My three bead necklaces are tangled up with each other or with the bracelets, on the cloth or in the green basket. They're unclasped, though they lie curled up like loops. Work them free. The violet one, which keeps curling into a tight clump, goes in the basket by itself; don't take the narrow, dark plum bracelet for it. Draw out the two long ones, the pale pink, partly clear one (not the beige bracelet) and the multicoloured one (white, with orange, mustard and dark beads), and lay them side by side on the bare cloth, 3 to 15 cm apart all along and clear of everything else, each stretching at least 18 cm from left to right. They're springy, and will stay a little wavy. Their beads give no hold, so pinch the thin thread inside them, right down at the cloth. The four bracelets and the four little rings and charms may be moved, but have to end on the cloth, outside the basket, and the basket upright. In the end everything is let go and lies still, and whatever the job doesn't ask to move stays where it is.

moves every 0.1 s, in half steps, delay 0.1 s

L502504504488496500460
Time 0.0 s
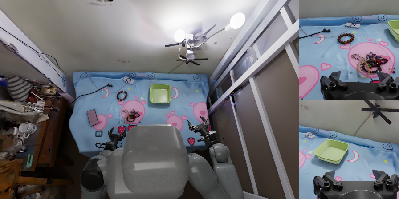C568 R575777328473558577594498534090e599710180 L441814320509557582599499490090e425743177

L503508510478492498460
L509498525476490497460e494552547
L507500526471490497460e394542585
L510500527470492498470
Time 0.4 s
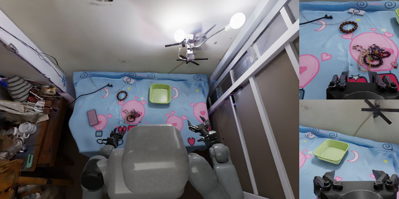C568 R575777328473558577594498534090e599710180 L441817321504573568600495499035e417748187

L511504524469494501483
L510510518464494501495e334496693
L503512519460492501500e382498689
L499514519460490501500e428504673
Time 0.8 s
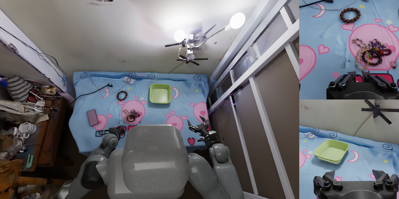C568 R575777328473558577594498534090e599710180 L444819324502587550600493507018e390751215

L498510526462490502500e466510651
L498508530467492502500
L501510527468490499500
L503512526468488499500
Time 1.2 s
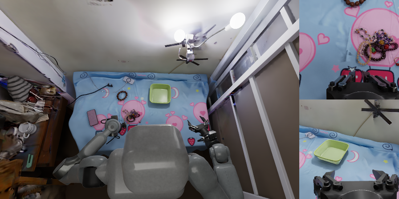C568 R575777328473558577594498534090e599710180 L445822327500597524599496515018e383751244

L500512525469488501500e484468625
L501510522472490499500e463438629
L484508525475492504500
L492506515486496503500
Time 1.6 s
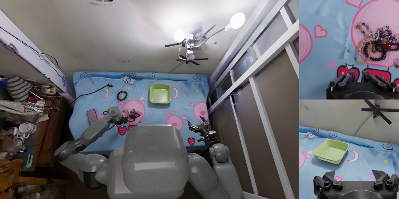C568 R575777328473558577594498534090e599710180 L446824329501600502597499523018e381747263

L492504511
hold
hold
hold
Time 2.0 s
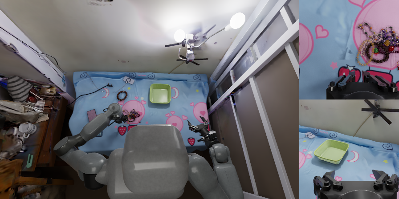C568 R575777328473558577594498534090e599710180 L445825331499600500597500524018e381745268

hold
L497520515
L493538529
L491550525e503492523
L492554518e498486526
L489546508
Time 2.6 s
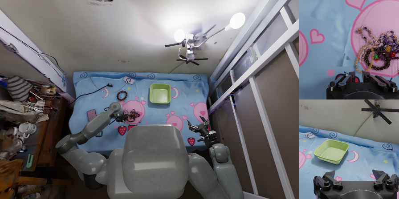C568 R575777328473558577594498534090e599710180 L445834336500600501597499523018e383745271

L494538501
L502530499e495486516
L500526496e491476521
L491512500
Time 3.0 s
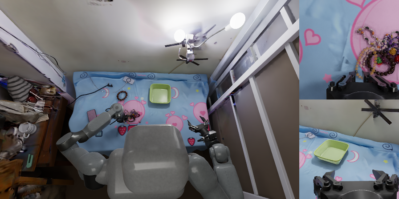C568 R575777328473558577594498534090e599710180 L445840336500600501597500523018e383744274

L494504501
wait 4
L498502501
L498506501
L499508498
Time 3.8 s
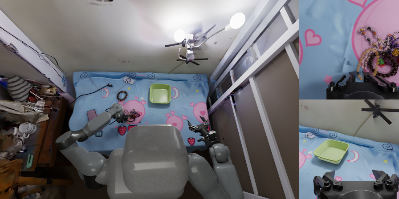C568 R575777328473558577594498534090e599710180 L444841336500600501597500524018e382742275

L501510497
L503510496
L503510496
L503510496
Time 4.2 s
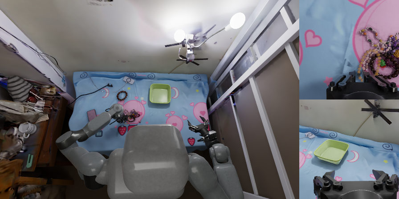C568 R575777328473558577594498534090e599710180 L444842337499600501597500524018e383743275

L503510496
L502506495
L501504493
L501504493
L500500500
hold
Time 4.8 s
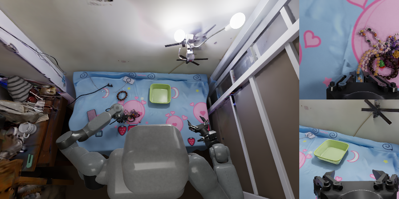C568 R575777328473558577594498534090e599710180 L444842337500600501597500524017e383743275

hold
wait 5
L502502499
L502504499
L502504499502500499483e494486510
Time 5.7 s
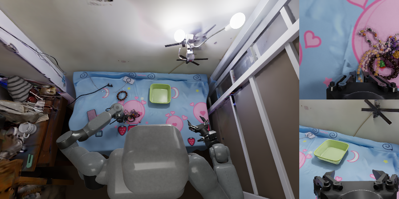C568 R575777328473558577594498534090e599710180 L444842337499600501597500524017e383742276

L499504498502500499483e491486509
L494502497501500502492
L495502498
L496502497
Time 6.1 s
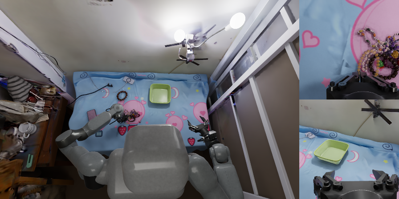C568 R575777328473558577594498534090e599710180 L445842337500600502597499524005e382741277

L496502497
L496502497
L496502497
L495502498
L496502497
L496502497
L496502497
L495502498
L496502497
L496480497
L496460497
L497442506e477458517
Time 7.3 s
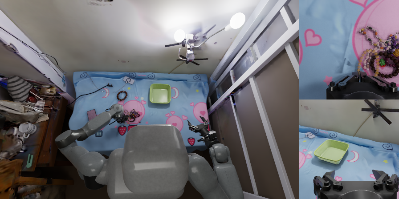C568 R575777328473558577594498534090e599710180 L443840336499600500597501524005e381739277

L495436512502502499496e473448522
L476430515502508499496
L469428515502512499496
L464434517503510501496
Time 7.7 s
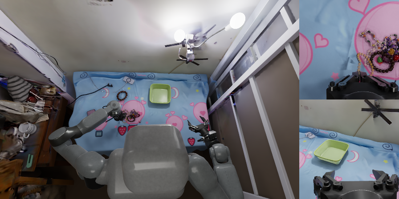C568 R575777328473558577594498534090e599710180 L440828337500600500598500521005e376731279

L473442517502510499496e473442510
L486466512502506499496e483456511
L493486508
hold
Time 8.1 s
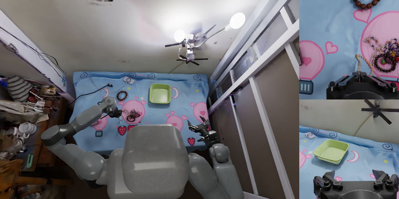C568 R575777328473558577594498534090e599710180 L435820339500600501599500516005e372723279

hold
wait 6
L476504515502496499496
L453508530503494501496
L418514547504488503496
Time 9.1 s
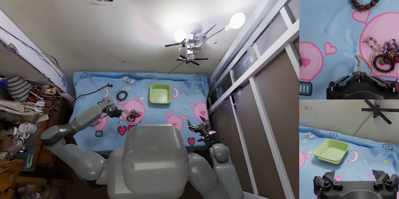C568 R575777328473558577594498534090e599710180 L432820342500600502599499517005e371722279

L410518556505486502496e486470496
L398518560507484501496e487468500
L396516559505484502496
L401524556505484502496
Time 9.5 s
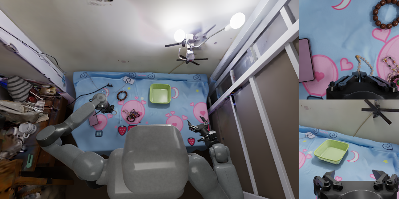C568 R575777328473558577594498534090e599710180 L417823352501600507597497524005e369718278

L407528555506484503496
L435548531502490504496
L467564515e517506527
L489564501e517506527
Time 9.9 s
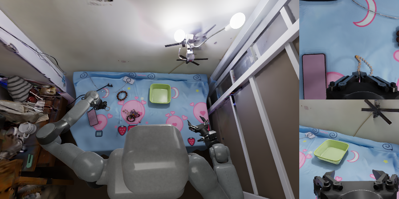C568 R575777328473558577594498534090e599710180 L403832362500599510595496532005e370717281

L487552498
L489536501
L495530498
L496516497500500500514e504494511
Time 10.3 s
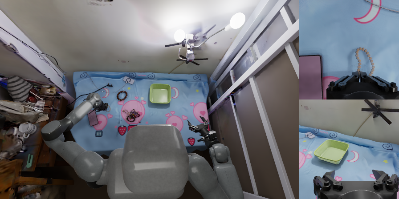C568 R575777328473558577594498534090e599710180 L402840362500600510595497532005e373718285

L495508496500500500512e500488509
L495500498498500501509
hold
L496500502
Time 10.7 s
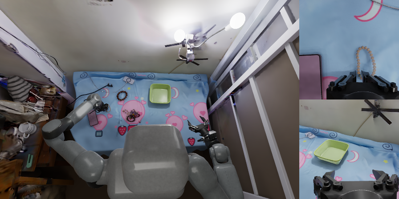C568 R575777328473558577594498534090e599710180 L402841361500600510595497532015e373717286

L496500502
hold
hold
hold
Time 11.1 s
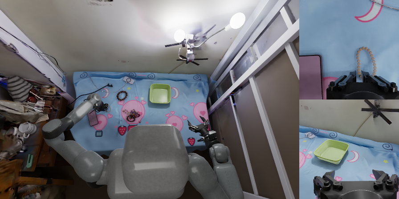C568 R575777328473558577594498534090e599710180 L402841362500600509595497532015e373717286

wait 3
L500476500
L499450498
L517430502502496499500
L537426501502492499500
L572452497503482496500e497480506
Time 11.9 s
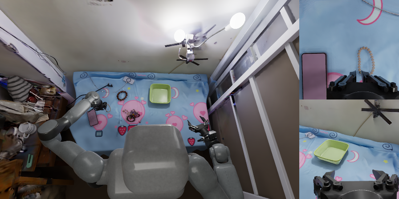C568 R575777328473558577594498534090e599710180 L404829361498600509593498536015e371714285

L592480493502472495500e509498516
L604498487499470494500
L609500486499470494500
L604500487499470494500
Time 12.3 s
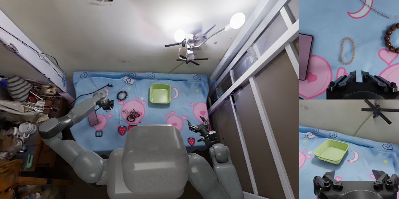C568 R575777328473558577594498534090e599710180 L420827360499600509584495555015e373714287

L607500487499470494500e528552510
L604502487499470494500e533564507
L610502485501468493500
L589500488500474496500
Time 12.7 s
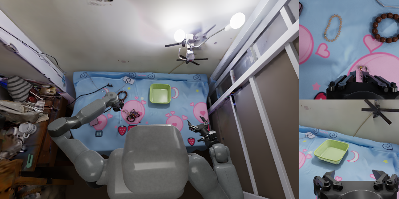C568 R575777328473558577594498534090e599710180 L442827358500600509565493575015e379724291

L574498489500482496500
L536500494501490497500e516532496
L513502495e506524490
L503502496
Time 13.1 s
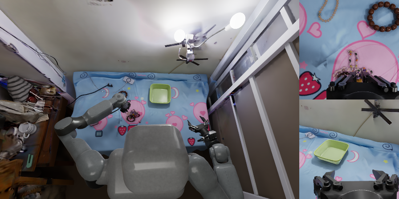C568 R575777328473558577594498534090e599710180 L452827357501600509559492580015e384729293

hold
hold
L490516510492500502500
L479534520484500504500
L475544525489498504500
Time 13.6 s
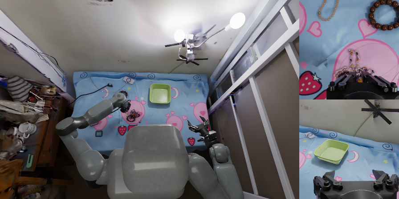C568 R575777328473558577594498534090e599710180 L451830358501600504560497580015e386731294

L477548520493498504500e528532505
L488544507e522536495
L497538499
L498528501
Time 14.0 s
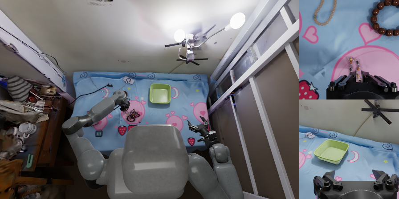C568 R575777328473558577594498534090e599710180 L448837360499600501560500580015e391735295

L498524501
L500514500
L499506498e503510494
Le501508493
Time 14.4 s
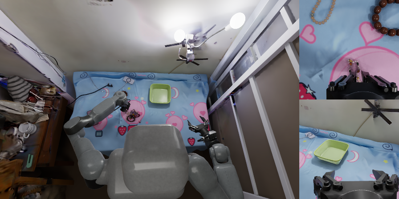C568 R575777328473558577594498534090e599710180 L448841361499600501559500581015e392737295

hold
hold
hold
L500506500
L500510500
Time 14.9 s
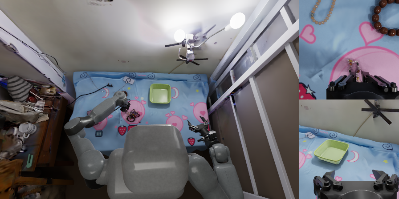C568 R575777328473558577594498534090e599710180 L448841361499600501559500581015e392738295

L499512498
L499510498
L497506499500500500485
L497506499500500500485
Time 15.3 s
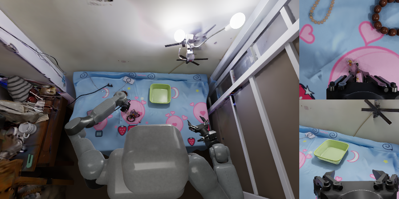C568 R575777328473558577594498534090e599710180 L448842361499600501559500581012e393738295

L496504497500500500492
L498504496500500500495
L498504496500498500495
L498504496500498500495
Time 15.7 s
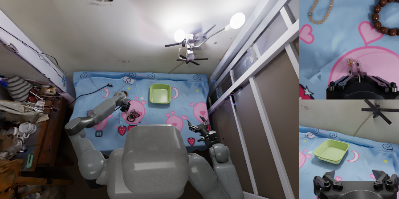C568 R575777328473558577594498534090e599710180 L448842361500600501559500581006e393738295

L498504496
L498504496
L498504496
L498504496
L498504496
L498504496
L498504496
L498504496
L498482496
L498462496
L501446506500504500495
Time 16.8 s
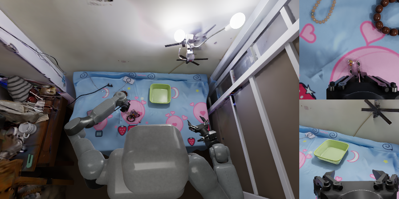C568 R575777328473558577594498534090e599710180 L448841360499600500559500581006e392738294

L506442515502508499495
L507450517504518500495
L507460517505528502495e497488506
L508464519505534502495e501488511
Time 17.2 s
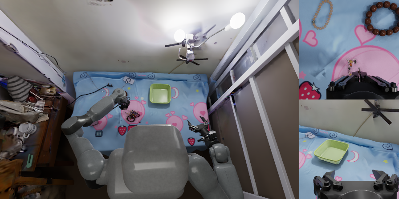C568 R575777328473558577594498534090e599710180 L448831362499600501566500575006e390734296

L511464521505534502495
L509464525505532502495
L511466524505534502495
L508466523505534502495
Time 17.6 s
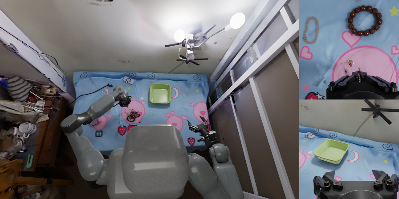C568 R575777328473558577594498534090e599710180 L450824367498600505584499554006e390730299

L512464523505532502495
L511468521505528502495e497464520
L510472518505526502495e495458521
L501482511503516501495
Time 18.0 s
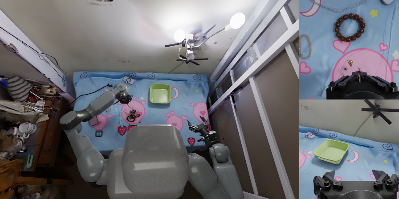C568 R575777328473558577594498534090e599710180 L453818371499600509594498534006e390726302

L500492504
hold
hold
hold
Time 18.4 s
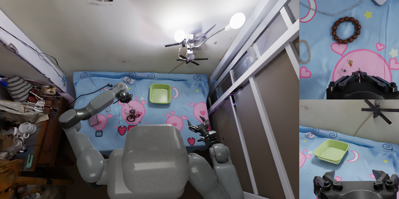C568 R575777328473558577594498534090e599710180 L453817371499600509595498532006e390723303

hold
hold
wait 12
L513504500504512500495
L526506502507522501495
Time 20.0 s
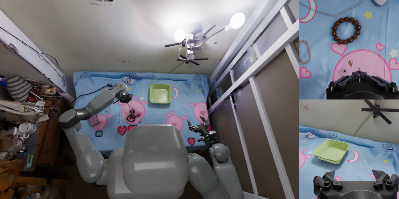C568 R575777328473558577594498534090e599710180 L453817372500599511596497529006e391723304

L540508499508532502495
L549510498508536502495e516480525
L552510499508538502495e518474529
L545508503509538504495
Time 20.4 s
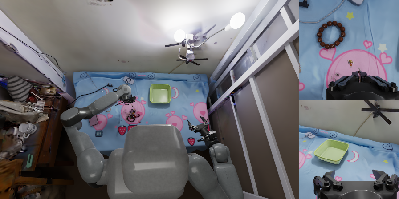C568 R575777328473558577594498534090e599710180 L461818372501599516600497509006e392722306

L545510498509536504495
L548510497508536502495
L550508496510538501495e520470528
L548506497510538501495e520460532
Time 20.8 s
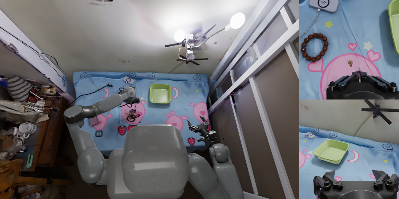C568 R575777328473558577594498534090e599710180 L470820373505597522598499482006e396720309

L545502496508538502495
L551502493509536500495
L556500490509536495495
L560500485505538493495e520464523
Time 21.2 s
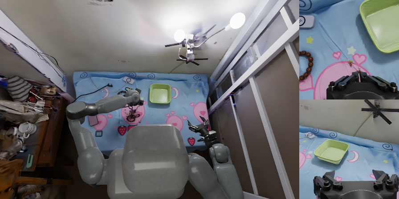C568 R575777328473558577594498534090e599710180 L482821372513595527589501454006e400714314

L559498486505536493495e522454529
L554494491509536495495
L553494485509536495495
L557492483508536493495
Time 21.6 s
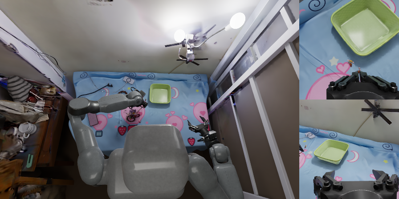C568 R575777328473558577594498534090e599710180 L494820370525593527574500432006e403707318

L553486485507536492495e527450524
L547482486507536492495e530438527
L537470489507532496495
L535464485502524495495
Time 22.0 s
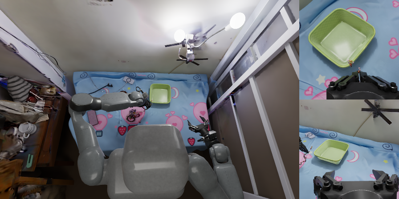C568 R575777328473558577594498534090e599710180 L504816367537590524555499416006e407699322

L537454484501522493495
L529448486501520493495e517434511
L526444486501520493495e520426512
L521444489503520496495
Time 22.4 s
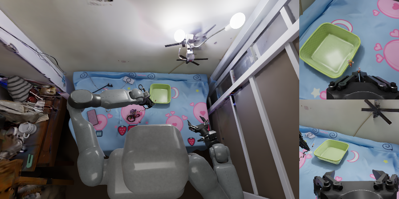C568 R575777328473558577594498534090e599710180 L510805364545588517542496409006e409690323

L521448489500518496495
L525450487500518496495
L515470494501510497495e510468501
L507490496e510482501
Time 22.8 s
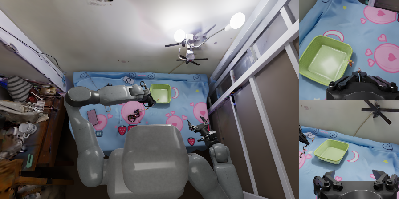C568 R575777328473558577594498534090e599710180 L514795363549586513532495405006e410682323

L500504496
L503502496
L503500496
L503500496
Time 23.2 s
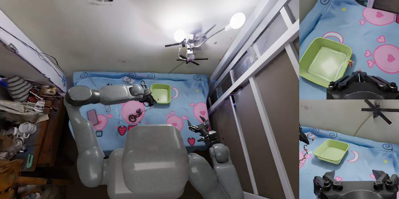C568 R575777328473558577594498534090e599710180 L514796363549586512532495405006e411681324

hold
hold
hold
hold
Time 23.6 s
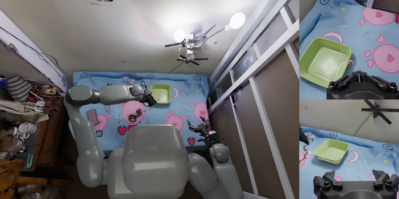C568 R575777328473558577594498534090e599710180 L514796362549586512532495405006e411680324

hold
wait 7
L476492497501504506495
L451484495501508511495
L435478494500508513495
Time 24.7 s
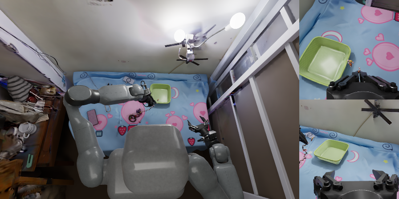C568 R575777328473558577594498534090e599710180 L510794361546588511529497404006e411677323

L427478492500508516495e496434484
L446484493500508513495e508436489
L444482494500508513495
L437482489500510516495
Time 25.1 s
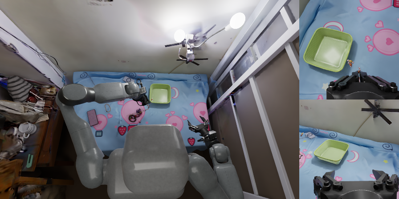C568 R575777328473558577594498534090e599710180 L498791359538592508523499403006e409666320

L445482496502506512495
L446478493501506511495e508444482
L436476487499508514495e515432478
L445478496501508515495
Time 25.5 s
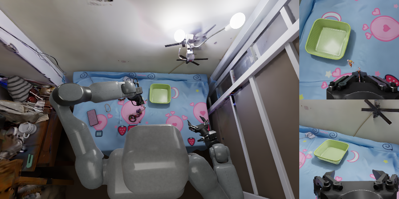C568 R575777328473558577594498534090e599710180 L486786358530595507518501402006e409657316

L453476494500508512495
L449468487496508514495
L445458491499508514495e516440471
L450456491498508513495e520438471
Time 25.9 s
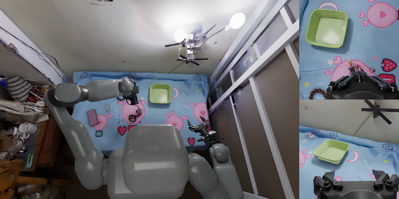C568 R575777328473558577594498534090e599710180 L477781356522597504512502401006e411648312

L449454487496508514495
L450454491496508514495
L454458491498508513495
L459460491500508512495
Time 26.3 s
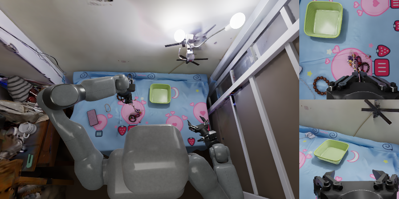C568 R575777328473558577594498534090e599710180 L467771353512599500505500400006e413637306

L476478493499504507495
L493494499e511488494
Le509496500
hold
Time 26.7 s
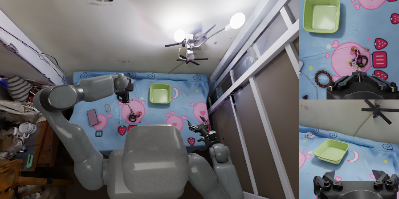C568 R575777328473558577594498534090e599710180 L464768352509600500503499400006e414634303

hold
hold
hold
hold
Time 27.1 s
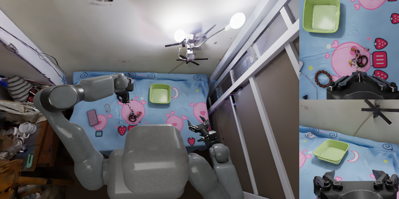C568 R575777328473558577594498534090e599710180 L464768352509600500503499400006e415633303

hold
hold
hold
hold
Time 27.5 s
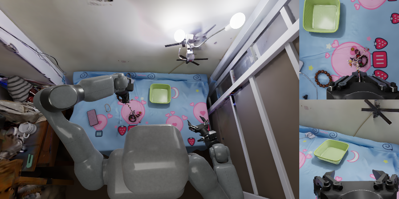C568 R575777328473558577594498534090e599710180 L464768352509600500503499400006e415634303

hold
hold
hold
hold
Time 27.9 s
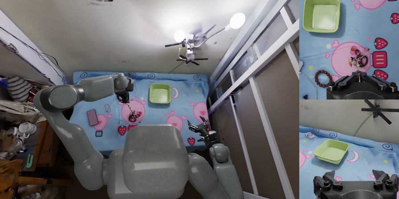C568 R575777328473558577594498534090e599710180 L464768352509600500503499400006e415633303

hold
hold
hold
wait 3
L513498516503500496495
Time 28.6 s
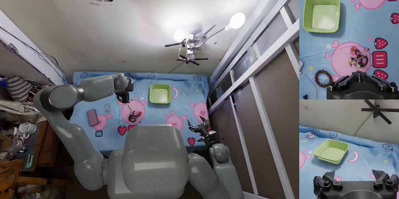C568 R575777328473558577594498534090e599710180 L464768352509600500503499400006e415634304

L527498533503500494495
L540502540504500491495
L543504538503500489495
L546504530503502489495
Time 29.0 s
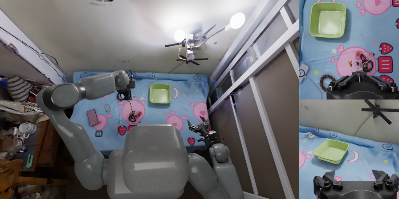C568 R575777328473558577594498534090e599710180 L470768359515599503504502400006e416636306

L548506526501502490495
L552508515497500490495
L553510510493500492495
L553510505493502492495
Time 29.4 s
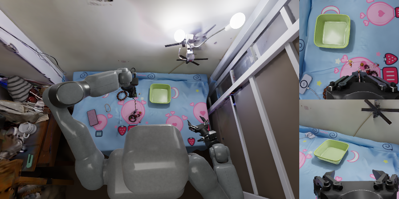C568 R575777328473558577594498534090e599710180 L479769363521598502504501400006e418640310

L554512503494502489495e504536525
L529522503494500494495e495538523
L507534505
L483534507497500504495
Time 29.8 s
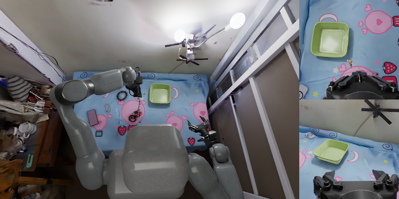C568 R575777328473558577594498534090e599710180 L485773364525597498503498400006e419646314

L469534506
L462532505498500505495
L458532502499500507495
L461530503501500506495e480522504
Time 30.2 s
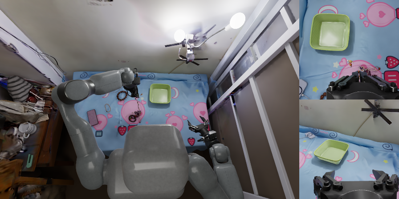C568 R575777328473558577594498534090e599710180 L479778366521598498503497400006e418649316

L460530501500500504495e475524504
L453534498498500505495
L445538500500500509495
L462528500
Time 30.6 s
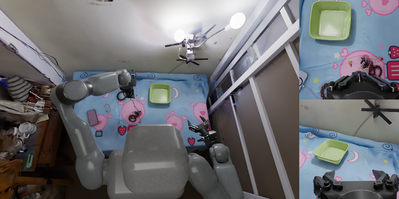C568 R575777328473558577594498534090e599710180 L467785367515599499503499400006e415652317

L461526499498500505495
L448532501499502507495
L455528497e480518502
L455528497498500505495e478520501
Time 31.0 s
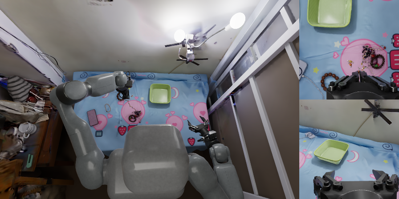C568 R575777328473558577594498534090e599710180 L458790368511599499503499400006e413654317

L450532500499500507495
L458528498
L462524498500498504495
L462524500501500506495
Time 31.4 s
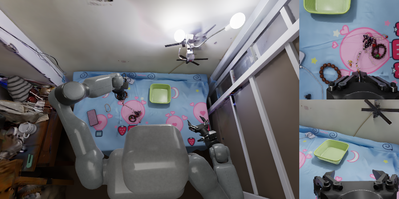C568 R575777328473558577594498534090e599710180 L449795368507600500503500400006e410657317

L461524499
L471520497499500503495
L477516499
L483514498499500503495
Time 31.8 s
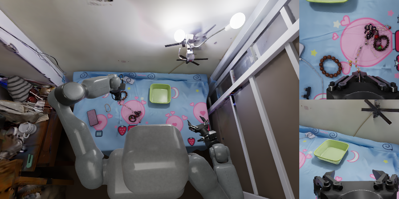C568 R575777328473558577594498534090e599710180 L442799368504600500503500400006e409659317

L484512500
L487510498
L487510498501500502495
L487510498
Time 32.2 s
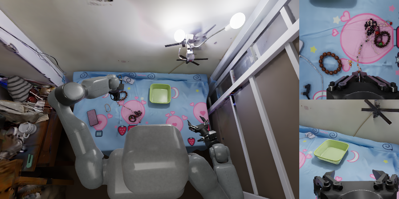C568 R575777328473558577594498534090e599710180 L439800369502600501503501400006e409660317

L490512494499500503495
L493510495
L498506496
L501504497
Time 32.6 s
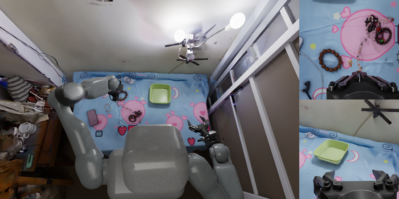C568 R575777328473558577594498534090e599710180 L437801369501600501504501400006e408660317

L503504496
L503504496
hold
hold
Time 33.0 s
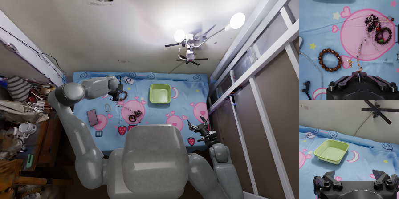C568 R575777328473558577594498534090e599710180 L437802368501600501503501400006e407660317

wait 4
L504484498500490496495
L510468497501478493495
L511452499501468490495
L514448497502466487495
L514446497504464486495
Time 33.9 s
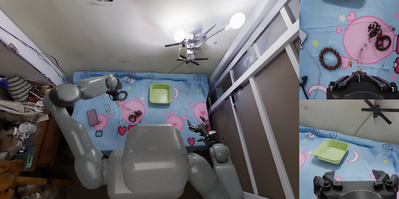C568 R575777328473558577594498534090e599710180 L439794368507600502524500403006e403656313

L515446494502464487495e483462468
L517446493502464487495e493456470
L510448497504466491495
L510450493501466490495
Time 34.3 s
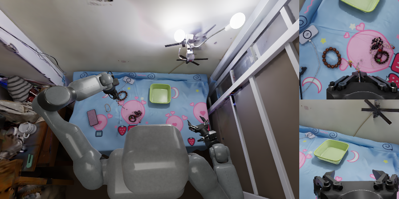C568 R575777328473558577594498534090e599710180 L442784367514599507549499413006e398650306

L516450491502466487495
L518452490502464487495e492460464
L518458483502464487495e501454465
L513466477500468487495
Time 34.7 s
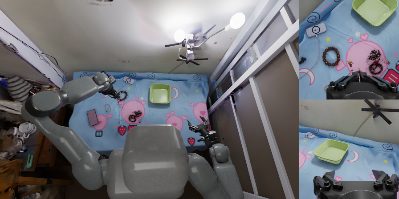C568 R575777328473558577594498534090e599710180 L445774366521597514571495429006e393645299

L516474471496468484495
L515482469495468482495e490478469
L520484466494470481495e501470472
L516490462492470481495
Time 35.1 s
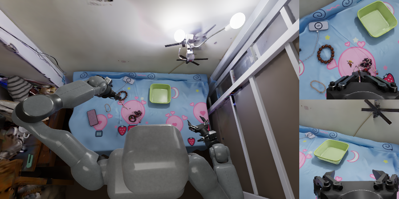C568 R575777328473558577594498534090e599710180 L449770360530594516584482448006e391641292

L519492460494470481495
L522494456493470479495e485488467
L523496454493470479495e490486469
L519496455494470481495
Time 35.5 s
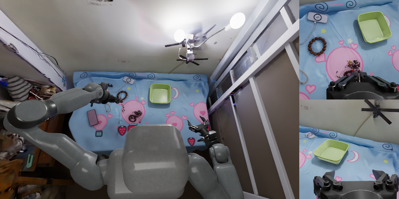C568 R575777328473558577594498534090e599710180 L453769353540590520589467469006e387640286

L521496455493468479495
L523496455493470479495
L524496453493470479495
L525496454493470479495
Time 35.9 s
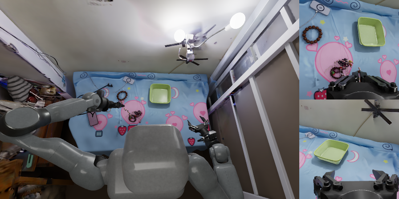C568 R575777328473558577594498534090e599710180 L456768346546585526589455490006e381641280

L525496454491470480495
L524500457491470480495e445550450
L524504460493470479495e438566445
L527508462489468483495
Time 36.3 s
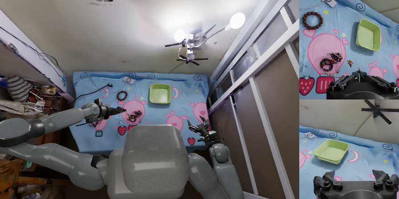C568 R575777328473558577594498534090e599710180 L460769337552578534580441514006e372650271

L526514463483470489495
L525518466480474493495e462578480
L522524470477472496495e432666450
L526524477477470495495
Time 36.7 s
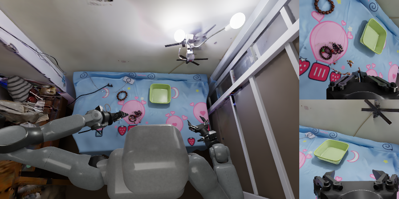C568 R575777328473558577594498534090e599710180 L463773331547581534573442537006e365662266

L525522484478470494495
L515528485477468495495e491664466
L506534481472464495495e501660465
L480558479469458501495e505626468
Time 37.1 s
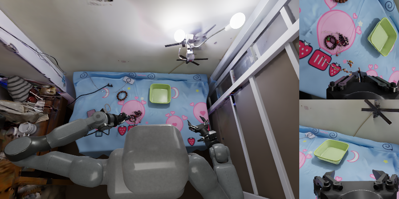C568 R575777328473558577594498534090e599710180 L468778328544585530563447556006e359694260

L454584477467452507495e507598471
L428600480470454512495e505562472
L421594488477468512495
L417584498483472514495
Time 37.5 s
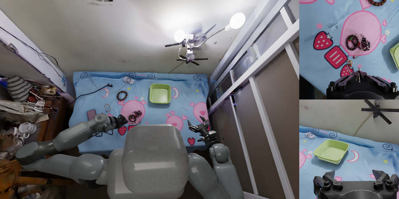C568 R575777328473558577594498534090e599710180 L456795324530592524547463580006e360707256

L412586498481472515495
L417586493481474515495
L417586498483472514495e508534493
L417586495481472515495e509542491
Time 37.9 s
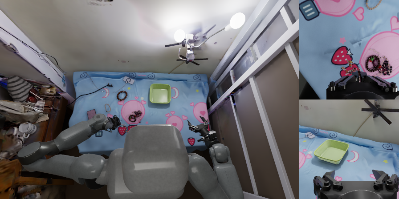C568 R575777328473558577594498534090e599710180 L439812323516597516533479592006e360710256

L416586496481472515495
L417584498483472514495
L414584497483472514495
L417572495484476513495e515544490
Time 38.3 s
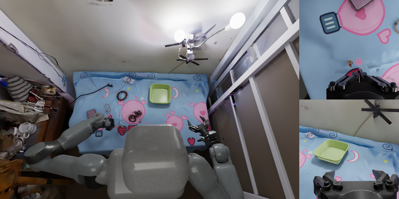C568 R575777328473558577594498534090e599710180 L423829322504600505516494599006e362718255

L420558496488480511495e514544479
L430538497493488504495
L434526500
L431516499
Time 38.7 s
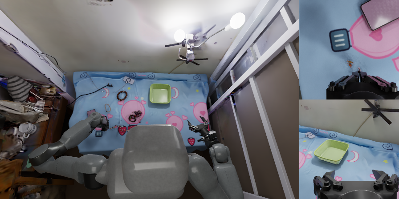C568 R575777328473558577594498534090e599710180 L411837321500600500509500600006e364723253

L430514497e498502467
L437510498e501510465
L447510499
L459508500
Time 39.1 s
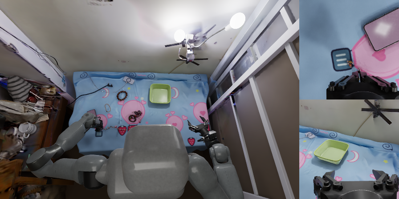C568 R575777328473558577594498534090e599710180 L398840320500600499508501600006e363722248

L462508500
L479504500e503508485
L488500500e504510486
hold
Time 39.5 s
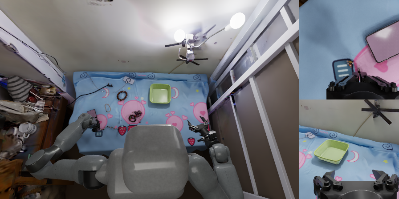C568 R575777328473558577594498534090e599710180 L393841320500600499508501600006e363722246

hold
hold
hold
hold
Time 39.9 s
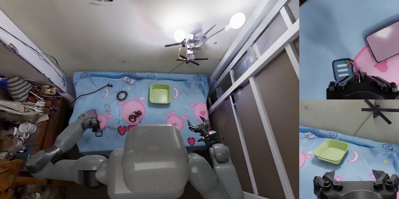C568 R575777328473558577594498534090e599710180 L393841320500600500508500600006e363723246

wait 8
L500500500500500500514
L500500500500500500511
L500500500500500500508
hold
hold
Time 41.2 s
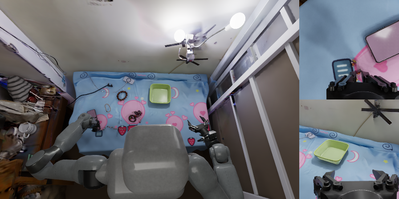C568 R575777328473558577594498534090e599710180 L393841320500600500508500600015e363723246

hold
hold
hold
hold
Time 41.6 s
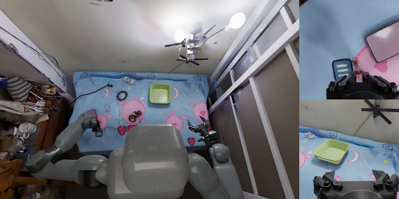C568 R575777328473558577594498534090e599710180 L393841320500600500508500600015e363723246

hold
hold
hold
L500472500
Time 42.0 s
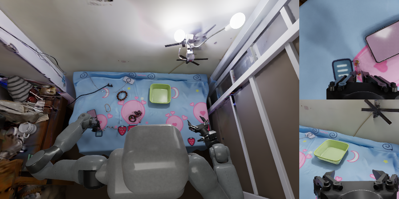C568 R575777328473558577594498534090e599710180 L393841320500600500508500600015e363721246

L500442500
L512430509503508501500
L525434516503516501500e498496488
L530458518503528501500e507516492
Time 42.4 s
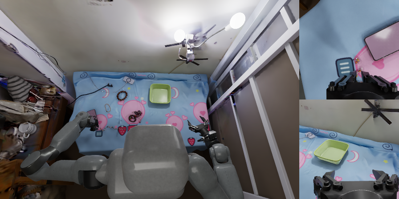C568 R575777328473558577594498534090e599710180 L394829320498600499513501599015e362718245

L529480516504534498500
L531494511502536499500
L529494516503538501500
L536496517502538499500
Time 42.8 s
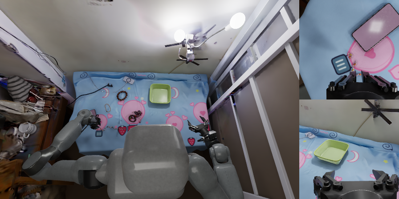C568 R575777328473558577594498534090e599710180 L398827323498600501535500594015e362721245

L534498516502538499500
L532498517503538501500
L532498517503538501500
L535498518502538499500
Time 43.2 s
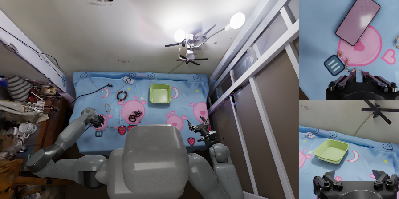C568 R575777328473558577594498534090e599710180 L404827326498600502562499578015e364725249

L535498518502536499500
L532498517503536501500
L529498516503538501500
L532498517503538501500
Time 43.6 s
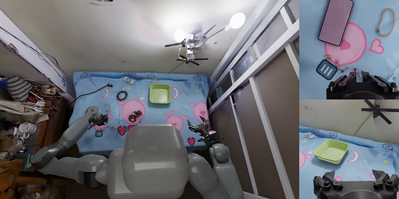C568 R575777328473558577594498534090e599710180 L410827329498600504581499558015e366728253

L533498519503536501500
L535498518502536499500
L533498519502538499500e501490536
L530498518503538501500e499482539
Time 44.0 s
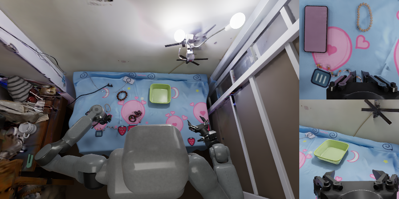C568 R575777328473558577594498534090e599710180 L417827332500600505594498534015e367729258

L525498516501538502500
L529500516503536501500
L527498517503536501500
L523498513501538502500e498410588
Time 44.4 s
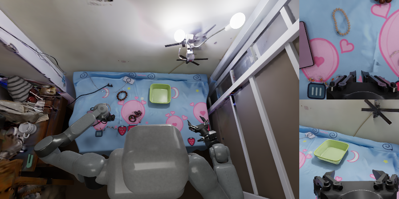C568 R575777328473558577594498534090e599710180 L424827335502600506600498508015e367720269

L517496518503538505500
L519498517503538505500
L526500513501540502500e526426581
L520498516502538504500e531428579
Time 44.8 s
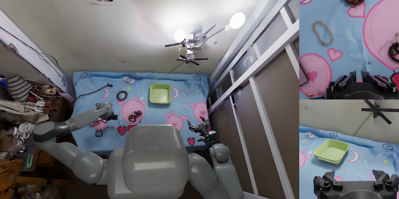C568 R575777328473558577594498534090e599710180 L430827338503600507598499480015e369706285

L517498518502538504500
L520498516502538504500
L522500515502536504500
L526498515501538502500e541456555
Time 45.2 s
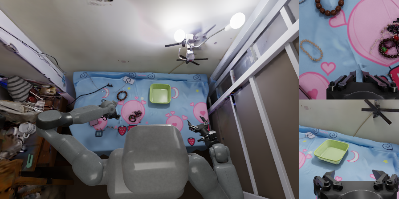C568 R575777328473558577594498534090e599710180 L434827341503600508590501457015e375696296

L523498517501538502500e541458550
L519498519502536504500
L522500515502536504500
L526498513503538501500
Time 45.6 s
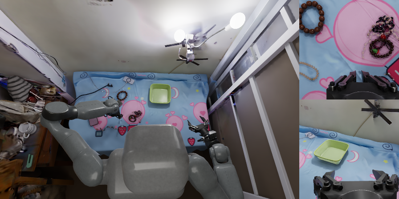C568 R575777328473558577594498534090e599710180 L440827344504600508575502434015e383690306

L526498515503538501500e554458546
L522498515501532502500e560452547
L513496516502528504500
L503500510501514502500
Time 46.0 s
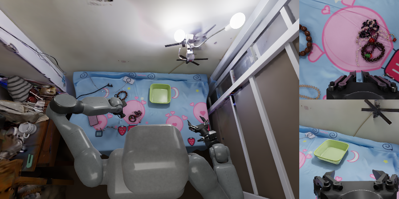C568 R575777328473558577594498534090e599710180 L445827347506600508554504416015e392684313

Le514488508
Le510490506
hold
hold
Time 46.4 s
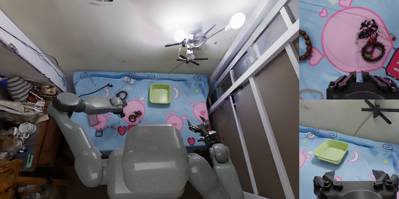C568 R575777328473558577594498534090e599710180 L446827347505600507553504415015e395683315

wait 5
L508512507495490503500
L519526515489480506500
L524540519490480507500e565524540
L516546516494484506500e568522538
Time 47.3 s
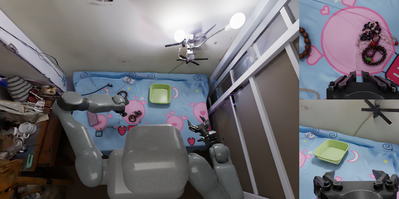C568 R575777328473558577594498534090e599710180 L449831349502600502562500421015e400686319

L501546511497494504500
L492544502
L495534498e535510515
L499528498e542498518
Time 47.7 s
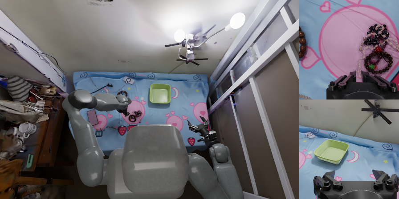C568 R575777328473558577594498534090e599710180 L450839350502600501564499423015e409689323

L494512501
L494504501
hold
hold
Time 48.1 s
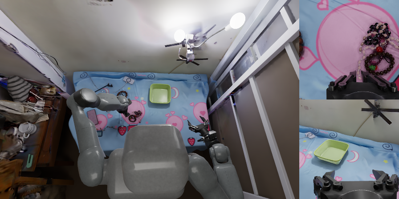C568 R575777328473558577594498534090e599710180 L449841350501600501564500423015e413689325

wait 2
L499504498
L499508498
L499510498e523498508
L501510497e528494510
L498504501499500503485
L497504499500500500485
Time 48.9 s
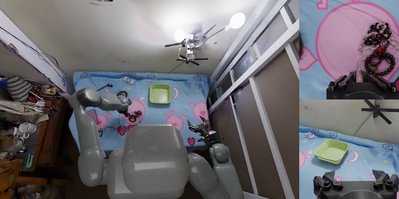C568 R575777328473558577594498534090e599710180 L450842350501600501564500423008e416689326

L497504499500500500492
L499504498500500500493
L497502499501500502493
L497502499
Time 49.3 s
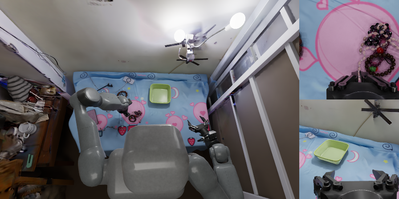C568 R575777328473558577594498534090e599710180 L450842350501600501564500423008e416689326

L498504496
L500504496
L500502496
L500502496
L500502496
L500502496
L500502496
L500478496
L500454496
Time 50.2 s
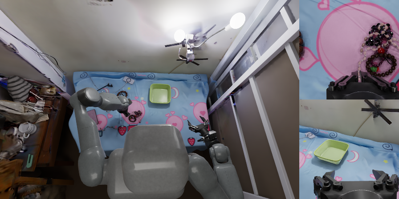C568 R575777328473558577594498534090e599710180 L449842350500600501564501423008e416687326

L503432501501504497493
L508426502501508497493
L516422500502514495493e503424489
L521418500503518494493e507418487
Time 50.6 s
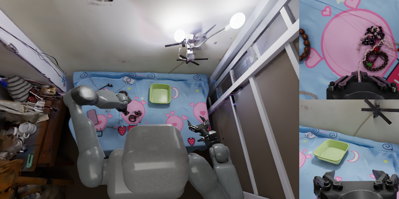C568 R575777328473558577594498534090e599710180 L451829350502600501561500421008e414677324

L517416502504520495493
L521418500503520494493
L521418500502520492493
L519418501503520494493
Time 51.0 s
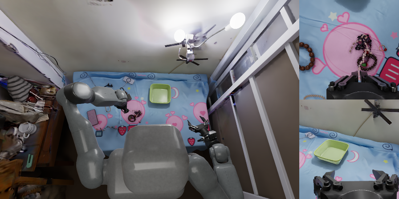C568 R575777328473558577594498534090e599710180 L455811351508600503547499412008e414661320

L520418503505518493493
L521416500505518493493
L521416500503520494493e503432464
L524416503503520494493e505436463
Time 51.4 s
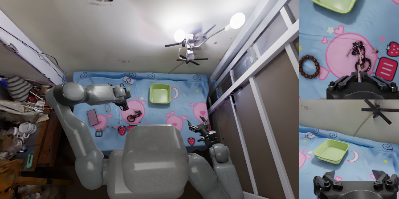C568 R575777328473558577594498534090e599710180 L459796351512599504536499407008e412650314

L518424504506518494493
L517432502505516493493
L511462499503510496493
L504486503
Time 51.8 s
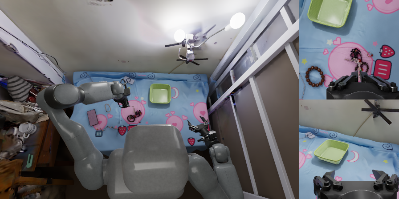C568 R575777328473558577594498534090e599710180 L463782352517598505524501403008e412640308

hold
hold
hold
hold
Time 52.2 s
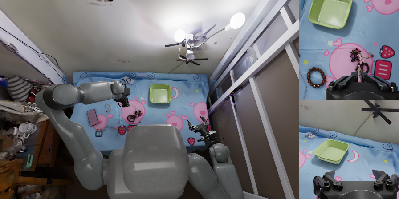C568 R575777328473558577594498534090e599710180 L463782351517598505524500403008e412639307

hold
hold
hold
hold
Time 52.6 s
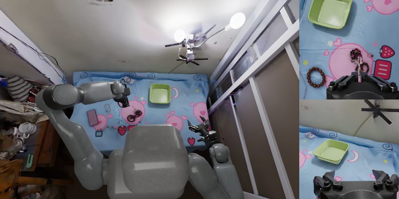C568 R575777328473558577594498534090e599710180 L463782351517598505524501403008e412639307

hold
hold
hold
hold
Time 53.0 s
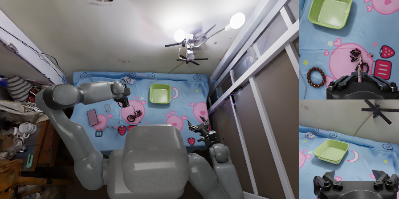C568 R575777328473558577594498534090e599710180 L463782351517598505524501403008e412639307

hold
hold
hold
hold
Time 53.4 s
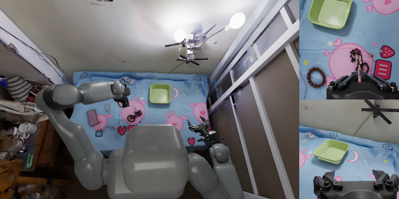C568 R575777328473558577594498534090e599710180 L463782351517598505524501403008e412639307

hold
hold
hold
hold
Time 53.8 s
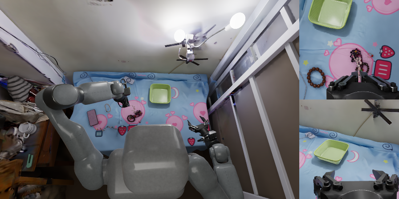C568 R575777328473558577594498534090e599710180 L463782351517598505524501403008e412639307

hold
hold
hold
hold
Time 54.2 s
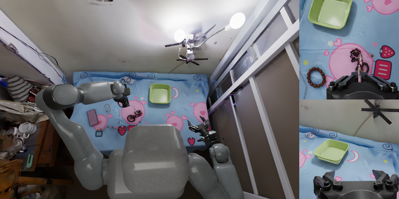C568 R575777328473558577594498534090e599710180 L463782351517598505524501403008e412639307

hold
hold
hold
hold
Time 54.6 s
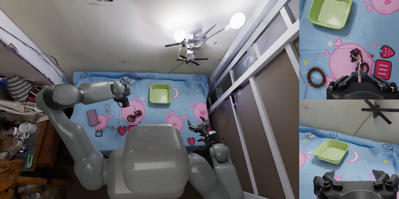C568 R575777328473558577594498534090e599710180 L463782351517598505524501403008e412639307

hold
hold
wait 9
L505472488496502500493
L509446479493506499493
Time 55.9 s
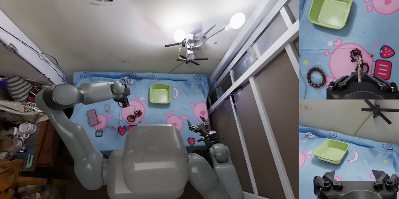C568 R575777328473558577594498534090e599710180 L463780350517599503523499403008e412637305

L518424463495510498493
L520420441493512499493
L523450412493512499493
L519482396496508500493
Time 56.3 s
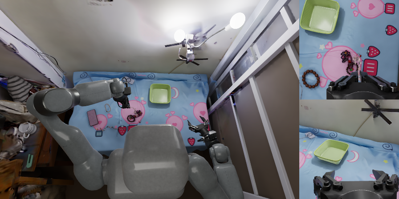C568 R575777328473558577594498534090e599710180 L466767341518598498517495402008e412630298

L518500379494508501493
L519502380494508501493e509472470
L514516383491508500493e514482483
L506530385491508500493
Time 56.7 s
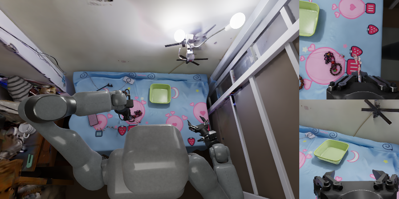C568 R575777328473558577594498534090e599710180 L470767316517598493511492401008e412626293

L489556401485508497493
L477576412477510495493
L452586444487502500493
L435586465498496505493
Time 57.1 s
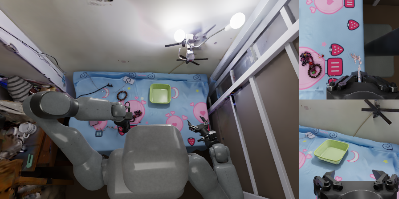C568 R575777328473558577594498534090e599710180 L466781301517597484505483402008e411631299

L425584475502494508493
L421582480502496508493
L420580487504496507493
L419580489504494507493e461564524
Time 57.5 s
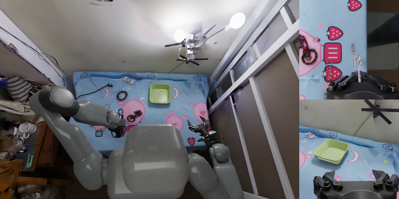C568 R575777328473558577594498534090e599710180 L450797298513599488507487401008e406642306

L418582492504494507493e456568519
L416582491507494508493
L416582491507494508493
L416582489504494507493
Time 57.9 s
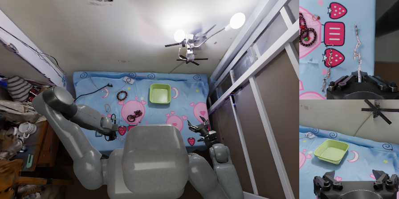C568 R575777328473558577594498534090e599710180 L434813297508599494511493401008e399655309

L415584494505494509493
L413584495505494509493e445580491
L414578492507494508493e438576479
L415574494507494508493
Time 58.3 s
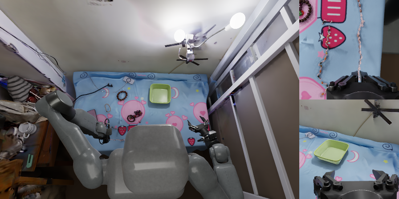C568 R575777328473558577594498534090e599710180 L420828296504600498513497401008e393667310

L425554493503496505493
L431536494e459528470
L432524496e453516460
L434520495
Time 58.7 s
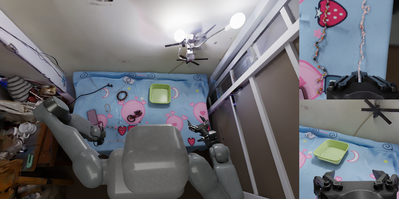C568 R575777328473558577594498534090e599710180 L404838295501600500515500401008e384676305

L442516498
L445514496e467508464
L454510495e461510458
L463508499
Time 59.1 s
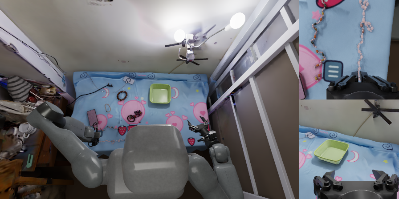C568 R575777328473558577594498534090e599710180 L394841294501600499515499401008e379678300

L481504506
L489502501e492504489
L496502497e492502489
hold
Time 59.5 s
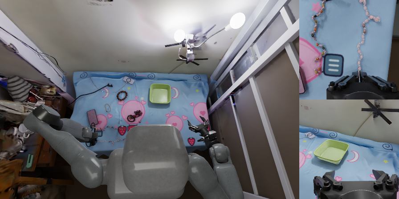C568 R575777328473558577594498534090e599710180 L392841294501600500516500401005e376678297

hold
L495500498
L496500497
hold
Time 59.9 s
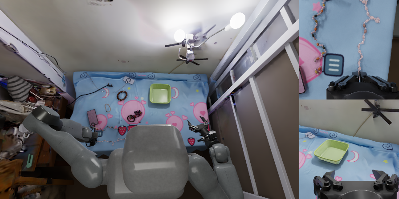C568 R575777328473558577594498534090e599710180 L392841294501600500516500401005e376678296

hold
hold
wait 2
L516478505
L533456510498502501496
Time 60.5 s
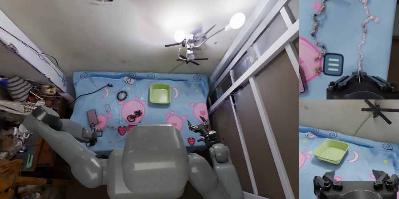C568 R575777328473558577594498534090e599710180 L392840295500600500516500401005e376676296

L560430513495504498496
L571414514495502498496e496438472
L578408517496502497496e493438463
L582408517495502496496
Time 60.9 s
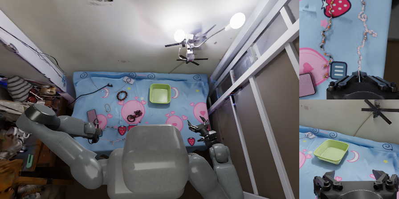C568 R575777328473558577594498534090e599710180 L401826297499600497515497401005e377666294

L579408519496504497496
L577408520496504497496
L569416515496504497496
L562422518497504499496
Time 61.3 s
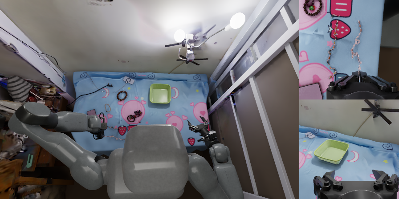C568 R575777328473558577594498534090e599710180 L418806301501600493513493401005e381654292

L510492506500502500496e523484517
L462560500506502499496e501530527
L427594483503496501496
L428594485503496501496
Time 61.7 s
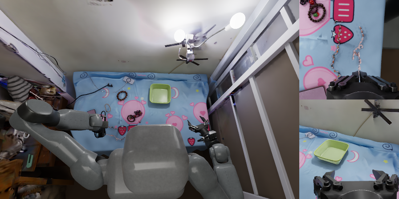C568 R575777328473558577594498534090e599710180 L414812302502600496513495401005e382655294

L428592489504496503496
L428592489504496503496
L431590490504496503496e461580483
L431586490504496503496e459580475
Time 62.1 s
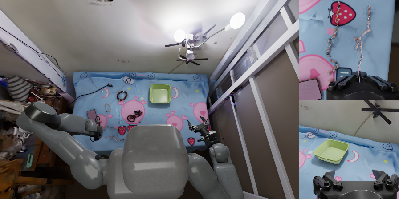C568 R575777328473558577594498534090e599710180 L400830301500600499514499401005e377669295

L442564493
L446544497
L459526500
L467516498e481516474
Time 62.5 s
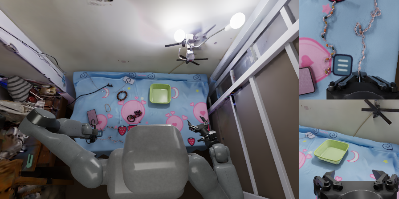C568 R575777328473558577594498534090e599710180 L390840300500600500516500401005e372678291

L483508498e482510476
L495504498
hold
hold
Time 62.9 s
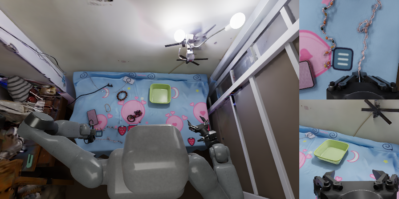C568 R575777328473558577594498534090e599710180 L387841300500600500516500401005e370680289

hold
hold
hold
hold
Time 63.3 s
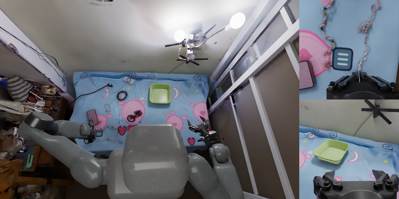C568 R575777328473558577594498534090e599710180 L387841300500600500516500401005e370680289

hold
hold
hold
hold
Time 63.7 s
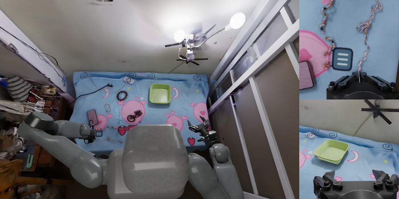C568 R575777328473558577594498534090e599710180 L388841300500600500516500401005e370680289

hold
hold
hold
hold
hold
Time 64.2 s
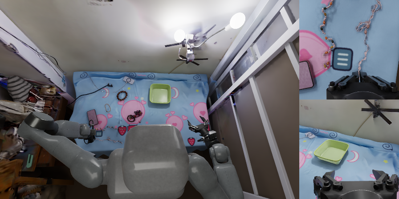C568 R575777328473558577594498534090e599710180 L388841300500600500516500401005e370680289

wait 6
L500500500500500500514
L500500500500500500512
L500500500500500500509
hold
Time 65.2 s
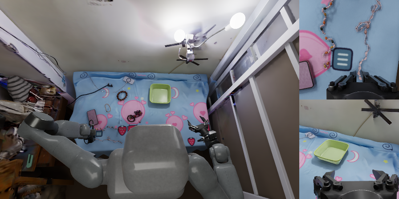C568 R575777328473558577594498534090e599710180 L388841299500600500516500401015e370680289

hold
hold
hold
L500476500
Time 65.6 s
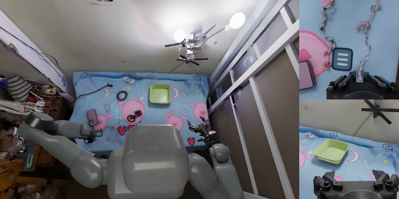C568 R575777328473558577594498534090e599710180 L388841299500600500516500401016e370679288

L500452500
L506426506499500498534
L510410506499502498534e481432431
L526406513495502496524e485436435
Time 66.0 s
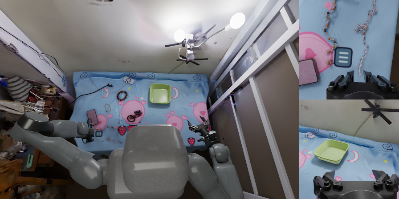C568 R575777328473558577594498534090e599710180 L388828300500600499514499401043e370669283

L542410518492500493507
L545410528492504493500
L546412525490506494500e512448480
L545414523490504494500e507460476
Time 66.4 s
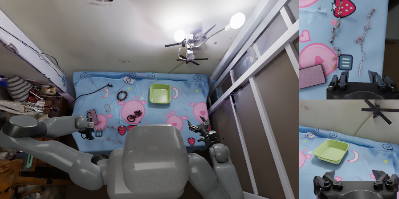C568 R575777328473558577594498534090e599710180 L396810302504599490512490401049e371657277

L547414527493504495500
L536428524494504497500
L528444519494504497500e503482485
L515472510e494500485
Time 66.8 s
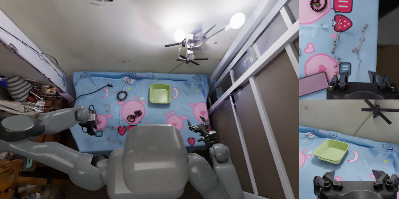C568 R575777328473558577594498534090e599710180 L404795306507598483509483402049e373650274

L505490509
L499498503
hold
hold
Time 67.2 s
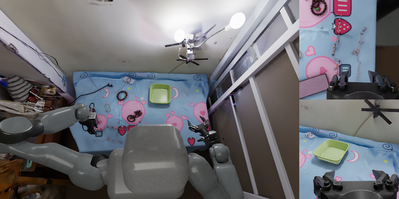C568 R575777328473558577594498534090e599710180 L405794307507598484509483402049e372650273

hold
hold
hold
hold
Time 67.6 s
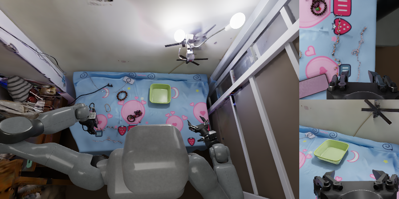C568 R575777328473558577594498534090e599710180 L405794307507598484509483402049e372650273

hold
hold
hold
hold
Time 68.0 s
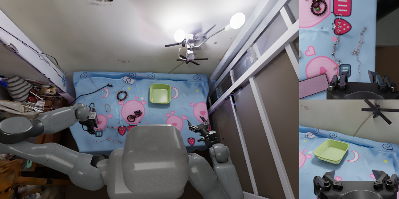C568 R575777328473558577594498534090e599710180 L405794307507598484509483402049e372650273

hold
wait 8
R503500501e504498503
R509502504e513496507
R519506510496502497500e526490515
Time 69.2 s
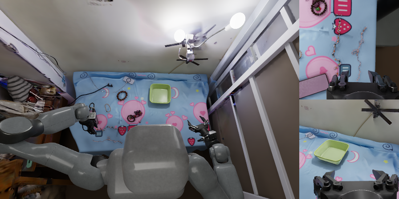C568 R575777329473557577594499534090e601709181 L405794307507598484509483402049e372650273

R529510516495502496500e539484526
R533510523497502495500e552478538
R540514528495502496500e562472546
R542516536493502495500e569470560
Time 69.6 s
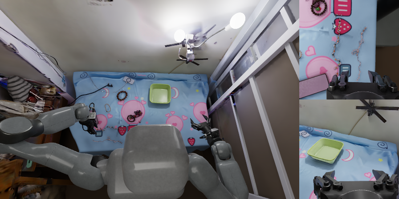C568 R582779333477560576595498531090e610706188 L405794307507598484509483402049e372650273

R548514547493504492500e575466575
R545514557493504492500e577464588
R541514567493502492500e578464601
R535512577493502490500e575464616
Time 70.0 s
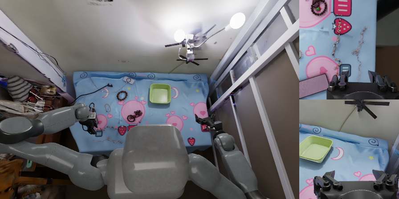C568 R591781342482564575596496527090e622700201 L405794307507598484509483402049e372650273

R527512588493504490500e569464631
R511514596492504493500e561468645
R496516602493504495500e547474654
R479518607493502495500e534480663
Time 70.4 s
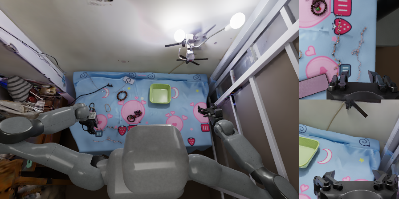C568 R597784362491569572598492520090e634694230 L405794307507598484509483402049e372650273

R458522607491502496500e519488672
R435526606489504497500e503496676
R410532599488504500500e486506679
R386542587487502500500e468516675
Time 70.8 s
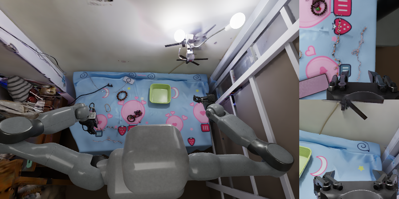C568 R589789382496575566599492515090e636693262 L405794307507598484509483402049e372650273

R370544575485500501500e450522671
R348546560484500504500e433530662
R336552537480502504500e419538653
R322554517478500505500e406544640
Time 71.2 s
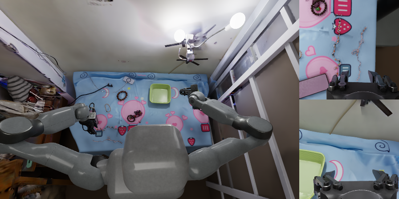C568 R567797393497581558599495511090e627697290 L405794307507598484509483402049e372650273

R311556496478498505500e396550627
R309554472475498504500e389552610
R307550450471498505500e383554595
R311542437471496505500e382552580
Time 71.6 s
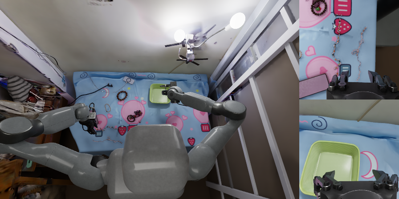C568 R529809389496591540600500509090e605707315 L405794307507598484509483402049e372650273

R319536423473494505500e384550563
R331530412473494505500e390546549
R349522407472494504500e395544537
R363514408476494502500e402538529
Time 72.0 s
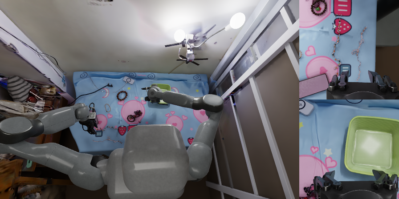C568 R501815374493597524599504511090e586715325 L405794307507598484509483402049e372650273

R381508412479494503500e413532520
R401504419480494502500e427528512
R424500436485494501500e440522507
R444498451489496501500e457516505
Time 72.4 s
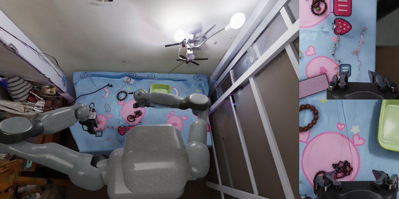C568 R478816356492599508599507514090e570721329 L405794307507598484509483402049e372650273

R468498470494498501500e474508503
R484500488e488504500
hold
hold
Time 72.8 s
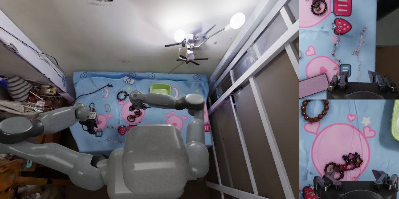C568 R474816352491600505599508515090e566722330 L405794307507598484509483402049e372650273

hold
hold
R496522509501494497460
R491542516503488494460
R488566520504482491460
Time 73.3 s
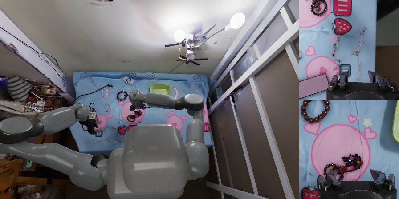C568 R474818354492600506598506518071e564723329 L405794307507598484509483402049e372650273

R483580523506478490461
R489572517503486494473
R493560504501492497485e466506500
R498532501e483496502
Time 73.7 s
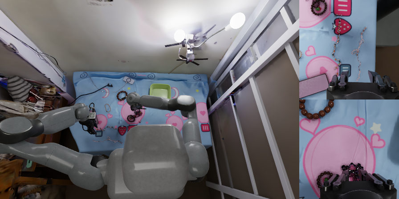C568 R471834358496600508596502529023e555726329 L405794307507598484509483402049e372650273

R504510503
R500498504
R500498504
hold
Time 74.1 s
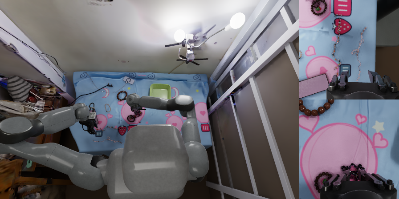C568 R471835358497600508595501530022e554726329 L405794307507598484509483402049e372650273

R500498504510500501500
R500500504521500505500
R501512493514500504500
R505528488
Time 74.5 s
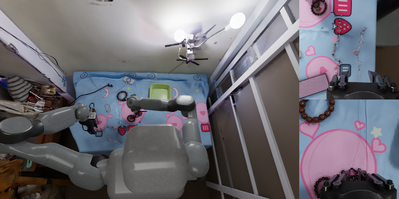C568 R471835359495598518596500530022e556727329 L405794307507598484509483402049e372650273

R504528495
R504524498
R500514496
R500508496
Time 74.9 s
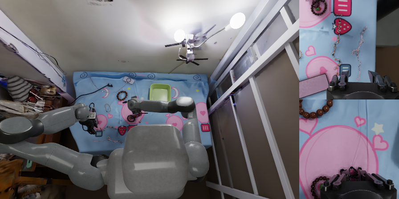C568 R471839359495598517596500529022e556728328 L405794307507598484509483402049e372650273

R499502498
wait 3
R500504500
R500508500
R502508499
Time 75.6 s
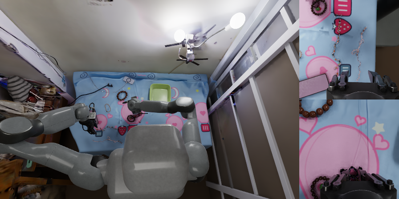C568 R471840359495598518596500529022e555729328 L405794307507598484509483402049e372650273

R501508497
R499508498
R500510500
R500508500
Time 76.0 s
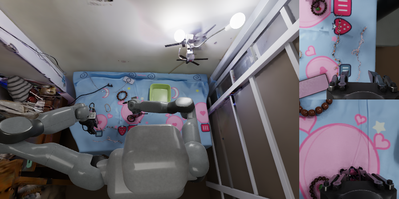C568 R471841359495598517596500529022e555729328 L405794307507598484509483402049e372650273

R502506499
R504504498
R504504498
R504506498
R500500500
hold
R502498499
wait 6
R498502501
R498506501
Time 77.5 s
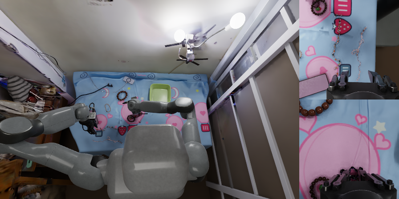C568 R471841359495598517596500529021e555730328 L405794307507598484509483402049e372650273

R498506501500500500478
R500506500500500500478
R502504499500500500487
hold
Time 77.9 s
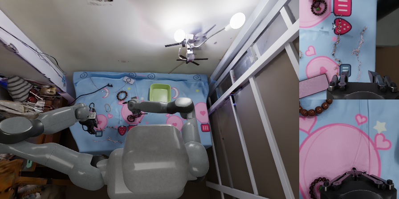C568 R471842359495598517596500529002e554730328 L405794307507598484509483402049e372650273

hold
hold
hold
hold
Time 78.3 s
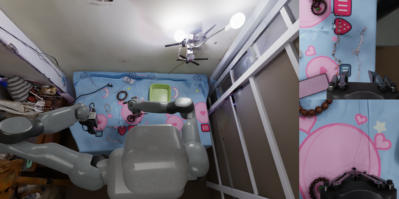C568 R471842359495598517596500529002e555730328 L405794307507598484509483402049e372650273

hold
hold
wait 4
R500480500
R500458500
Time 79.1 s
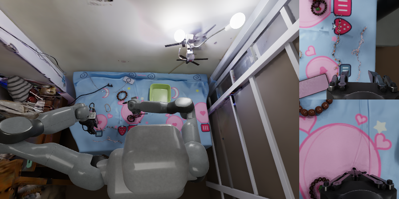C568 R471842359495598517596500529001e555729328 L405794307507598484509483402049e372650273

R501440506
R502434512499502503499
R511436517492504502499
R518438520489506504499
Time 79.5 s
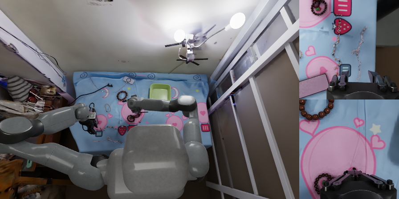C568 R472832358495599515596501529001e558725329 L405794307507598484509483402049e372650273

R519440526490508503499
R521444525490508503499
R510466518495504503499
R506486515
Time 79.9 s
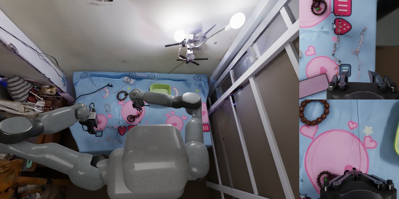C568 R476821362493599507597506524001e562720331 L405794307507598484509483402049e372650273

R500496504
R499496503
R499496503
R499496503
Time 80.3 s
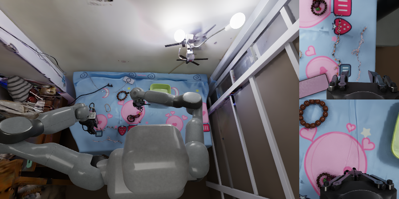C568 R476821362493600507597505524001e563720331 L405794307507598484509483402049e372650273

hold
hold
hold
hold
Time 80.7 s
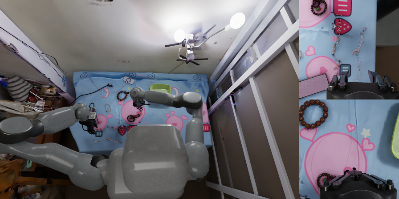C568 R476821362493599507597505524001e563720331 L405794307507598484509483402049e372650273

hold
hold
hold
hold
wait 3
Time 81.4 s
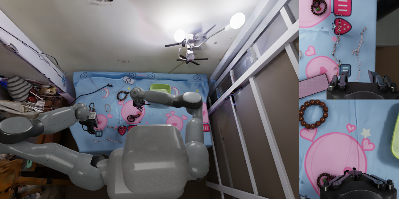C568 R476821362493599507597505524001e563719331 L405794307507598484509483402049e372650273

hold
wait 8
R513478507503502501499
R526456513505504504499
R538440525507506508499
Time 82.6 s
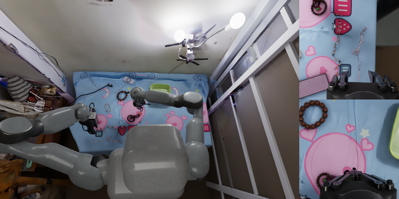C568 R477817363492599508597506523001e567718331 L405794307507598484509483402049e372650273

R550436530509506509499
R562448543509508504499
R571462555509508500499
R578482564510510497499
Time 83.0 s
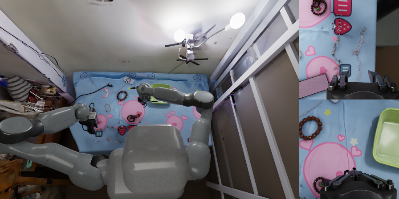C568 R489807371489598514598508519001e578712330 L405794307507598484509483402049e372650273

R578494567510510497499
R580500568507510496499e533474493
R583502569506510494499e527472495
R585500572508510493499
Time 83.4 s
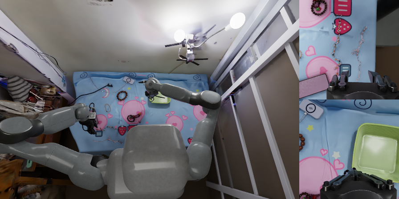C568 R503806384493598521599505513001e585709328 L405794307507598484509483402049e372650273

R582500571508510493499
R575518562507510496499
R566534555507510496499
R545558528503506496499e495502503
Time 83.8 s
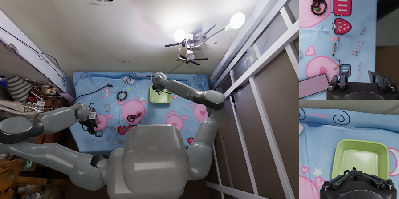C568 R515807397496596526600502508001e588707327 L405794307507598484509483402049e372650273

R524572510e483504507
R510576501
R504576500
R502582492
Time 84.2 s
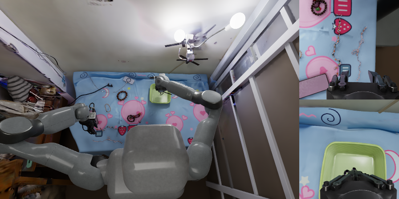C568 R520822400497596527600501506001e585710327 L405794307507598484509483402049e372650273

R502582492
R503568494e473518505
R501556493e474510507
R501538497
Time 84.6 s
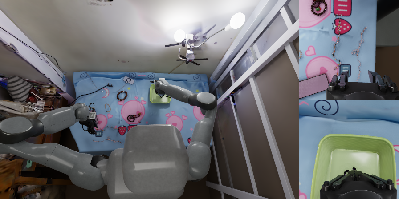C568 R520835399498596527600501506001e581715328 L405794307507598484509483402049e372650273

R502530499
R503520496499500498519
R503510496499500498519
R499504498500500500515
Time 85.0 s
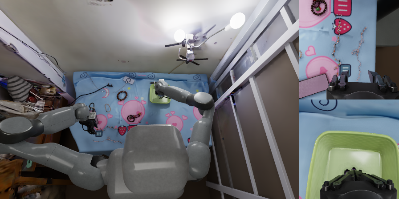C568 R520838400498596527600500506015e578716328 L405794307507598484509483402049e372650273

R501504497500500500505
R501504497
R503504496
R501504497
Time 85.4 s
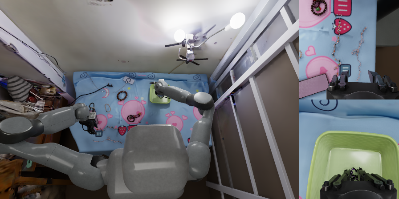C568 R520838400498596527600500506019e578716328 L405794307507598484509483402049e372650273

hold
hold
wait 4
R500472500
R500446500
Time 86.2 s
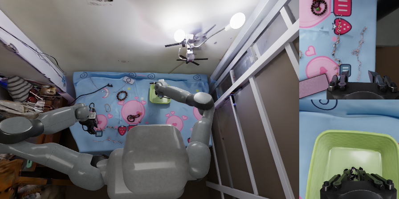C568 R520838399499597526600500506019e580715328 L405794307507598484509483402049e372650273

R498410505
R499390507
R512386498501500502530
R527392490501500502530e553426489
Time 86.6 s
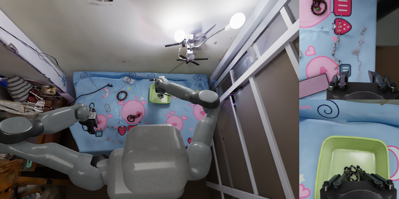C568 R521819398498597526600500506028e586706327 L405794307507598484509483402049e372650273

R559424470498500501521e568434474
R584448457497500499506
R598470442
R597476440496502500500
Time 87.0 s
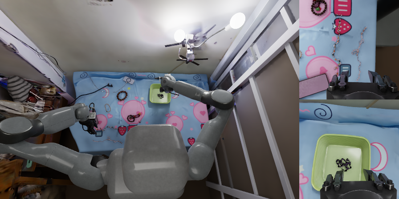C568 R534808389498597524600501507049e600696321 L405794307507598484509483402049e372650273

R597476440493502499500
R596476443e574464435
R594476442496502500500e569464430
R595476441
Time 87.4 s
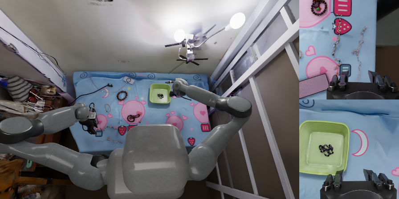C568 R552804377498598519600500507049e614692309 L405794307507598484509483402049e372650273

R580478454498502501500
R564482458
R534488479e520484471
R512494493e503486494
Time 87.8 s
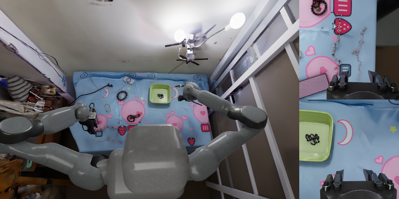C568 R564802369498598518600501506049e623689298 L405794307507598484509483402049e372650273

R501494502
R496496502
R496498500
R496498500
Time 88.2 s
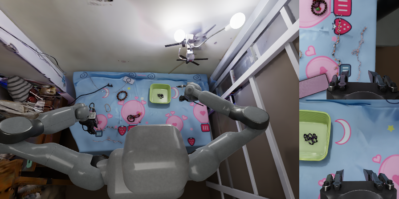C568 R565801369498598518600501506049e624687297 L405794307507598484509483402049e372650273

hold
hold
hold
hold
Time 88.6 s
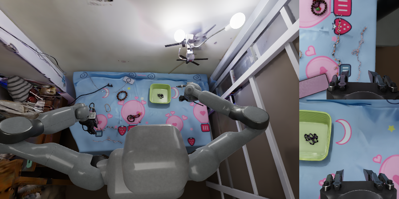C568 R565801369498598519600501506049e624687297 L405794307507598484509483402049e372650273

hold
hold
hold
hold
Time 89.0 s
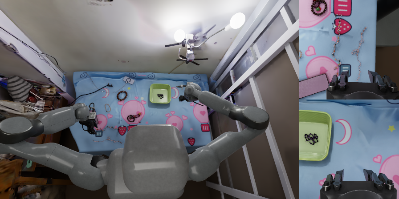C568 R564801369498598519600501506049e624687297 L405794307507598484509483402049e372650273

hold
hold
hold
hold
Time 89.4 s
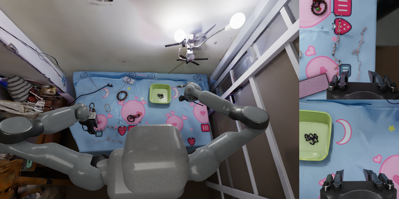C568 R564801369498598519600501506049e624687297 L405794307507598484509483402049e372650273

done
